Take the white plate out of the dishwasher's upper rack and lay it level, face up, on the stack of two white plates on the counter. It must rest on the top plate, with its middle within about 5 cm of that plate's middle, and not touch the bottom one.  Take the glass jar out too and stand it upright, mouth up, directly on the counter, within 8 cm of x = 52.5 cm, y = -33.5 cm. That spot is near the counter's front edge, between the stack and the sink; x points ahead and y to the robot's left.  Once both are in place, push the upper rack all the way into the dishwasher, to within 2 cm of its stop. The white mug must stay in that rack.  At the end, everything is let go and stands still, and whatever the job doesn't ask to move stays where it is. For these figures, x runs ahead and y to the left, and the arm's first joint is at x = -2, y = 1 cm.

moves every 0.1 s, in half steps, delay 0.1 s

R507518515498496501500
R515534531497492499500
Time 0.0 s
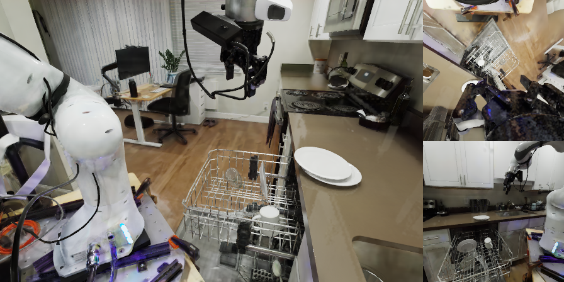C526 R518533391500594534448471580084e404469328

R526554548496486500500
R536566560494482499500
R534556550496484498500
R536558553497484499492
R538558556499484498492
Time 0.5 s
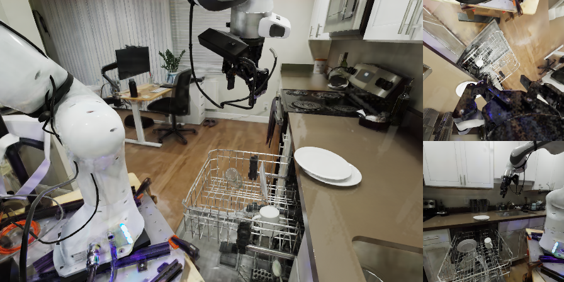C526 R521543399497595530441474577081e412465332

R540560562499482498495
R542566566497480499500
R546568568497480499500
R548568569497480499500
R544546550499486498500
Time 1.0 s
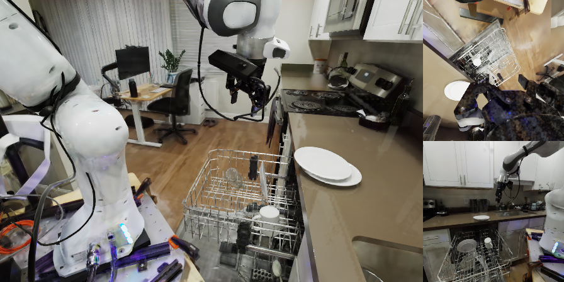C526 R525555410494596527433476570076e424461339

R547546551497486499493
R549548554499484498493
R550556563499482498500
R544544550499486498500
R545550552497484499500
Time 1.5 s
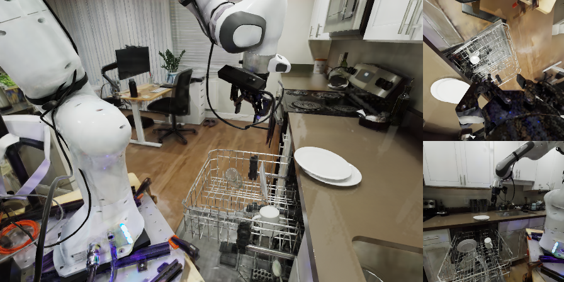C526 R529565418492597524427478565069e435459349

R548552557497484499500
R554560565499482498500
R545546552499486498500
R548552553499486498493
R549554559498484497493
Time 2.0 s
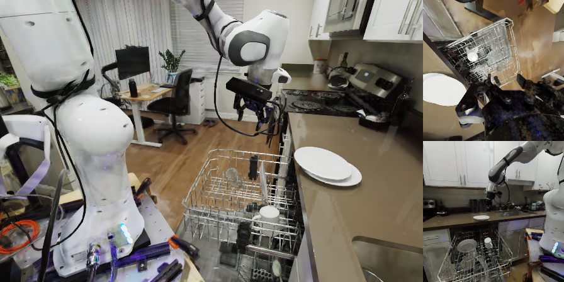C526 R534575427489597521422479559067e445460360

R552560567498482497500
R544548555498486497500
R545552559497484499500
R547556563499482498500
R550562570499482498500
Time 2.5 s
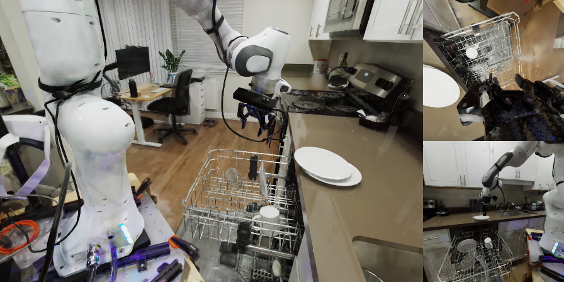C526 R538583434488598517417480552062e453463371

R544550558499486498500
R545554559498486497494
R546558565498484497494
R549564573498482497495
R543550560501486497500
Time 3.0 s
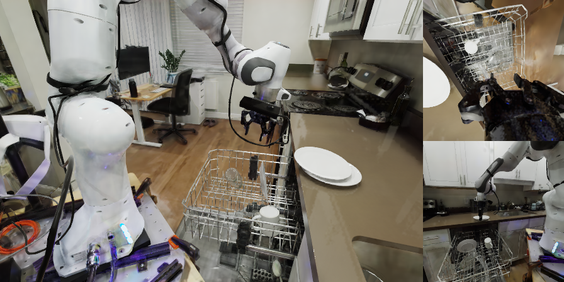C526 R543593443486598513413482545056e461469382

R546554561501486497500
R550558563501484497500
R552564571501482497500
R544550558502486499500
R546556558500486500500
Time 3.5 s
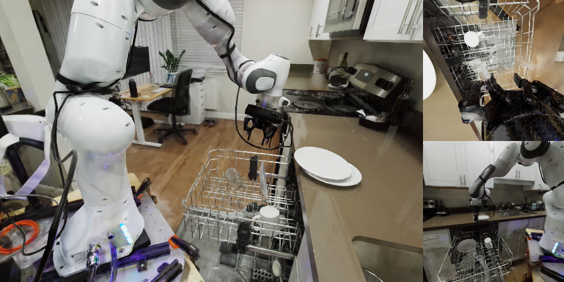C526 R548603452486599509409483538055e469477392

R549558559500486500500
R555564564500484500500
R545550552501488502500
R547554551499488503495
R549558552499488503495
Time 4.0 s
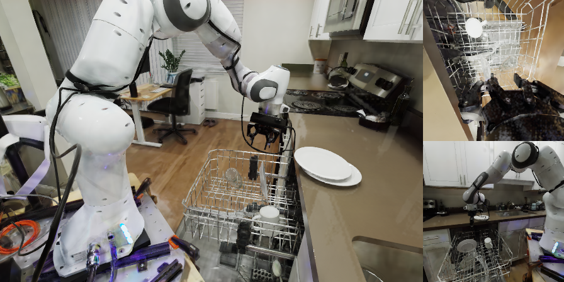C526 R554615461487599506406485531054e476488401

R553560557499486503500
R554562556499486503500
R551558550499486503500
R547550544499488503500
R541538535499490503500
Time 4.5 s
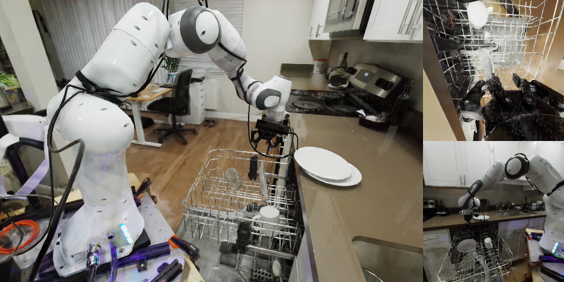C526 R560625469486599505404485526050e482500407

R537530529498490501500
R532522525498492501500
R527518521498492501500
R523514518499492503500
R522514517499494503500
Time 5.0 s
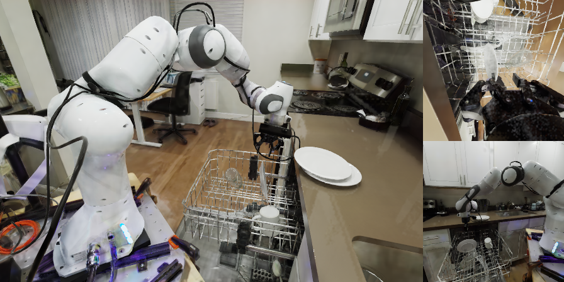C526 R564630473486599504404485523050e486509409

R522514517499494503500
R523514514500494500500
R519510512
R515506509
R512500507
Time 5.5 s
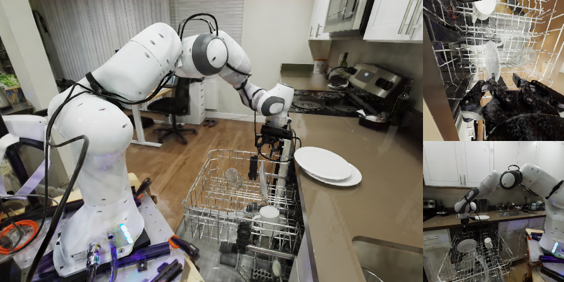C526 R566633474486599503404485522050e487513410

R510498505
R509496504
R509496504
R508498502
R506500501
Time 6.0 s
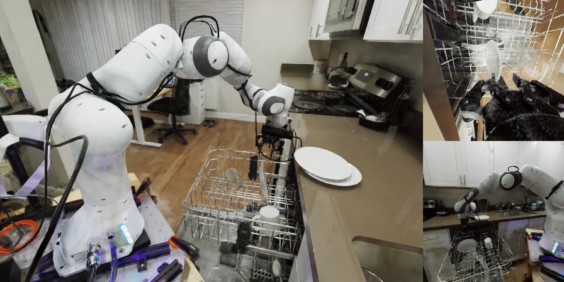C526 R567633475486599503403485521050e488514410

hold
hold
hold
hold
hold
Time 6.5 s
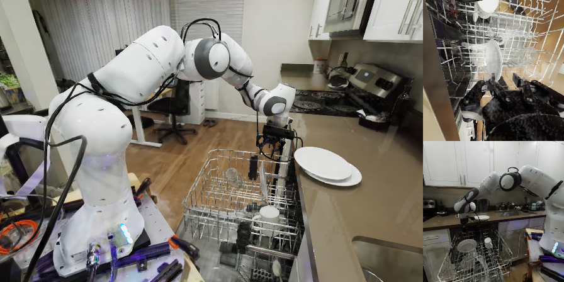C526 R567633475485599503403485520050e489516410

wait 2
R493520497
R490542495
R484562494
R487572494501498497500
R492568498
R496558500501500494500
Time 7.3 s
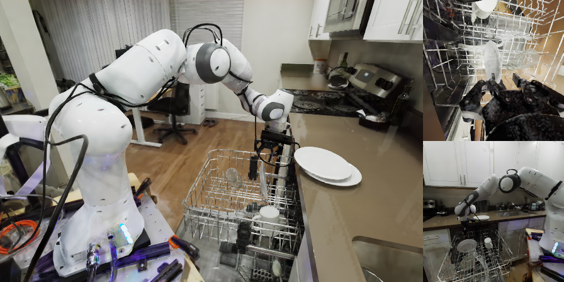C526 R565640474483599502403483519050e489518411

R499546503503502493500
R502536503503502493500
R503528505503502493500
R503522505504502495500
R504520507504502495500
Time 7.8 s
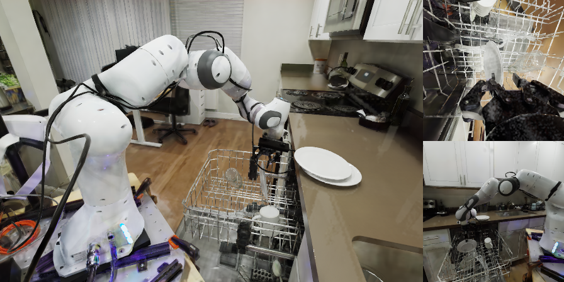C526 R563648473484599501403484519050e490522412

R504520507504502495500
R505522508504502495500
R505524508504502495500
R508518509504502495500
R508514509504502495500
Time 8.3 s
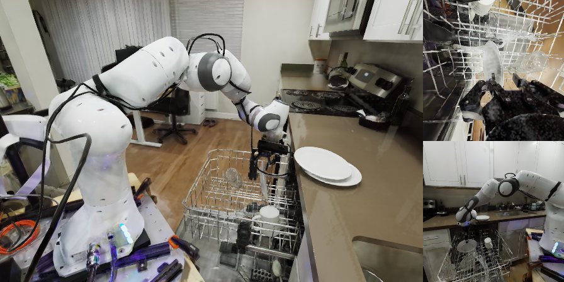C526 R562652473484599501403484519050e490524412

R511508510504502495460
R511506510504502495460
R510504508504502495460
R510504508504502495463
R506504506504502495473
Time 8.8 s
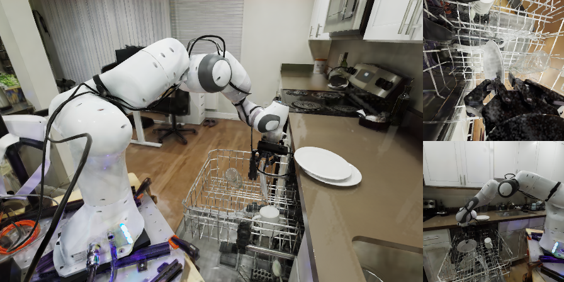C526 R563652474485599501403485519018e490524412

R503504505502502496482
R499502503502502499492
R501502502502502499493
R501502502502502499493
R501502502502502499493
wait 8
R497488502
R494472502
R486444504
R479414504
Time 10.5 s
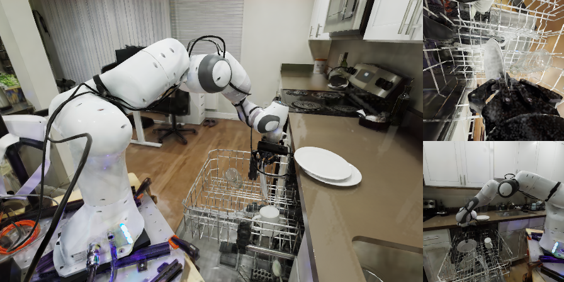C526 R564652474486599502403485519007e490524412

R470376505
R464342506
R456322497497502499493
R457360485
R453362471491502501493
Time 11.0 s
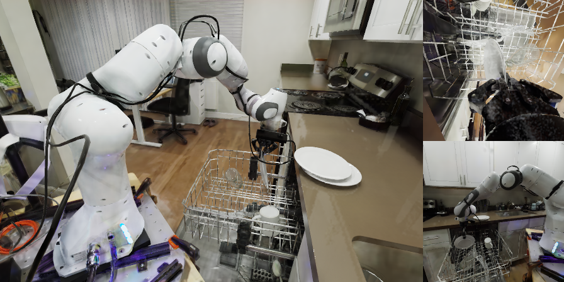C526 R562633480489599507402488518007e485511411

R453362456488504496493
R453350449485504491493
R455334441485506484493
R458368446487506487493
R459366443488506484493
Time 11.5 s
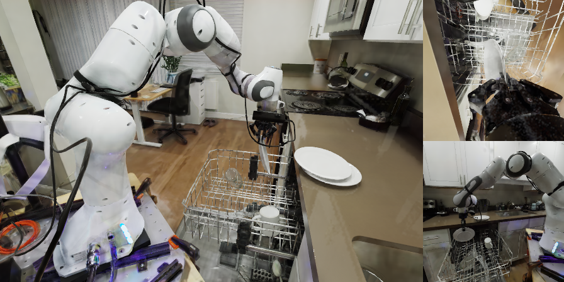C526 R559611477497600504402496520007e476494407

R463366438486508478493
R468352435487508473493
R468340435488508470493
R467376445492506479493
R468376442492508479493
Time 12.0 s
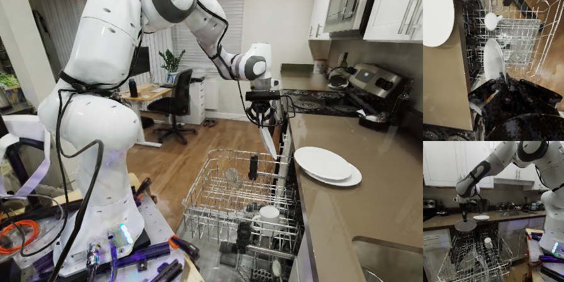C526 R557591473511599499403511522007e465481401

R471378440490508478493
R476366437490510473493
R475370442491508475493
R475380445493508478493
R477418448492508488493
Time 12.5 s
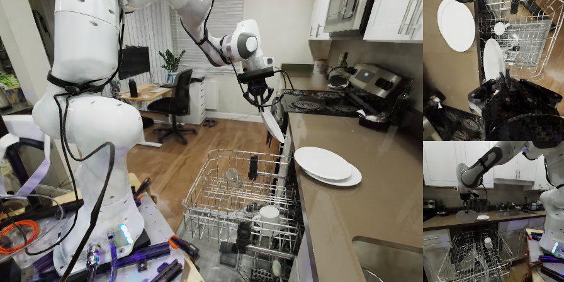C526 R555571468527596495407527523007e456471392

R479450452491508494493
R487472456492506498493
R491482460492506498493
R494482464492506498493
R495480465492506498493
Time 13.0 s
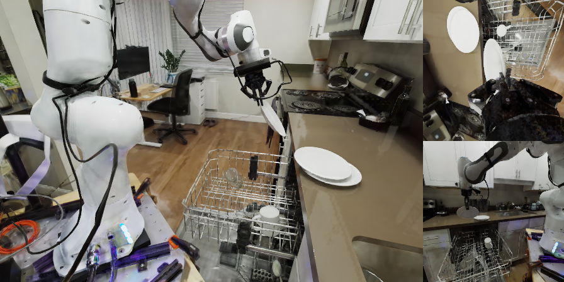C526 R553565466530595495408531524007e453467386

R492480472494504499493
R493482481
R494490490
R497496495
hold
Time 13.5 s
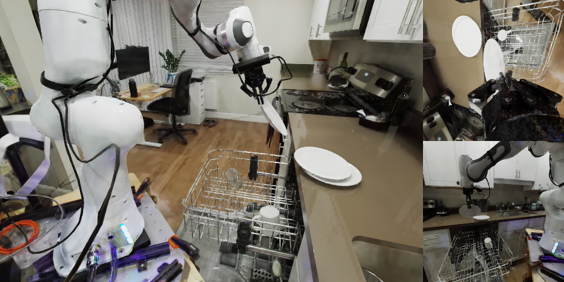C526 R552562462531595491409532525007e452466384

R502504503
R502504503
R503502505
R505502504
R505502504
R505502504
R505502504
R505502504
R505502504
R505502504
R505500504
R505500504
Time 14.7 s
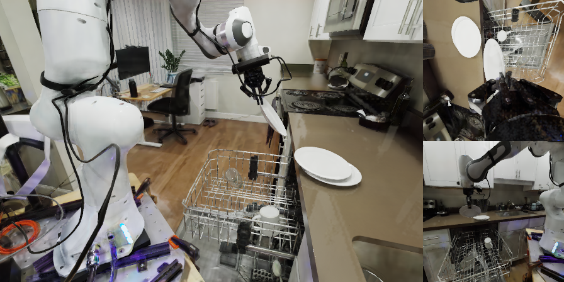C526 R551562462530595491409532525007e452466384

R505498504
R505498504
R504498502
hold
hold
hold
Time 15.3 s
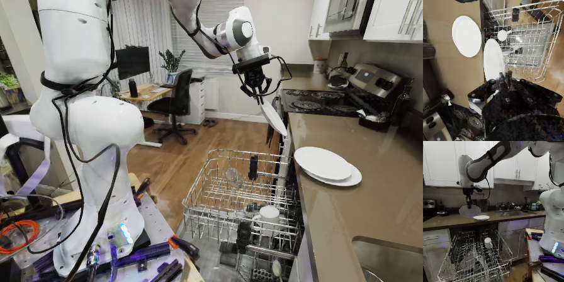C526 R552562462531595491409532525007e452466384

hold
R513512483498500494493
R526522467496500486493
R539536446495500477493
R540548432493500474493
R530548436495500477493
R526548433496498479493
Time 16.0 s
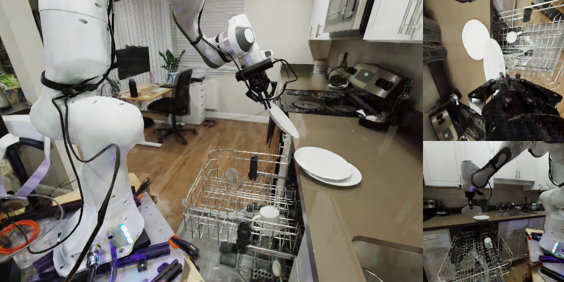C526 R560566455542590487414544524007e452466384

R526548433495498477493
R528546432497498476493
R530550431496498474493
R530550431496498474493
R528550432494498475493
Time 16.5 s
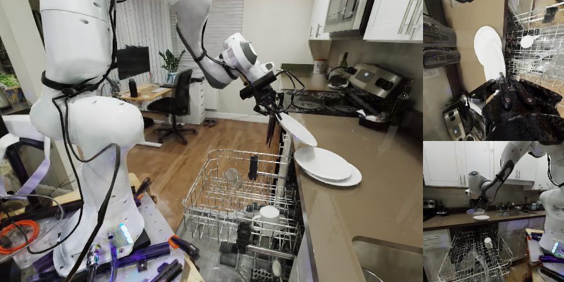C526 R569574441559579482424562521007e454467384

R529552434494498475493
R530554436494498475493
R527550442495498477493
R528556447495500477493
R528558454496500479493
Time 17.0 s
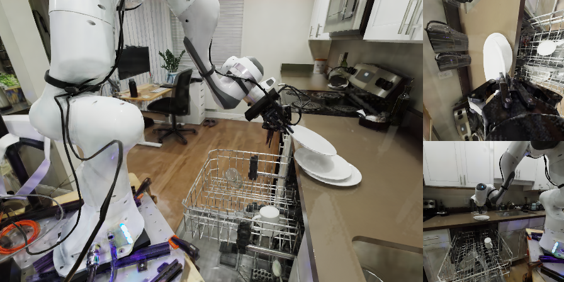C526 R577582430571567479435574517007e457469388

R522554464496500483493
R521550477497500488493
R519542488498500489493
R519536497499498491493
R518530498499498491493
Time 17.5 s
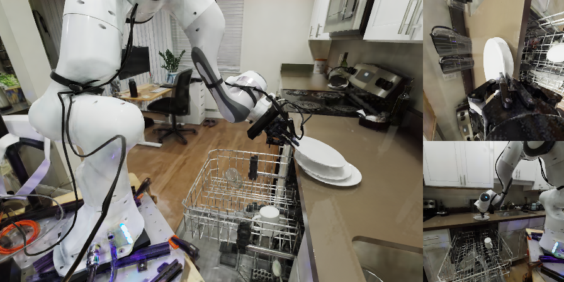C526 R581592423577560477442580515007e460475396

R515520498498498494493
R512516497
R510514496
R510514496501500497493
R508516495
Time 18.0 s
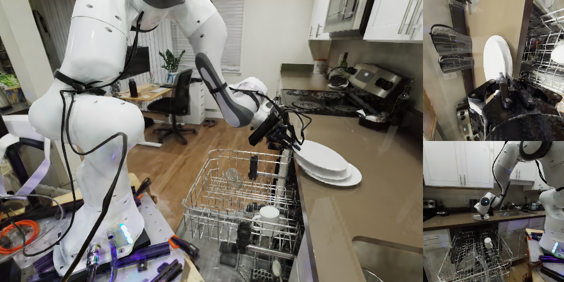C526 R583597424579557477445582514007e461479401

R510518494500500496493
R507514493
R506508494
R504502495
R502498496
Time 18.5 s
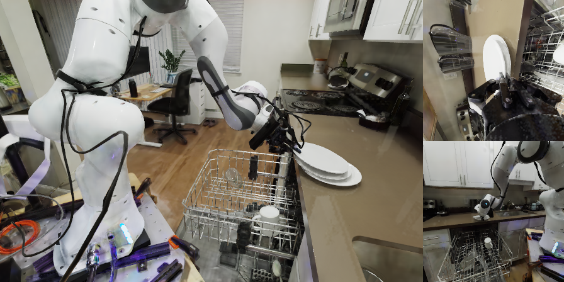C526 R584599423580555477446583514007e462481403

R502498496
R501498494
R501498494
R501498494
R500500496
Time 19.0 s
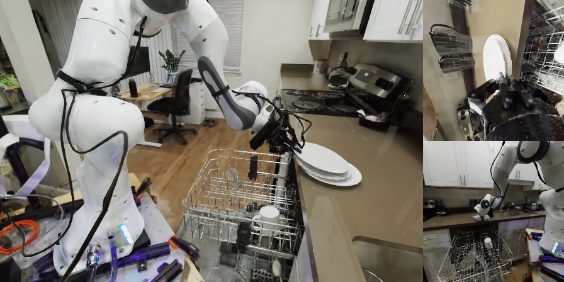C526 R584599423580555477447583514007e462481404

hold
hold
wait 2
R499498498501500502514
hold
R501494497500500500508
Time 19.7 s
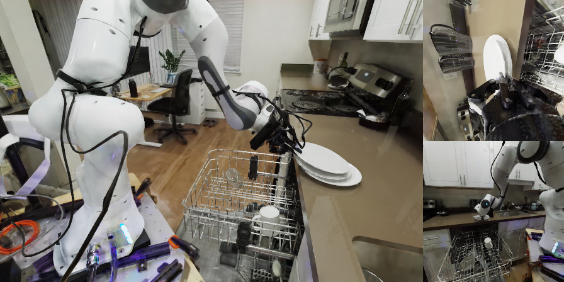C526 R585599423580555477447583514017e462481404

R500494500
R492494503
R486494504
R474496507
R463498509
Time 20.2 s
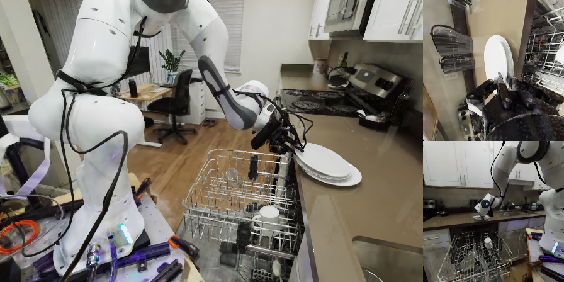C526 R585598423580555477447584514015e462481404

R448500512
R437502509
R418494512
R402486513
R409486510
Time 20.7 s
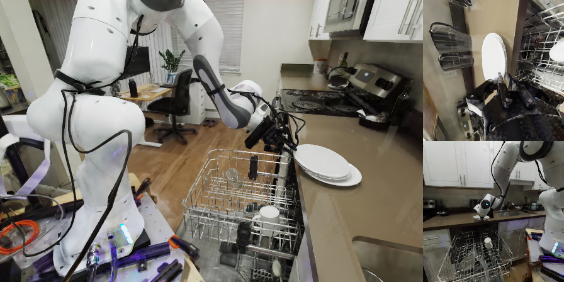C526 R578598427581555479447584513015e459479403

R404496516505506508510
R400506521508510516510
R409508517508510516506
R417522527510510522510
R423536535511510529510
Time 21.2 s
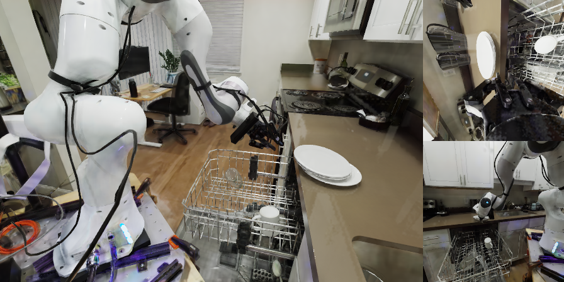C526 R565598434578560481443580521025e454475399

R432542534512508530510
R435554544515506535512
R438558549517506539511
R447554548515506535507
R451556553517504534511
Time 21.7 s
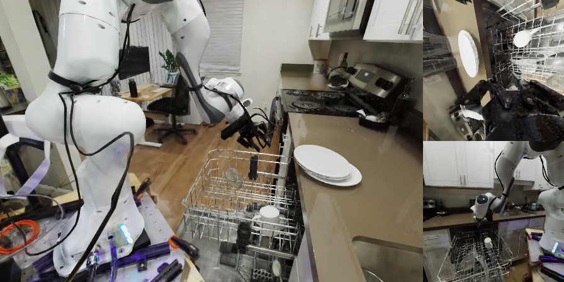C526 R555605442566574484433567532046e455475399

R449562561520504535511
R453564556517504534511
R452568559517504534514
R453570563520504535510
R455564560518504531507
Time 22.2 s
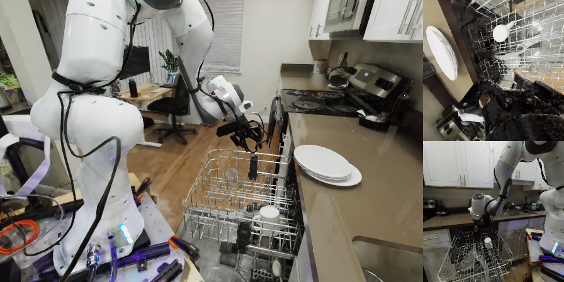C526 R547613453550586493424548543064e459477399

R453566561519504533510
R451570564520504535510
R455564560519502533508
R453574553518502531506
R451582550518502529506
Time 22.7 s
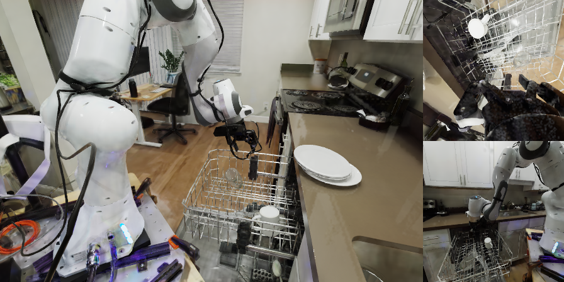C526 R540623464532595504419525552078e468482400

R451582543517500527506
R450592537513500525500
R452592528511500521500
R456588523509500518500
R458580520508500516500
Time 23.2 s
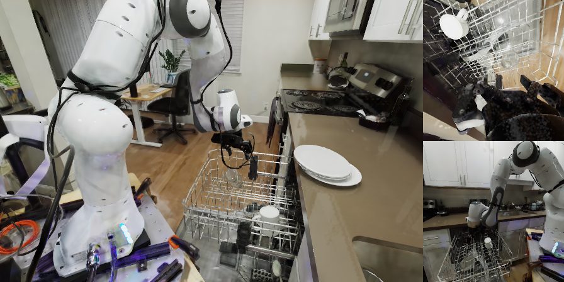C526 R533635469521597511418512556084e475488402

R467560516506498513500
R472550515506498510500
R475542513506498510500
R474538512505498508500
R473536510504498510500
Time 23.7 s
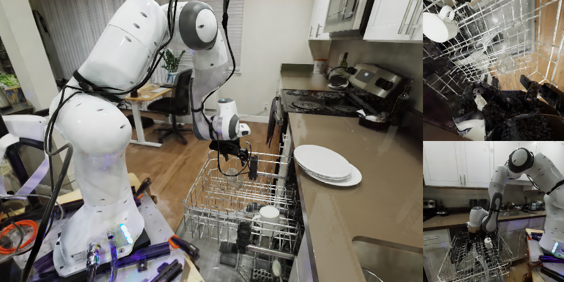C526 R530645471516598515418505557084e480494404

R475534509504498510500
R475532509504498510500
R478532510504498510500
R477532508503498508500
R478528510503498508500
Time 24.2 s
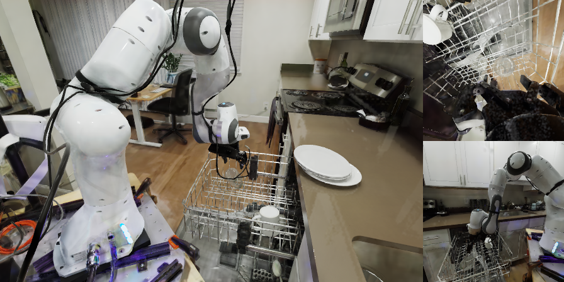C526 R528648471514598516418502558084e481497405

R479522508503496505500
R481516507503496505500
R483514506502496506500
R483512504500496504500
R483512504
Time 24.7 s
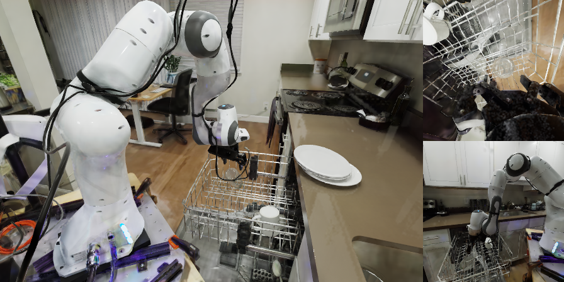C526 R527650472513598517418501557084e482498405

R485512502
R488508503
R494504502
hold
hold
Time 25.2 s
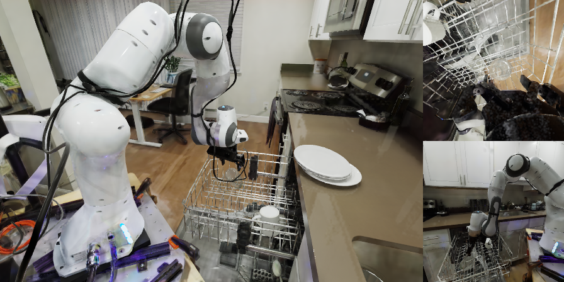C526 R525651472511598517417500556084e483499406

hold
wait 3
R501514502
R505528504
R509548506
R511558510500498500500
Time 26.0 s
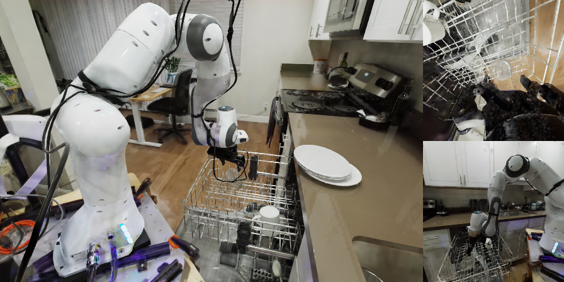C526 R526653473511598517417500556084e483501406

R513554509
R514550508
R514542508
R513536506
R513530506
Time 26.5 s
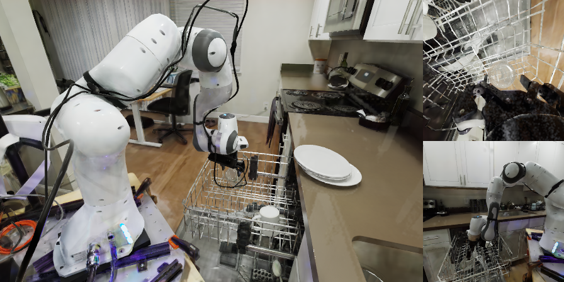C526 R526661474510598518417498556084e486508409

R512526504
R512524504
R511524502
R511524502
R510518501
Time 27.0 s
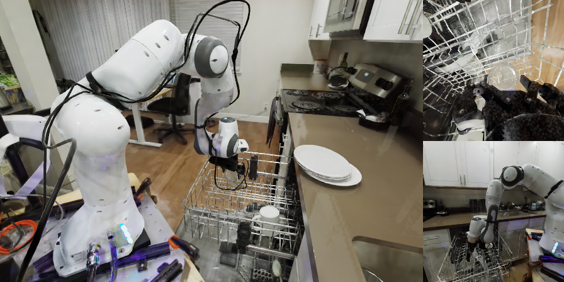C526 R527665475510598518417498556084e487511410

R510514501
R507508500498498497460
R507504500498498497460
R506504498498500497460
R506504498498500497460
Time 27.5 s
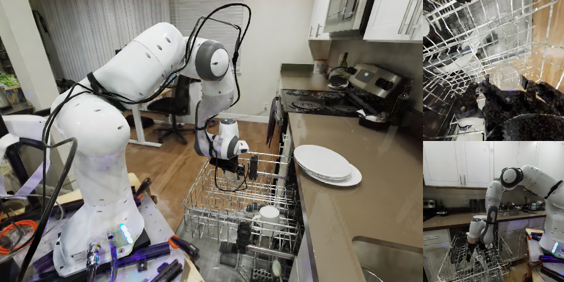C526 R527667475510598518417498555075e487513410

R506504498498500497460
R506504498499500498460
R506502498
R506502498
R506504498
R506502498
R506502498
R506502498
R506502498
R506502498
R506502498
R506502498
R506502498
R506502498
R502486496
R500470496
R496438490
R491406487
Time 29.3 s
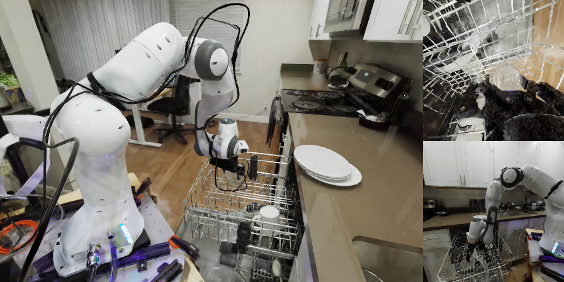C526 R527666475510598518417499555076e487512410

R485364481
R478334473
R476360473
R474358455494494502490
R474358441489490502490
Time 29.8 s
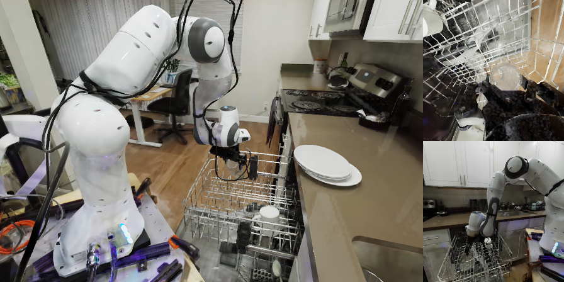C526 R529647476513597519417500555076e483498403

R482354416485482502490
R489348398482474502490
R489382412485478502490
R493388400484474501490
R492390391481468500490
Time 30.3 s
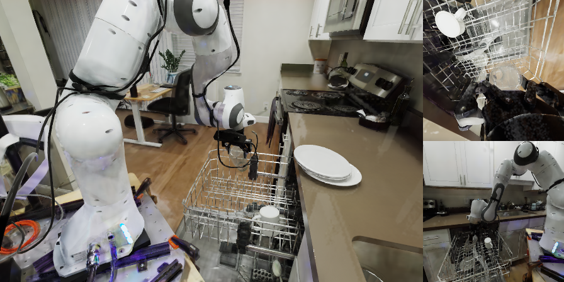C526 R532628466511598515411503546076e479483391

R498380381478462500490
R504368372475460497490
R495396399479470497490
R494396397479470497490
R493396396479466497490
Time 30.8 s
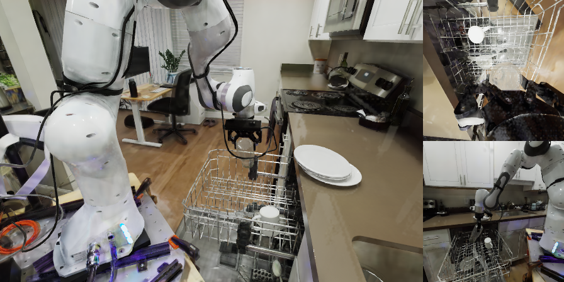C526 R538609449510599508404508526076e470471377

R499386382477462498490
R507374373476460496490
R497402398479472497490
R495402399479472497490
R493400396479468497490
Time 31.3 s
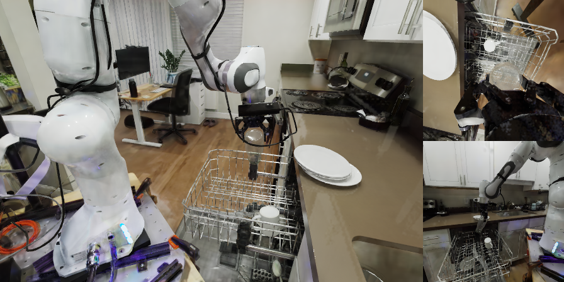C526 R543592433511599500401511504075e457464370

R501390383476462496490
R508378371475462494490
R517382366473460496490
R521390368473460496490
R528418380475462497490
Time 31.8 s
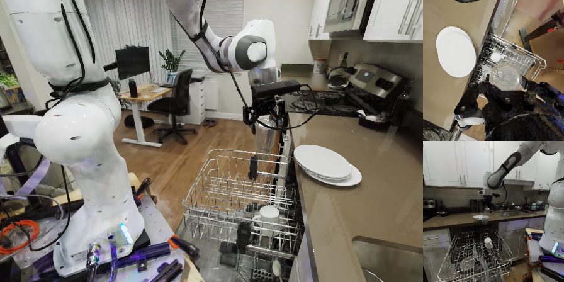C526 R548576417515599493403513481075e446460366

R536442389475464497490
R541462400475468497490
R547478406476470499490
R555486411477470498490
R561492414477468498490
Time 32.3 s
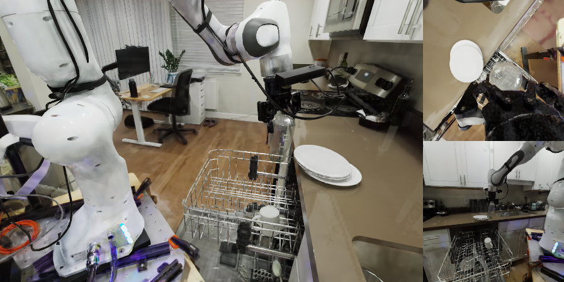C526 R558567399520597486411512457075e443460363

R548494434482476497490
R555496437483476496490
R562496437482474495490
R571496429480470494490
R557496440483478496490
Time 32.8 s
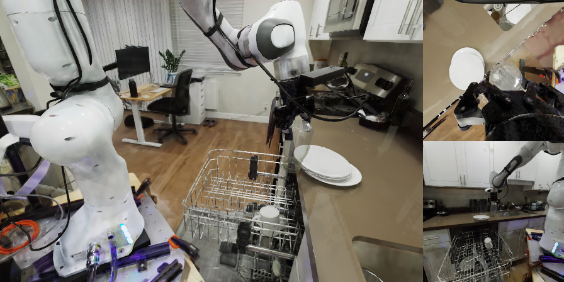C526 R566568389523595481418509443075e447460362

R560496438483476496490
R564496436482474495490
R573494428481470493490
R558494442485476495490
R558502442485476495490
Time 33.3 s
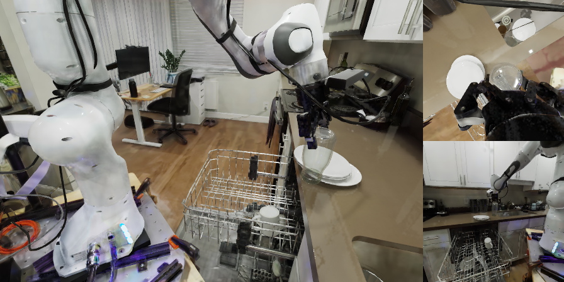C526 R577569378528593478428505431075e454462361

R557508445485476495490
R554510447485478495490
R545520455488482496490
R535524466491486496490
R526526474491488496490
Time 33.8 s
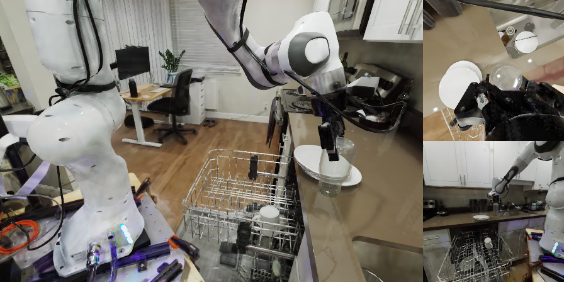C526 R586573369532592476437502422075e460464360

R520520480492492495490
R516514485493494497490
R511508488495496496490
R510506489495498496490
R508506490497498495490
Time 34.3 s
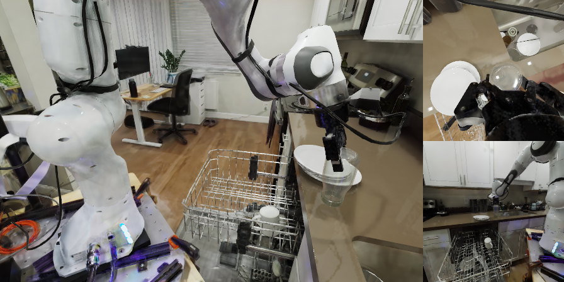C526 R588579368533591476441500419075e465465360

R506506491497500495490
R505506490
R504500491497502495490
R504494491497502495490
R502490492497502495490
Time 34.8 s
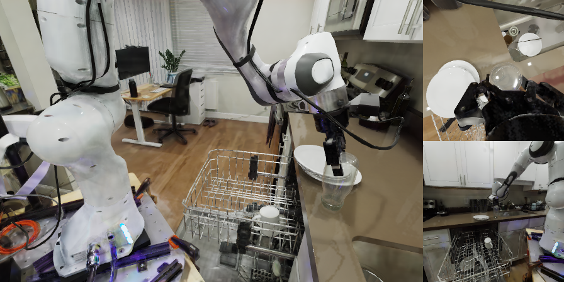C526 R588582367533591476442499419075e467466359

R503488493497502495490
R503488493497502495490
R503488493497502495490
R503488493
R501490494
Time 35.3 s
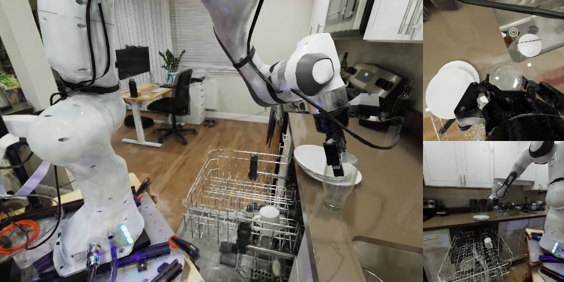C526 R589582367533591475442499419075e467466359

R498492497
R496494498
R496494500
R494496502
R494498502
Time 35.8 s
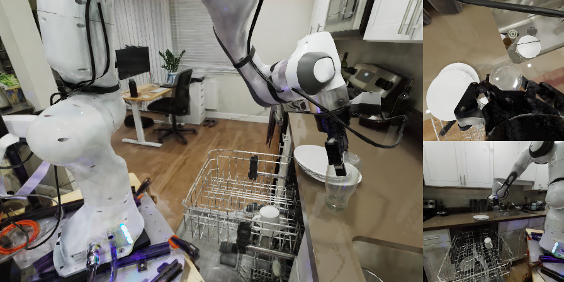C526 R590581366535590474441500419075e467466359

R494500502
R493502500
R493502500
R493502497
R494502499
R496500498
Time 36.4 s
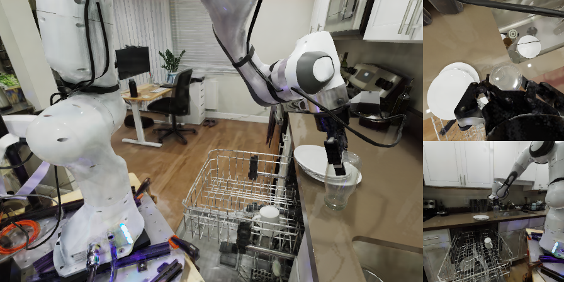C526 R589581366535590474441500419075e466466359

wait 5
R501506502
R501512502
R501514502
R504520502
R507522503
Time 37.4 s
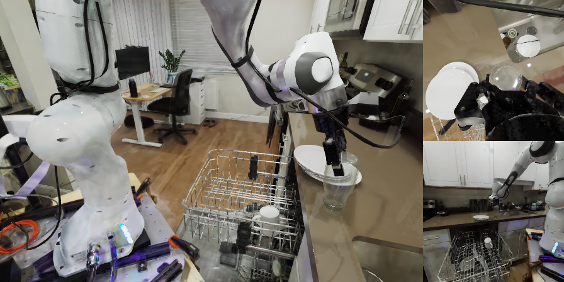C526 R588581366534590474441499419075e466466359

R509524504
R512526504
R515530505
R517528504
R515534505
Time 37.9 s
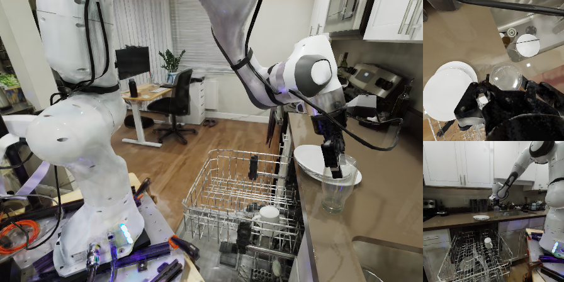C526 R587583366534590473441498419075e467466359

R515540505
R500500500500500500490
hold
hold
hold
R500500500500500500514
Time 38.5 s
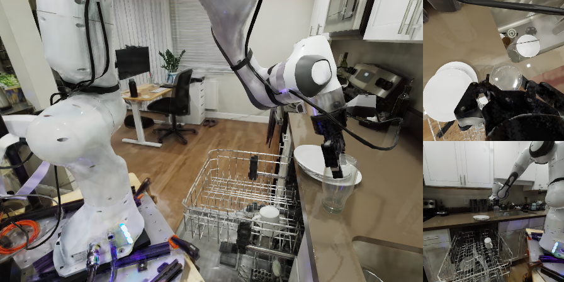C526 R588583366534590473441499419075e467466359

R500500500500500500509
R500500500500500500509
hold
R498506501
R497510502
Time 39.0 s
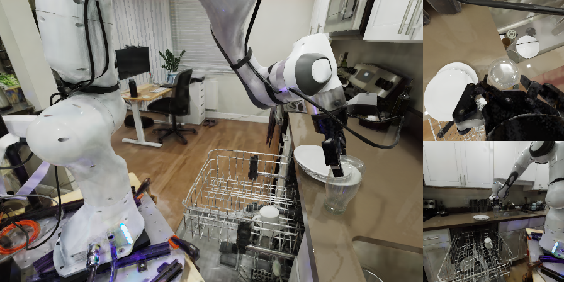C526 R588581366535590473441499419084e466466359

R497510502
R498508501
R501506502
R503504501
R503502501
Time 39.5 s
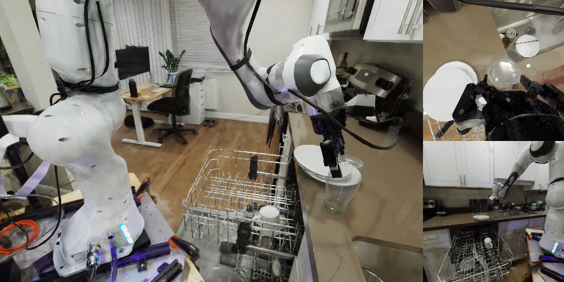C526 R587582366535590473441498419084e466466360

R499488506496500493500
R494474509491500487500
R485464514483500473500
R476458518477500465500
R467470519474500460500
R461482520474498455500
R460498516471500454500
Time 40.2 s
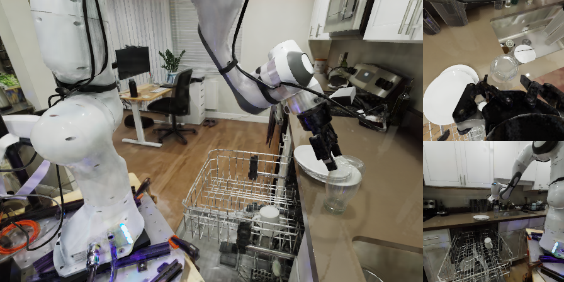C526 R586579370549579463441498419084e462464361

R461508510470502453500
R466510510470502453500
R473510513469500451500
R481512515469500451500
R489518516469500451500
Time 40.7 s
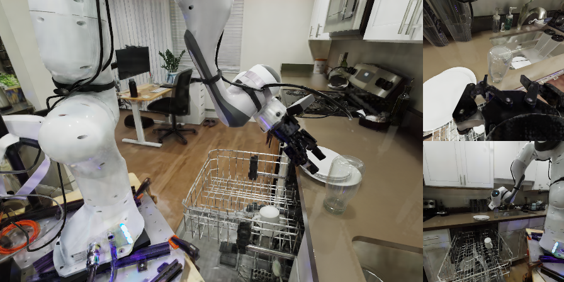C526 R578582372567554449441498420084e461464365

R500524514469498451500
R509526513472496452500
R515522512479496463500
R517520513484496467500
R522512512485496469500
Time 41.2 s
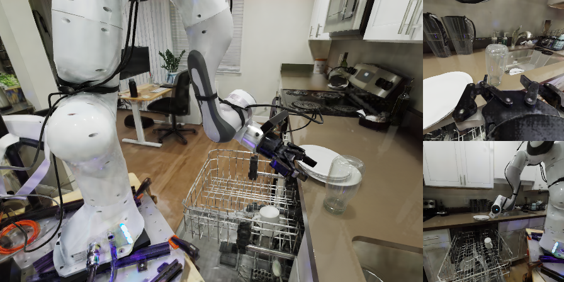C526 R574587372576526441439497420084e469470374

R525508513485496469500
R527508516487494473500
R525512517488494474500
R527512516488494474500
R527510516489496476500
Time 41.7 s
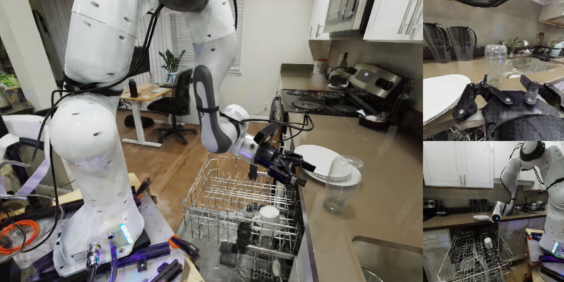C526 R574590371579508439439497421084e477476380

R525508517494496480500
R525504517498494485500
R524498515500494488500
R522492512501494490500
R522490512502496492500
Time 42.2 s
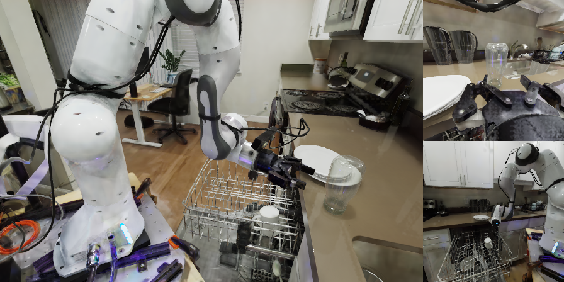C526 R575592372579503439439497421084e481480383

R520490513502496492500
R516494511502496492500
R510498505
R504504502
hold
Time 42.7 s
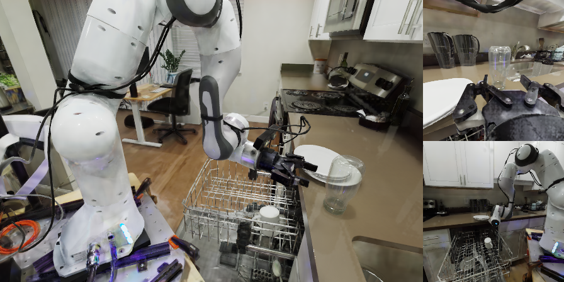C526 R577591373581500441441500419084e482481383

hold
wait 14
R512498492
R525496487
R542496476
R556498469
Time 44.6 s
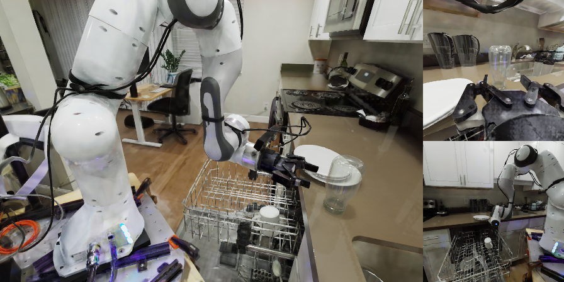C526 R579591372581499441441501419084e483482383

R560504464
R560512467502500506500
R552518474500500507500
R545520481500500507500
R536522486498498508500
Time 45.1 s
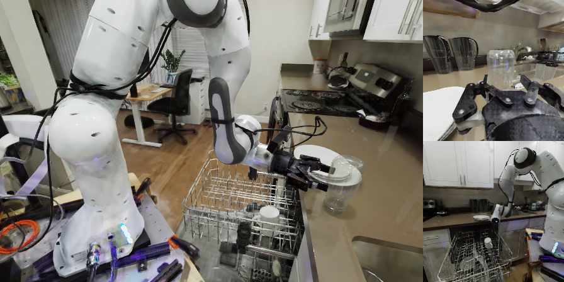C526 R587588366580498440440502420084e485482380

R532522491498498508500
R530522491498498508500
R526520493500500507500
R526520493500500507500
R526520493500500507500
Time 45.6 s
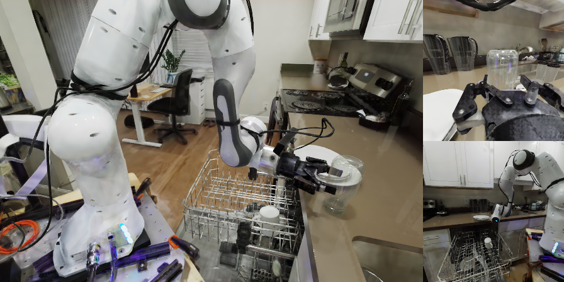C526 R591588363580498440440502420084e486483379

R526520493500498507500
R523520495498498508500
R519520497498498508500
R514520500498500508500
R513520501500500507500
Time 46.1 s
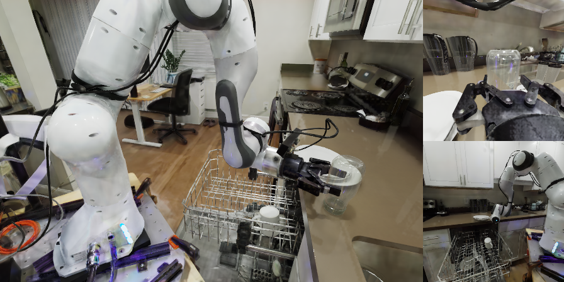C526 R593589362580498440441502420084e487484379

R513520501500500507460
R513520501500500507460
R510516501500500507460
R507512500500500504460
R502512499500500504460
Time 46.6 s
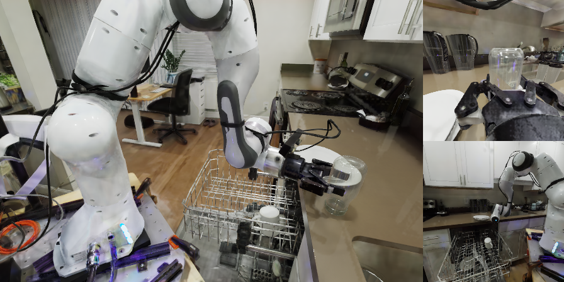C526 R594589362580499441441501420073e487484379

R500512500499500503460
R500512500
R497512499
R497512499
R497512499
R497512499
R497512499
R497512499
R496512500
R496512500
R496512500
R496512500
R496512500
R496500500
R496486500
R484468508515500493490
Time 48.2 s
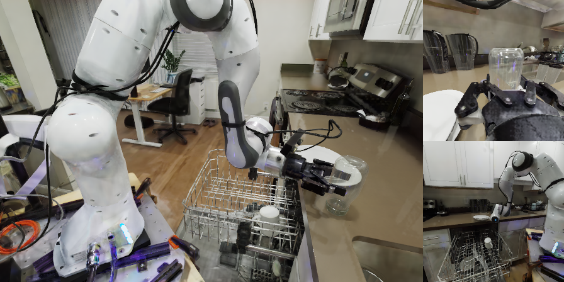C526 R595589362580499441441500420073e487484379

R473448517527500483490
R472448515560500460490
R471450511583500437490
R472454504606502421490
R475460497615504413490
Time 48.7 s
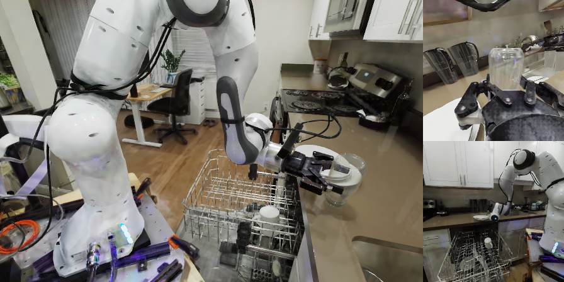C526 R594588365581502442444533424073e486482378

R478462495587504433490
R480460494591504428490
R481456496602504418490
R482456497613504409490
R482454497586502426490
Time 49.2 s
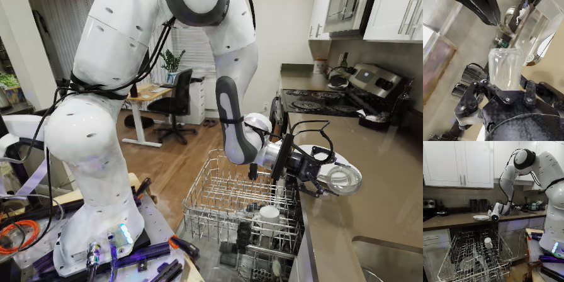C526 R593589365581504441471590467073e486482377

R482452497591502423490
R483450496602504414490
R485450498611504406490
R485450498583502426490
R485450498587502421490
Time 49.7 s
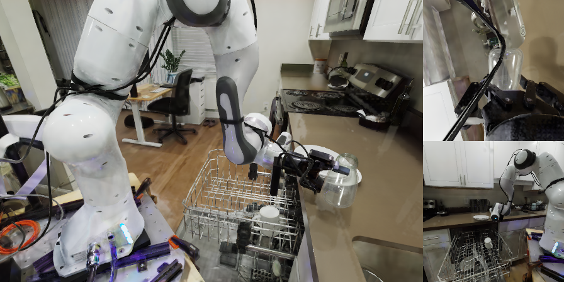C526 R593589364580506441519592535073e486482376

R486452500597502414490
R486452500603502408490
R486454500602502411490
R486470500580502428490
R486484500556502443490
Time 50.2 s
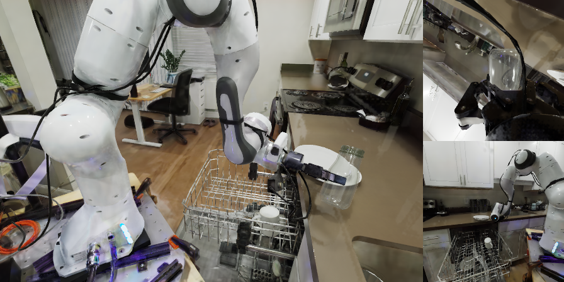C526 R593589364581506441551544574073e487482374

R487494499537502458490
R488490500520500468490
R492490503514500474490
R497484502513500475490
R499482503511500476490e515510483
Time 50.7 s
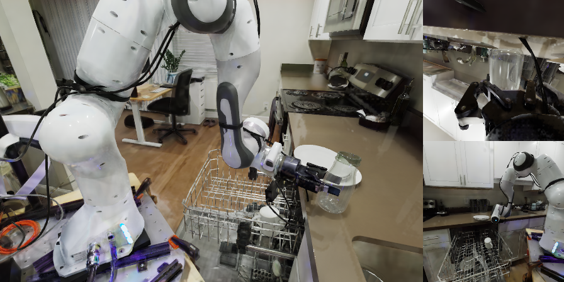C526 R591594364581506441558515580073e489484374

R502480503511500476490e516510480
R501482502511500476490
R501486502509500477490
R499488503509500480490
R497488507505500485490e514510484
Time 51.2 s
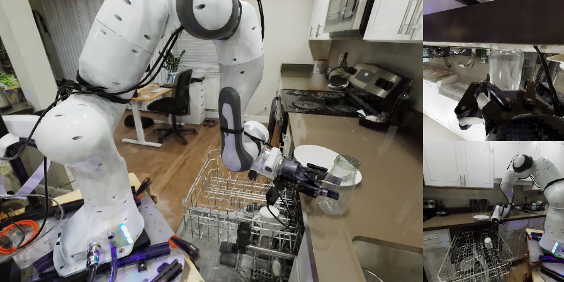C526 R592595364581504441559504581073e492486372

R497486507502500489490e509506485
R496486505501500490490
R496486505499500491490
R496486505499500491490
R496486505499500491490
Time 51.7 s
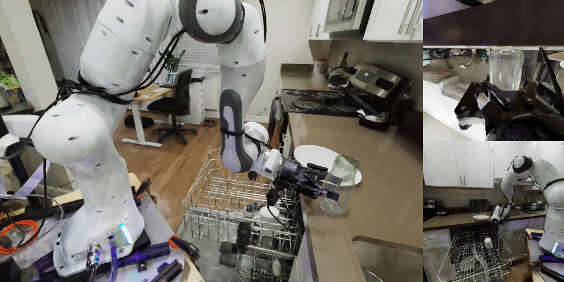C526 R592595364581503441559502581073e493487371

R498486504498500494490
R500486500
R502486499
R501486497
R501488497
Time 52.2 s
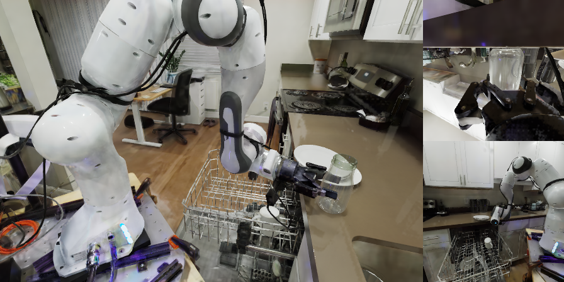C526 R591595365581501441559500581073e494488371

R500490500
R500492500
R500494500
R500494500
R500494500
hold
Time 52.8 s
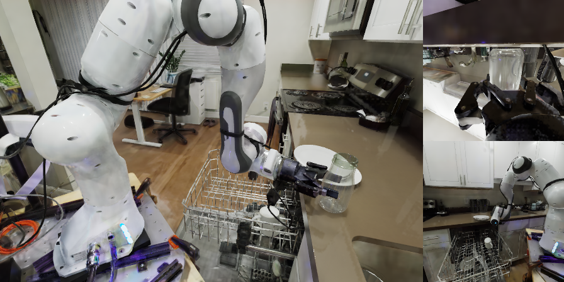C526 R591594364581500441559500581073e494488371

hold
hold
R497502499
R496504500
R496504500
R497502499
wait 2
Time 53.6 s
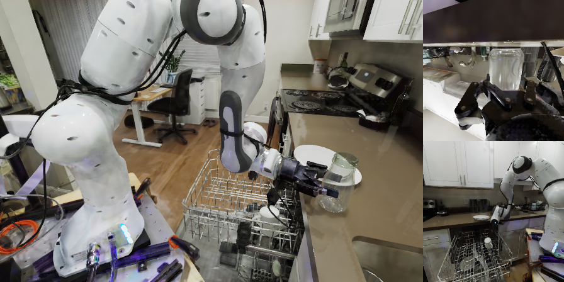C526 R591593364581500441559500581073e493488371

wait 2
R500506500
R500512500
R500514500
R501518502e517514482
R503524501e522520479
R503524501
R505526497
R503526498
R504524500e531532473
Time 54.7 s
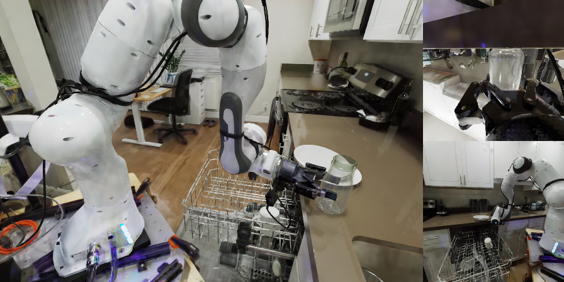C526 R591595364581502442558500581073e494488368

R503530501e535538469
R503536498
R503538498
R500500500500500500490
hold
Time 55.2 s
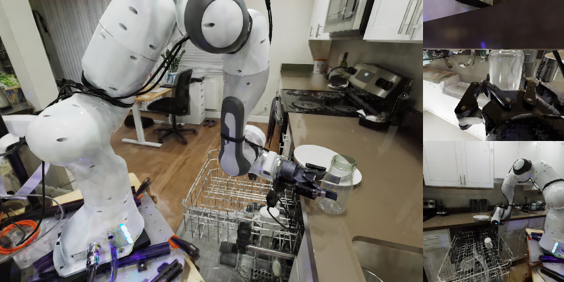C526 R591595364581500442558499581073e496490365

hold
hold
hold
Re499500506
Re500500507
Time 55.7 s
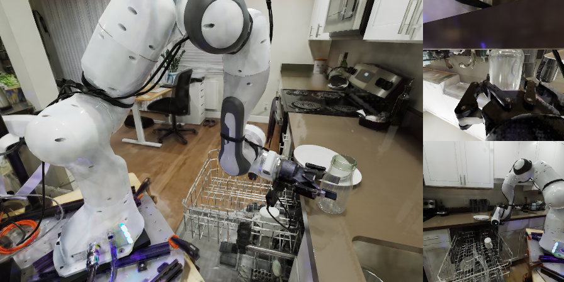C526 R591595365581501442558499581073e496489365

hold
R502500499499500498514
R502500499499500498511
R502500499499500498511
R500500500499500498505
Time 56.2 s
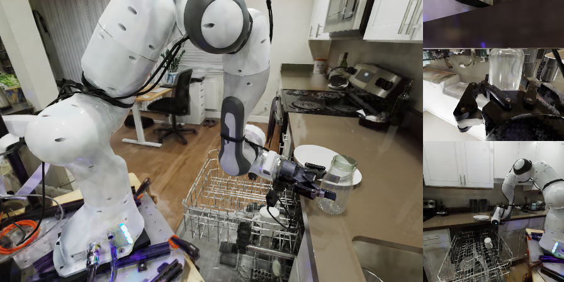C526 R591595364581500442558499581082e496489365

R499504503
R498506501
R500506500
R499506498
R499506498
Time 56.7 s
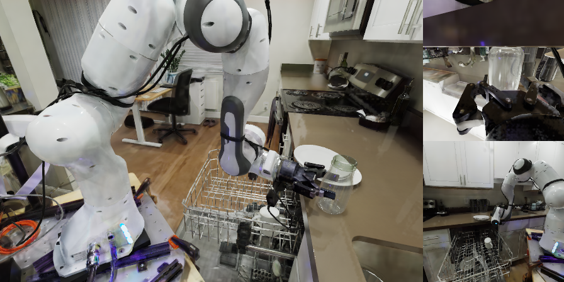C526 R591594365582499442558500582084e496489366

R499506498
R499506498
R485506507
R473506517
R450506534498502504500
R429504548493502507500e498498508
R440500540492502505500e501500497
R435500544486500511500
R433504540482500516500
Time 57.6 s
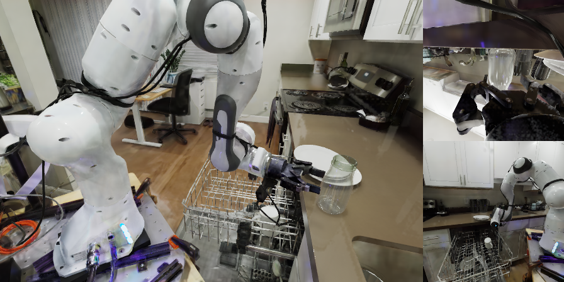C526 R582595373582499443557503582084e495489369

R434504537481500519500
R429506545478496521495
R427504553476492525495
R428502555476490525500
R428500558476486525496e479478508
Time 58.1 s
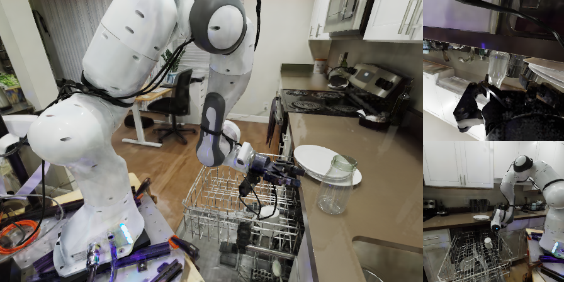C526 R572598381584503446553517583079e494489371

R426498559477484527500e474474507
R432498553478484526500
R432498553479482527495
R431500556479482527495
R436502555481482529500
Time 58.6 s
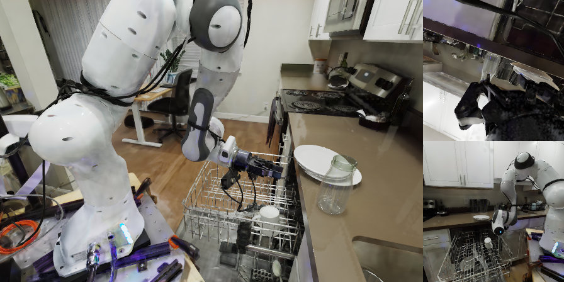C526 R559601392588510454540534585072e492487374

R433504559481480529495
R432506560482480531495
R436506555482480528500
R433506559481480529496e450460515
R432506560479480530500e449460516
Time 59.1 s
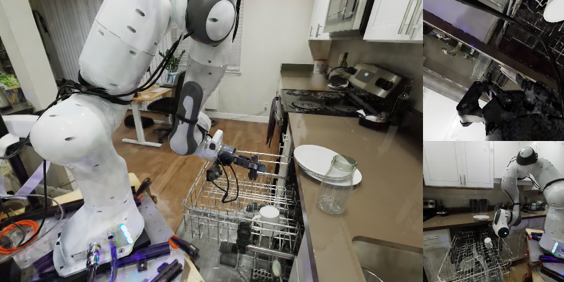C526 R547605404591520464523548585064e488484377

R435504558481480529500
R434502561481480529495
R433504562481478529495
R437506557482480528500
R434508556482480528495
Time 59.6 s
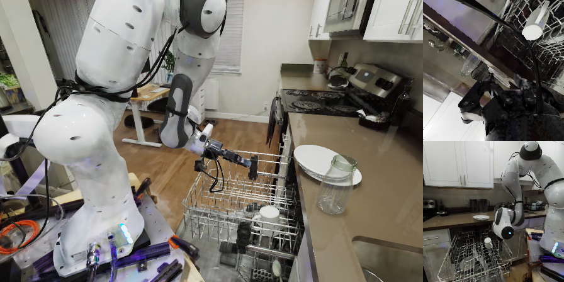C526 R535608415591532472504559581055e483480380

R433508559481480529495
R436508555482480528500
R433508559481480529495e460474509
R433510562481478529495e461476510
R437506561481480526500
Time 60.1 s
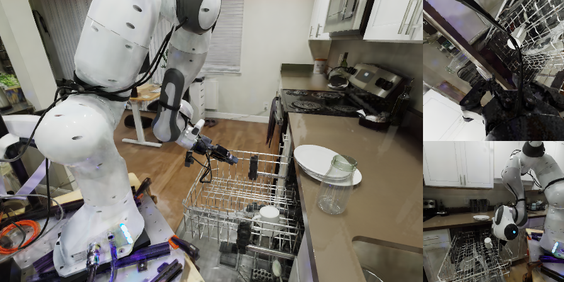C526 R523612426587544479484566573047e479479382

R438510566481480526494
R438516566482480528494
R439522565484482527500
R437532561484484527493
R433544562483484525492
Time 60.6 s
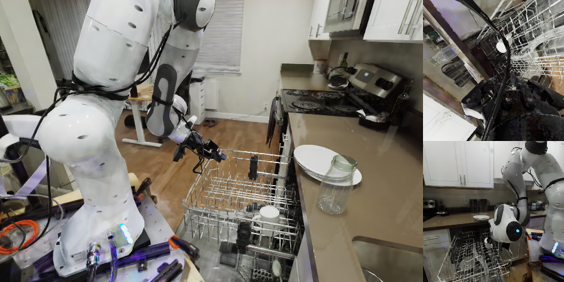C526 R511615436583554485466569563038e476478385

R429554564482484528495
R427562563482486528491
R428566562482488528491e528552548
R428568562482488528494e525554550
R449552547487492520500
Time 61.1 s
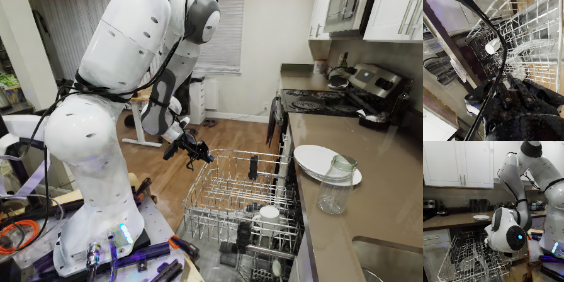C526 R497624447576564487450570552022e480484392

R450552548487490520492
R447554548485490521492
R440560555483488525495
R452550544487492520500
R449554547487492520492
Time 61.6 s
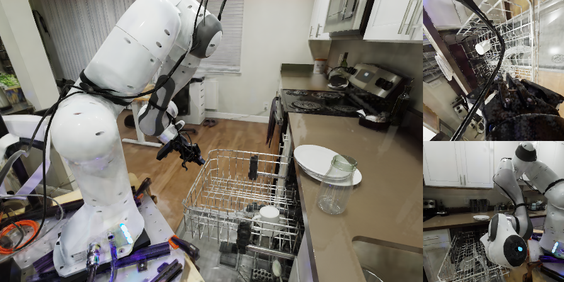C526 R488632454571570488440568543014e482492400

R447558548485490521492
R440564555483488522492
R454550543487492520500
R460562542487492520495
R466572540487492520495e501558539
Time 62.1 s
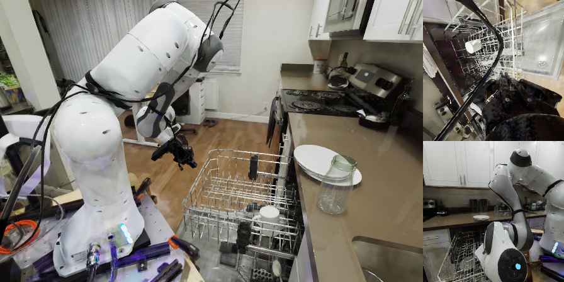C526 R479640461565575487432565534004e483501407

R469578541487492520500e501560539
R479586537488492519500
R485584533490494518500
R493578530491494515500
R497570528494494513499
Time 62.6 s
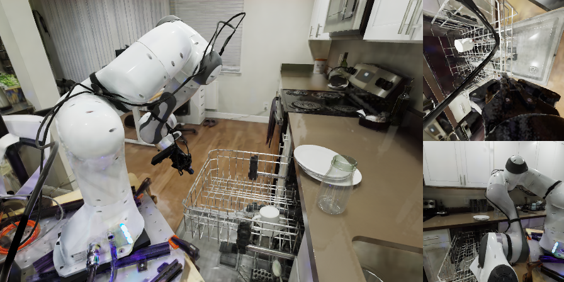C526 R476654464560578484426562526001e483510412

R498550527498494511499
R500542526499494510499
R501534528499494510499
R503532527501494509499
R503530527500494507499
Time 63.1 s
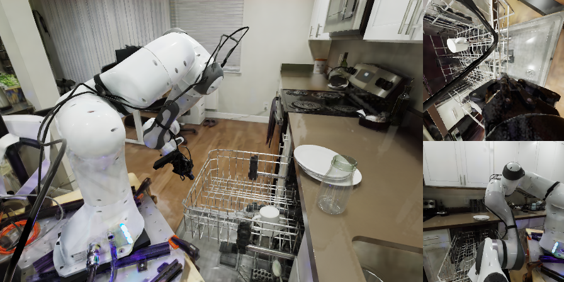C526 R476661464558580482424560524001e485516414

R502528525502494506499e496516509
R499528524502494506499
R500526526502492506499
R500522526502492506499
R501516523502494506499
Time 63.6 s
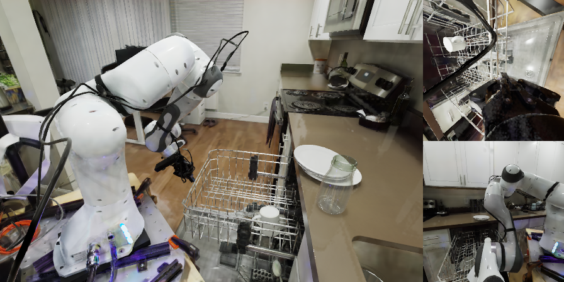C526 R476665465557580482423560523001e484519415

R500512522502496506499
R500508522502496506499
R500508522502496506499
R500506522503496505499
R498506520503496505499
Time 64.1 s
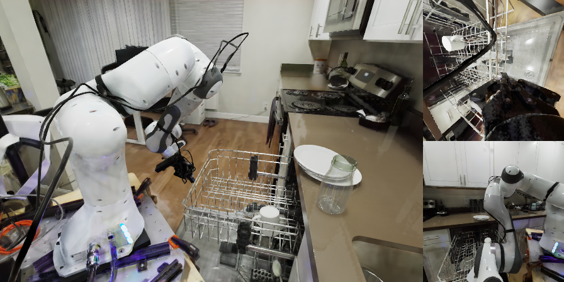C526 R477666465557581482423559522001e484520416

R499506517502496503499
R499504510
R499502506
hold
hold
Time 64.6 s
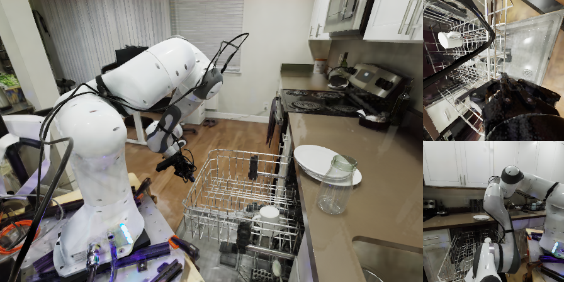C526 R476667468555582484421558522001e484520416

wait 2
R506500498
R511500495
R519502493
R525502491
R530500488
R534500486
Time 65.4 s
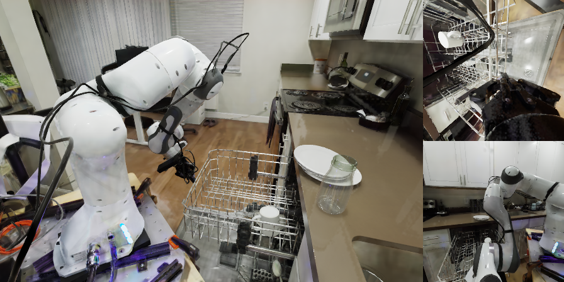C526 R479667467556581484422558521001e485521416

R538498485
R540496484
R557494478
R573492473
R593490467
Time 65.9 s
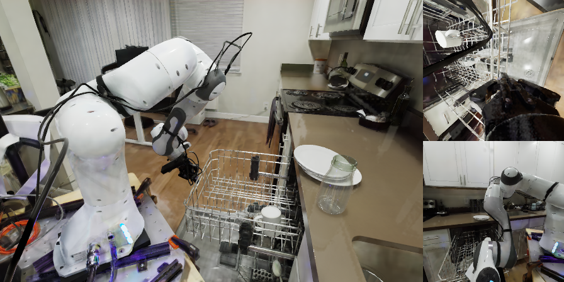C526 R484669466554583485420557522001e488521413

R608486462
R598482464
R603478465
R606474466
R603474468e513460468
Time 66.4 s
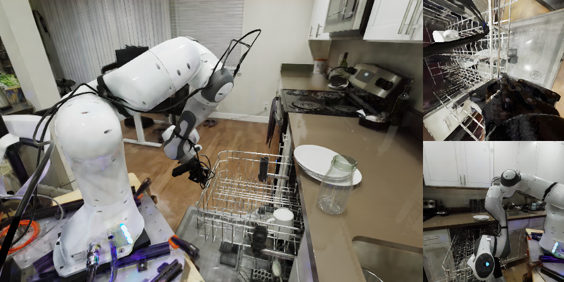C526 R497671462554583484420556522000e493520408

R608474465e513462468
R612472464
R611472465
R615472465
R617472464
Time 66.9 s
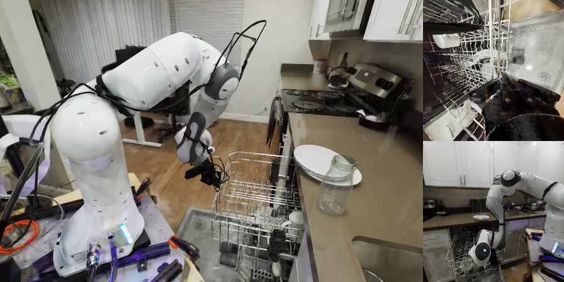C526 R513671457553583485420556522000e496518403

R613472466
R615472465
R617472464
R613472466
R615472465
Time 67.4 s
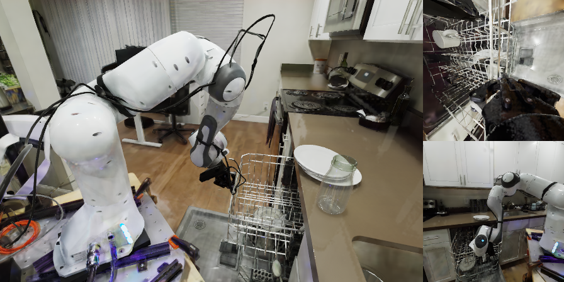C526 R530671453553583485420555521000e500518397

R616472466e511484472
R613472469e510486475
R614472467
R616472466
R613474469
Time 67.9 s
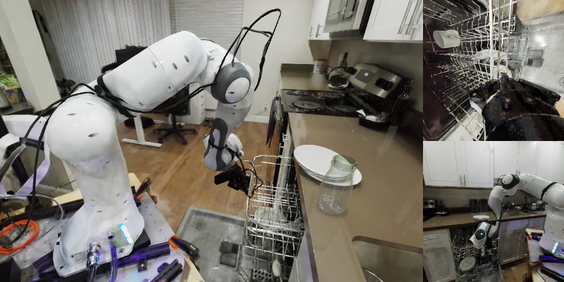C526 R546670448554583485420556521000e503519393

R617476468
R620480469
R615484472
R610490472
R600494474
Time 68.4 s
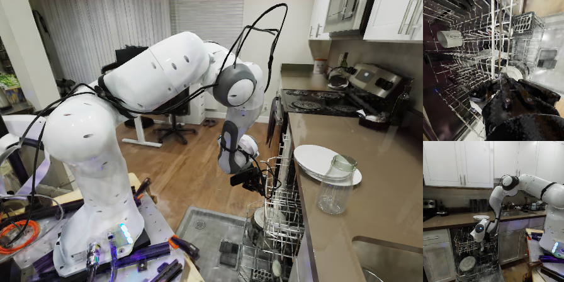C526 R564668443555582485420557520000e505520388

R585498477
R571502481
R552502486
R543502489
R537502491502506503499
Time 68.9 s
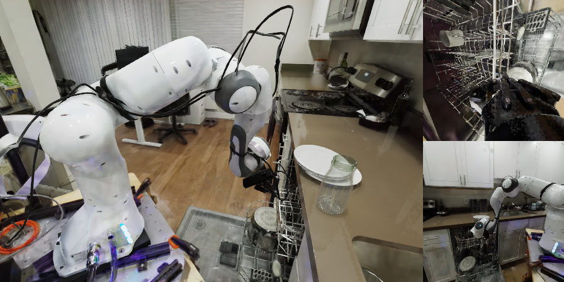C526 R577667439556581485421558519001e507523385

R534502490502506503499
R534502490502506503499e503512498
R535502487e503512498
R535502487
R535502487
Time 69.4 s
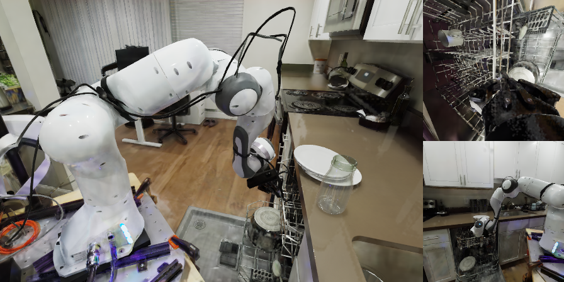C526 R580667438555582486420557520001e508524384

R529502489
R522502490
R518502491
R515502493
R513502494
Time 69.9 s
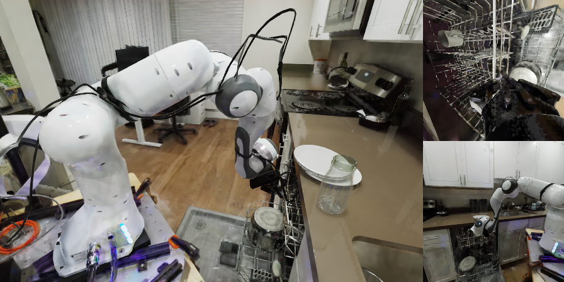C526 R583667438555582485421557521001e508525384

R508502495
R504502495
hold
hold
hold
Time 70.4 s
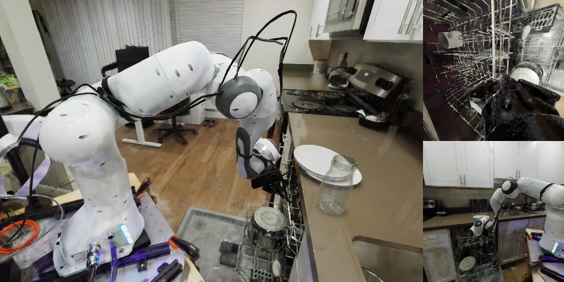C526 R584667437555582484421557522001e508526384

hold
R503500498
R510500496
R511500495
R516500495
R519500493
R519500493
R521500492
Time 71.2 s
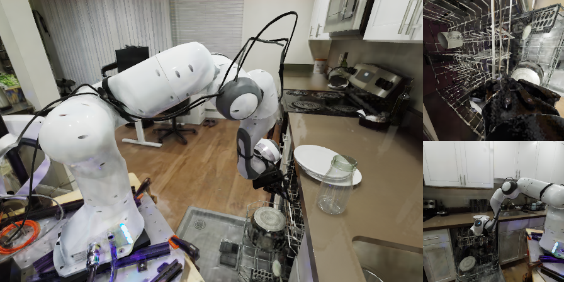C526 R586667437554582484421557522000e509527383

R523500492
R525500491
R531500490
R537498488
R539498487
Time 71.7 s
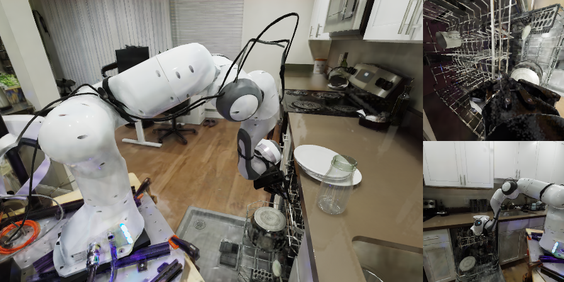C526 R586668437553583485420555522000e509527383

R500500500500500500499
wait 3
R483494504
R466490510
R443476522500500500514
R422460533500500500508
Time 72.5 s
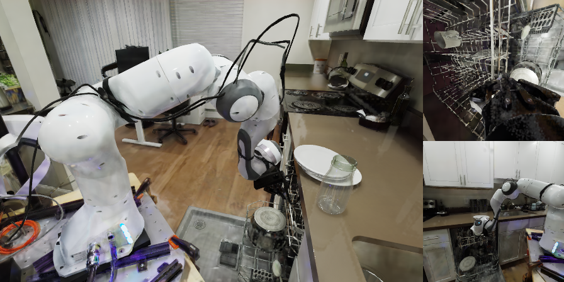C526 R585668437552584485419554522002e509527383

R427454530
R419428537498502497515
R414406543497504495519
R401386553497504495538
R394372560497506495529
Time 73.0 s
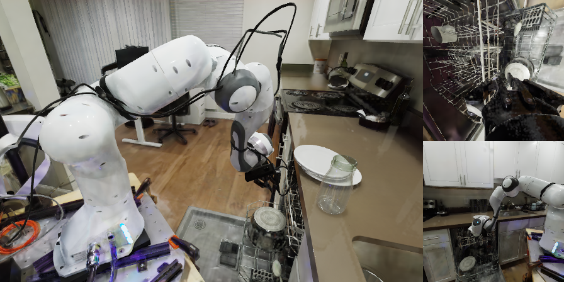C526 R574661448551585488418553521030e506519385

R393368559495506496540
R396370552495504496532
R406384539494504494536e434396523
R416400525494502494527e439410520
R438432504492502495517
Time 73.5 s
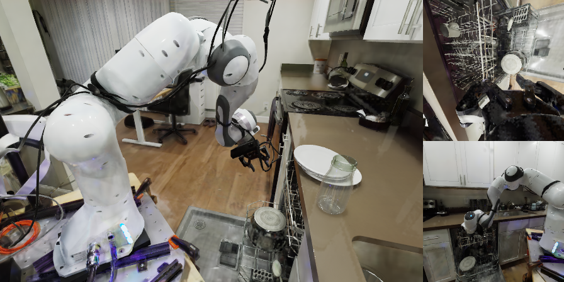C526 R561643462552585488418553523071e499506389

R458456489493504497508
R472476478493504497500
R478486476494504499500
R479488478
R478486481
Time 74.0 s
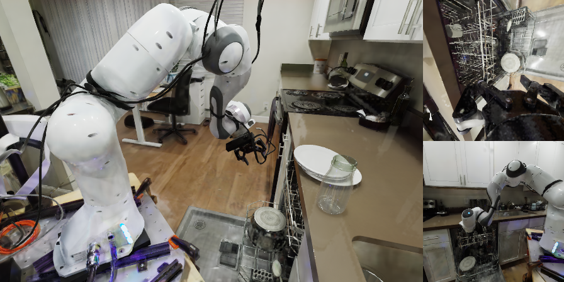C526 R556637463552584486419554522084e495501391

R480486484
R486486490
R491488496
R496494500
hold
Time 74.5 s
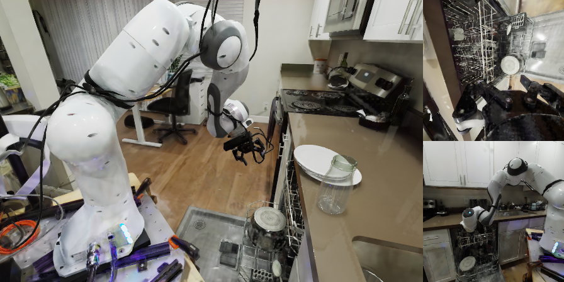C526 R554635461552584484419555522084e494499391

R501502502
R502504503
R502504503
R502504503
R502504503
R502504503
R502504503
R502504503
R502504503
R502504503
R502504503
R502504503
R502504503
R502504503
R502502503
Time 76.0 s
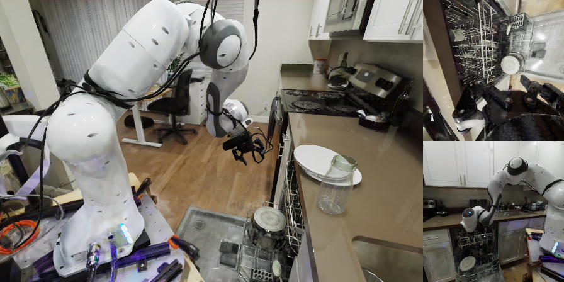C526 R554635461553584484419555522084e493498390

hold
hold
hold
hold
hold
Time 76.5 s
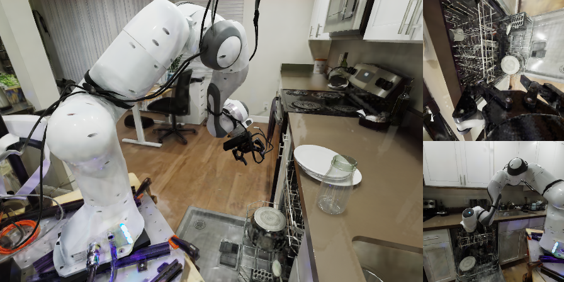C526 R554636461552584484419555523084e494499391

hold
hold
hold
hold
hold
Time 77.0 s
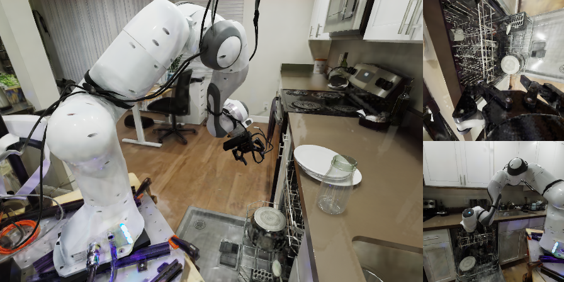C526 R554636461552584485419555523084e494499391

hold
hold
hold
hold
hold
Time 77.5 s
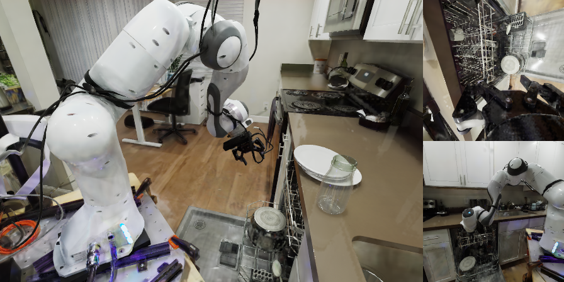C526 R554636461552584485419555523084e494499391

done
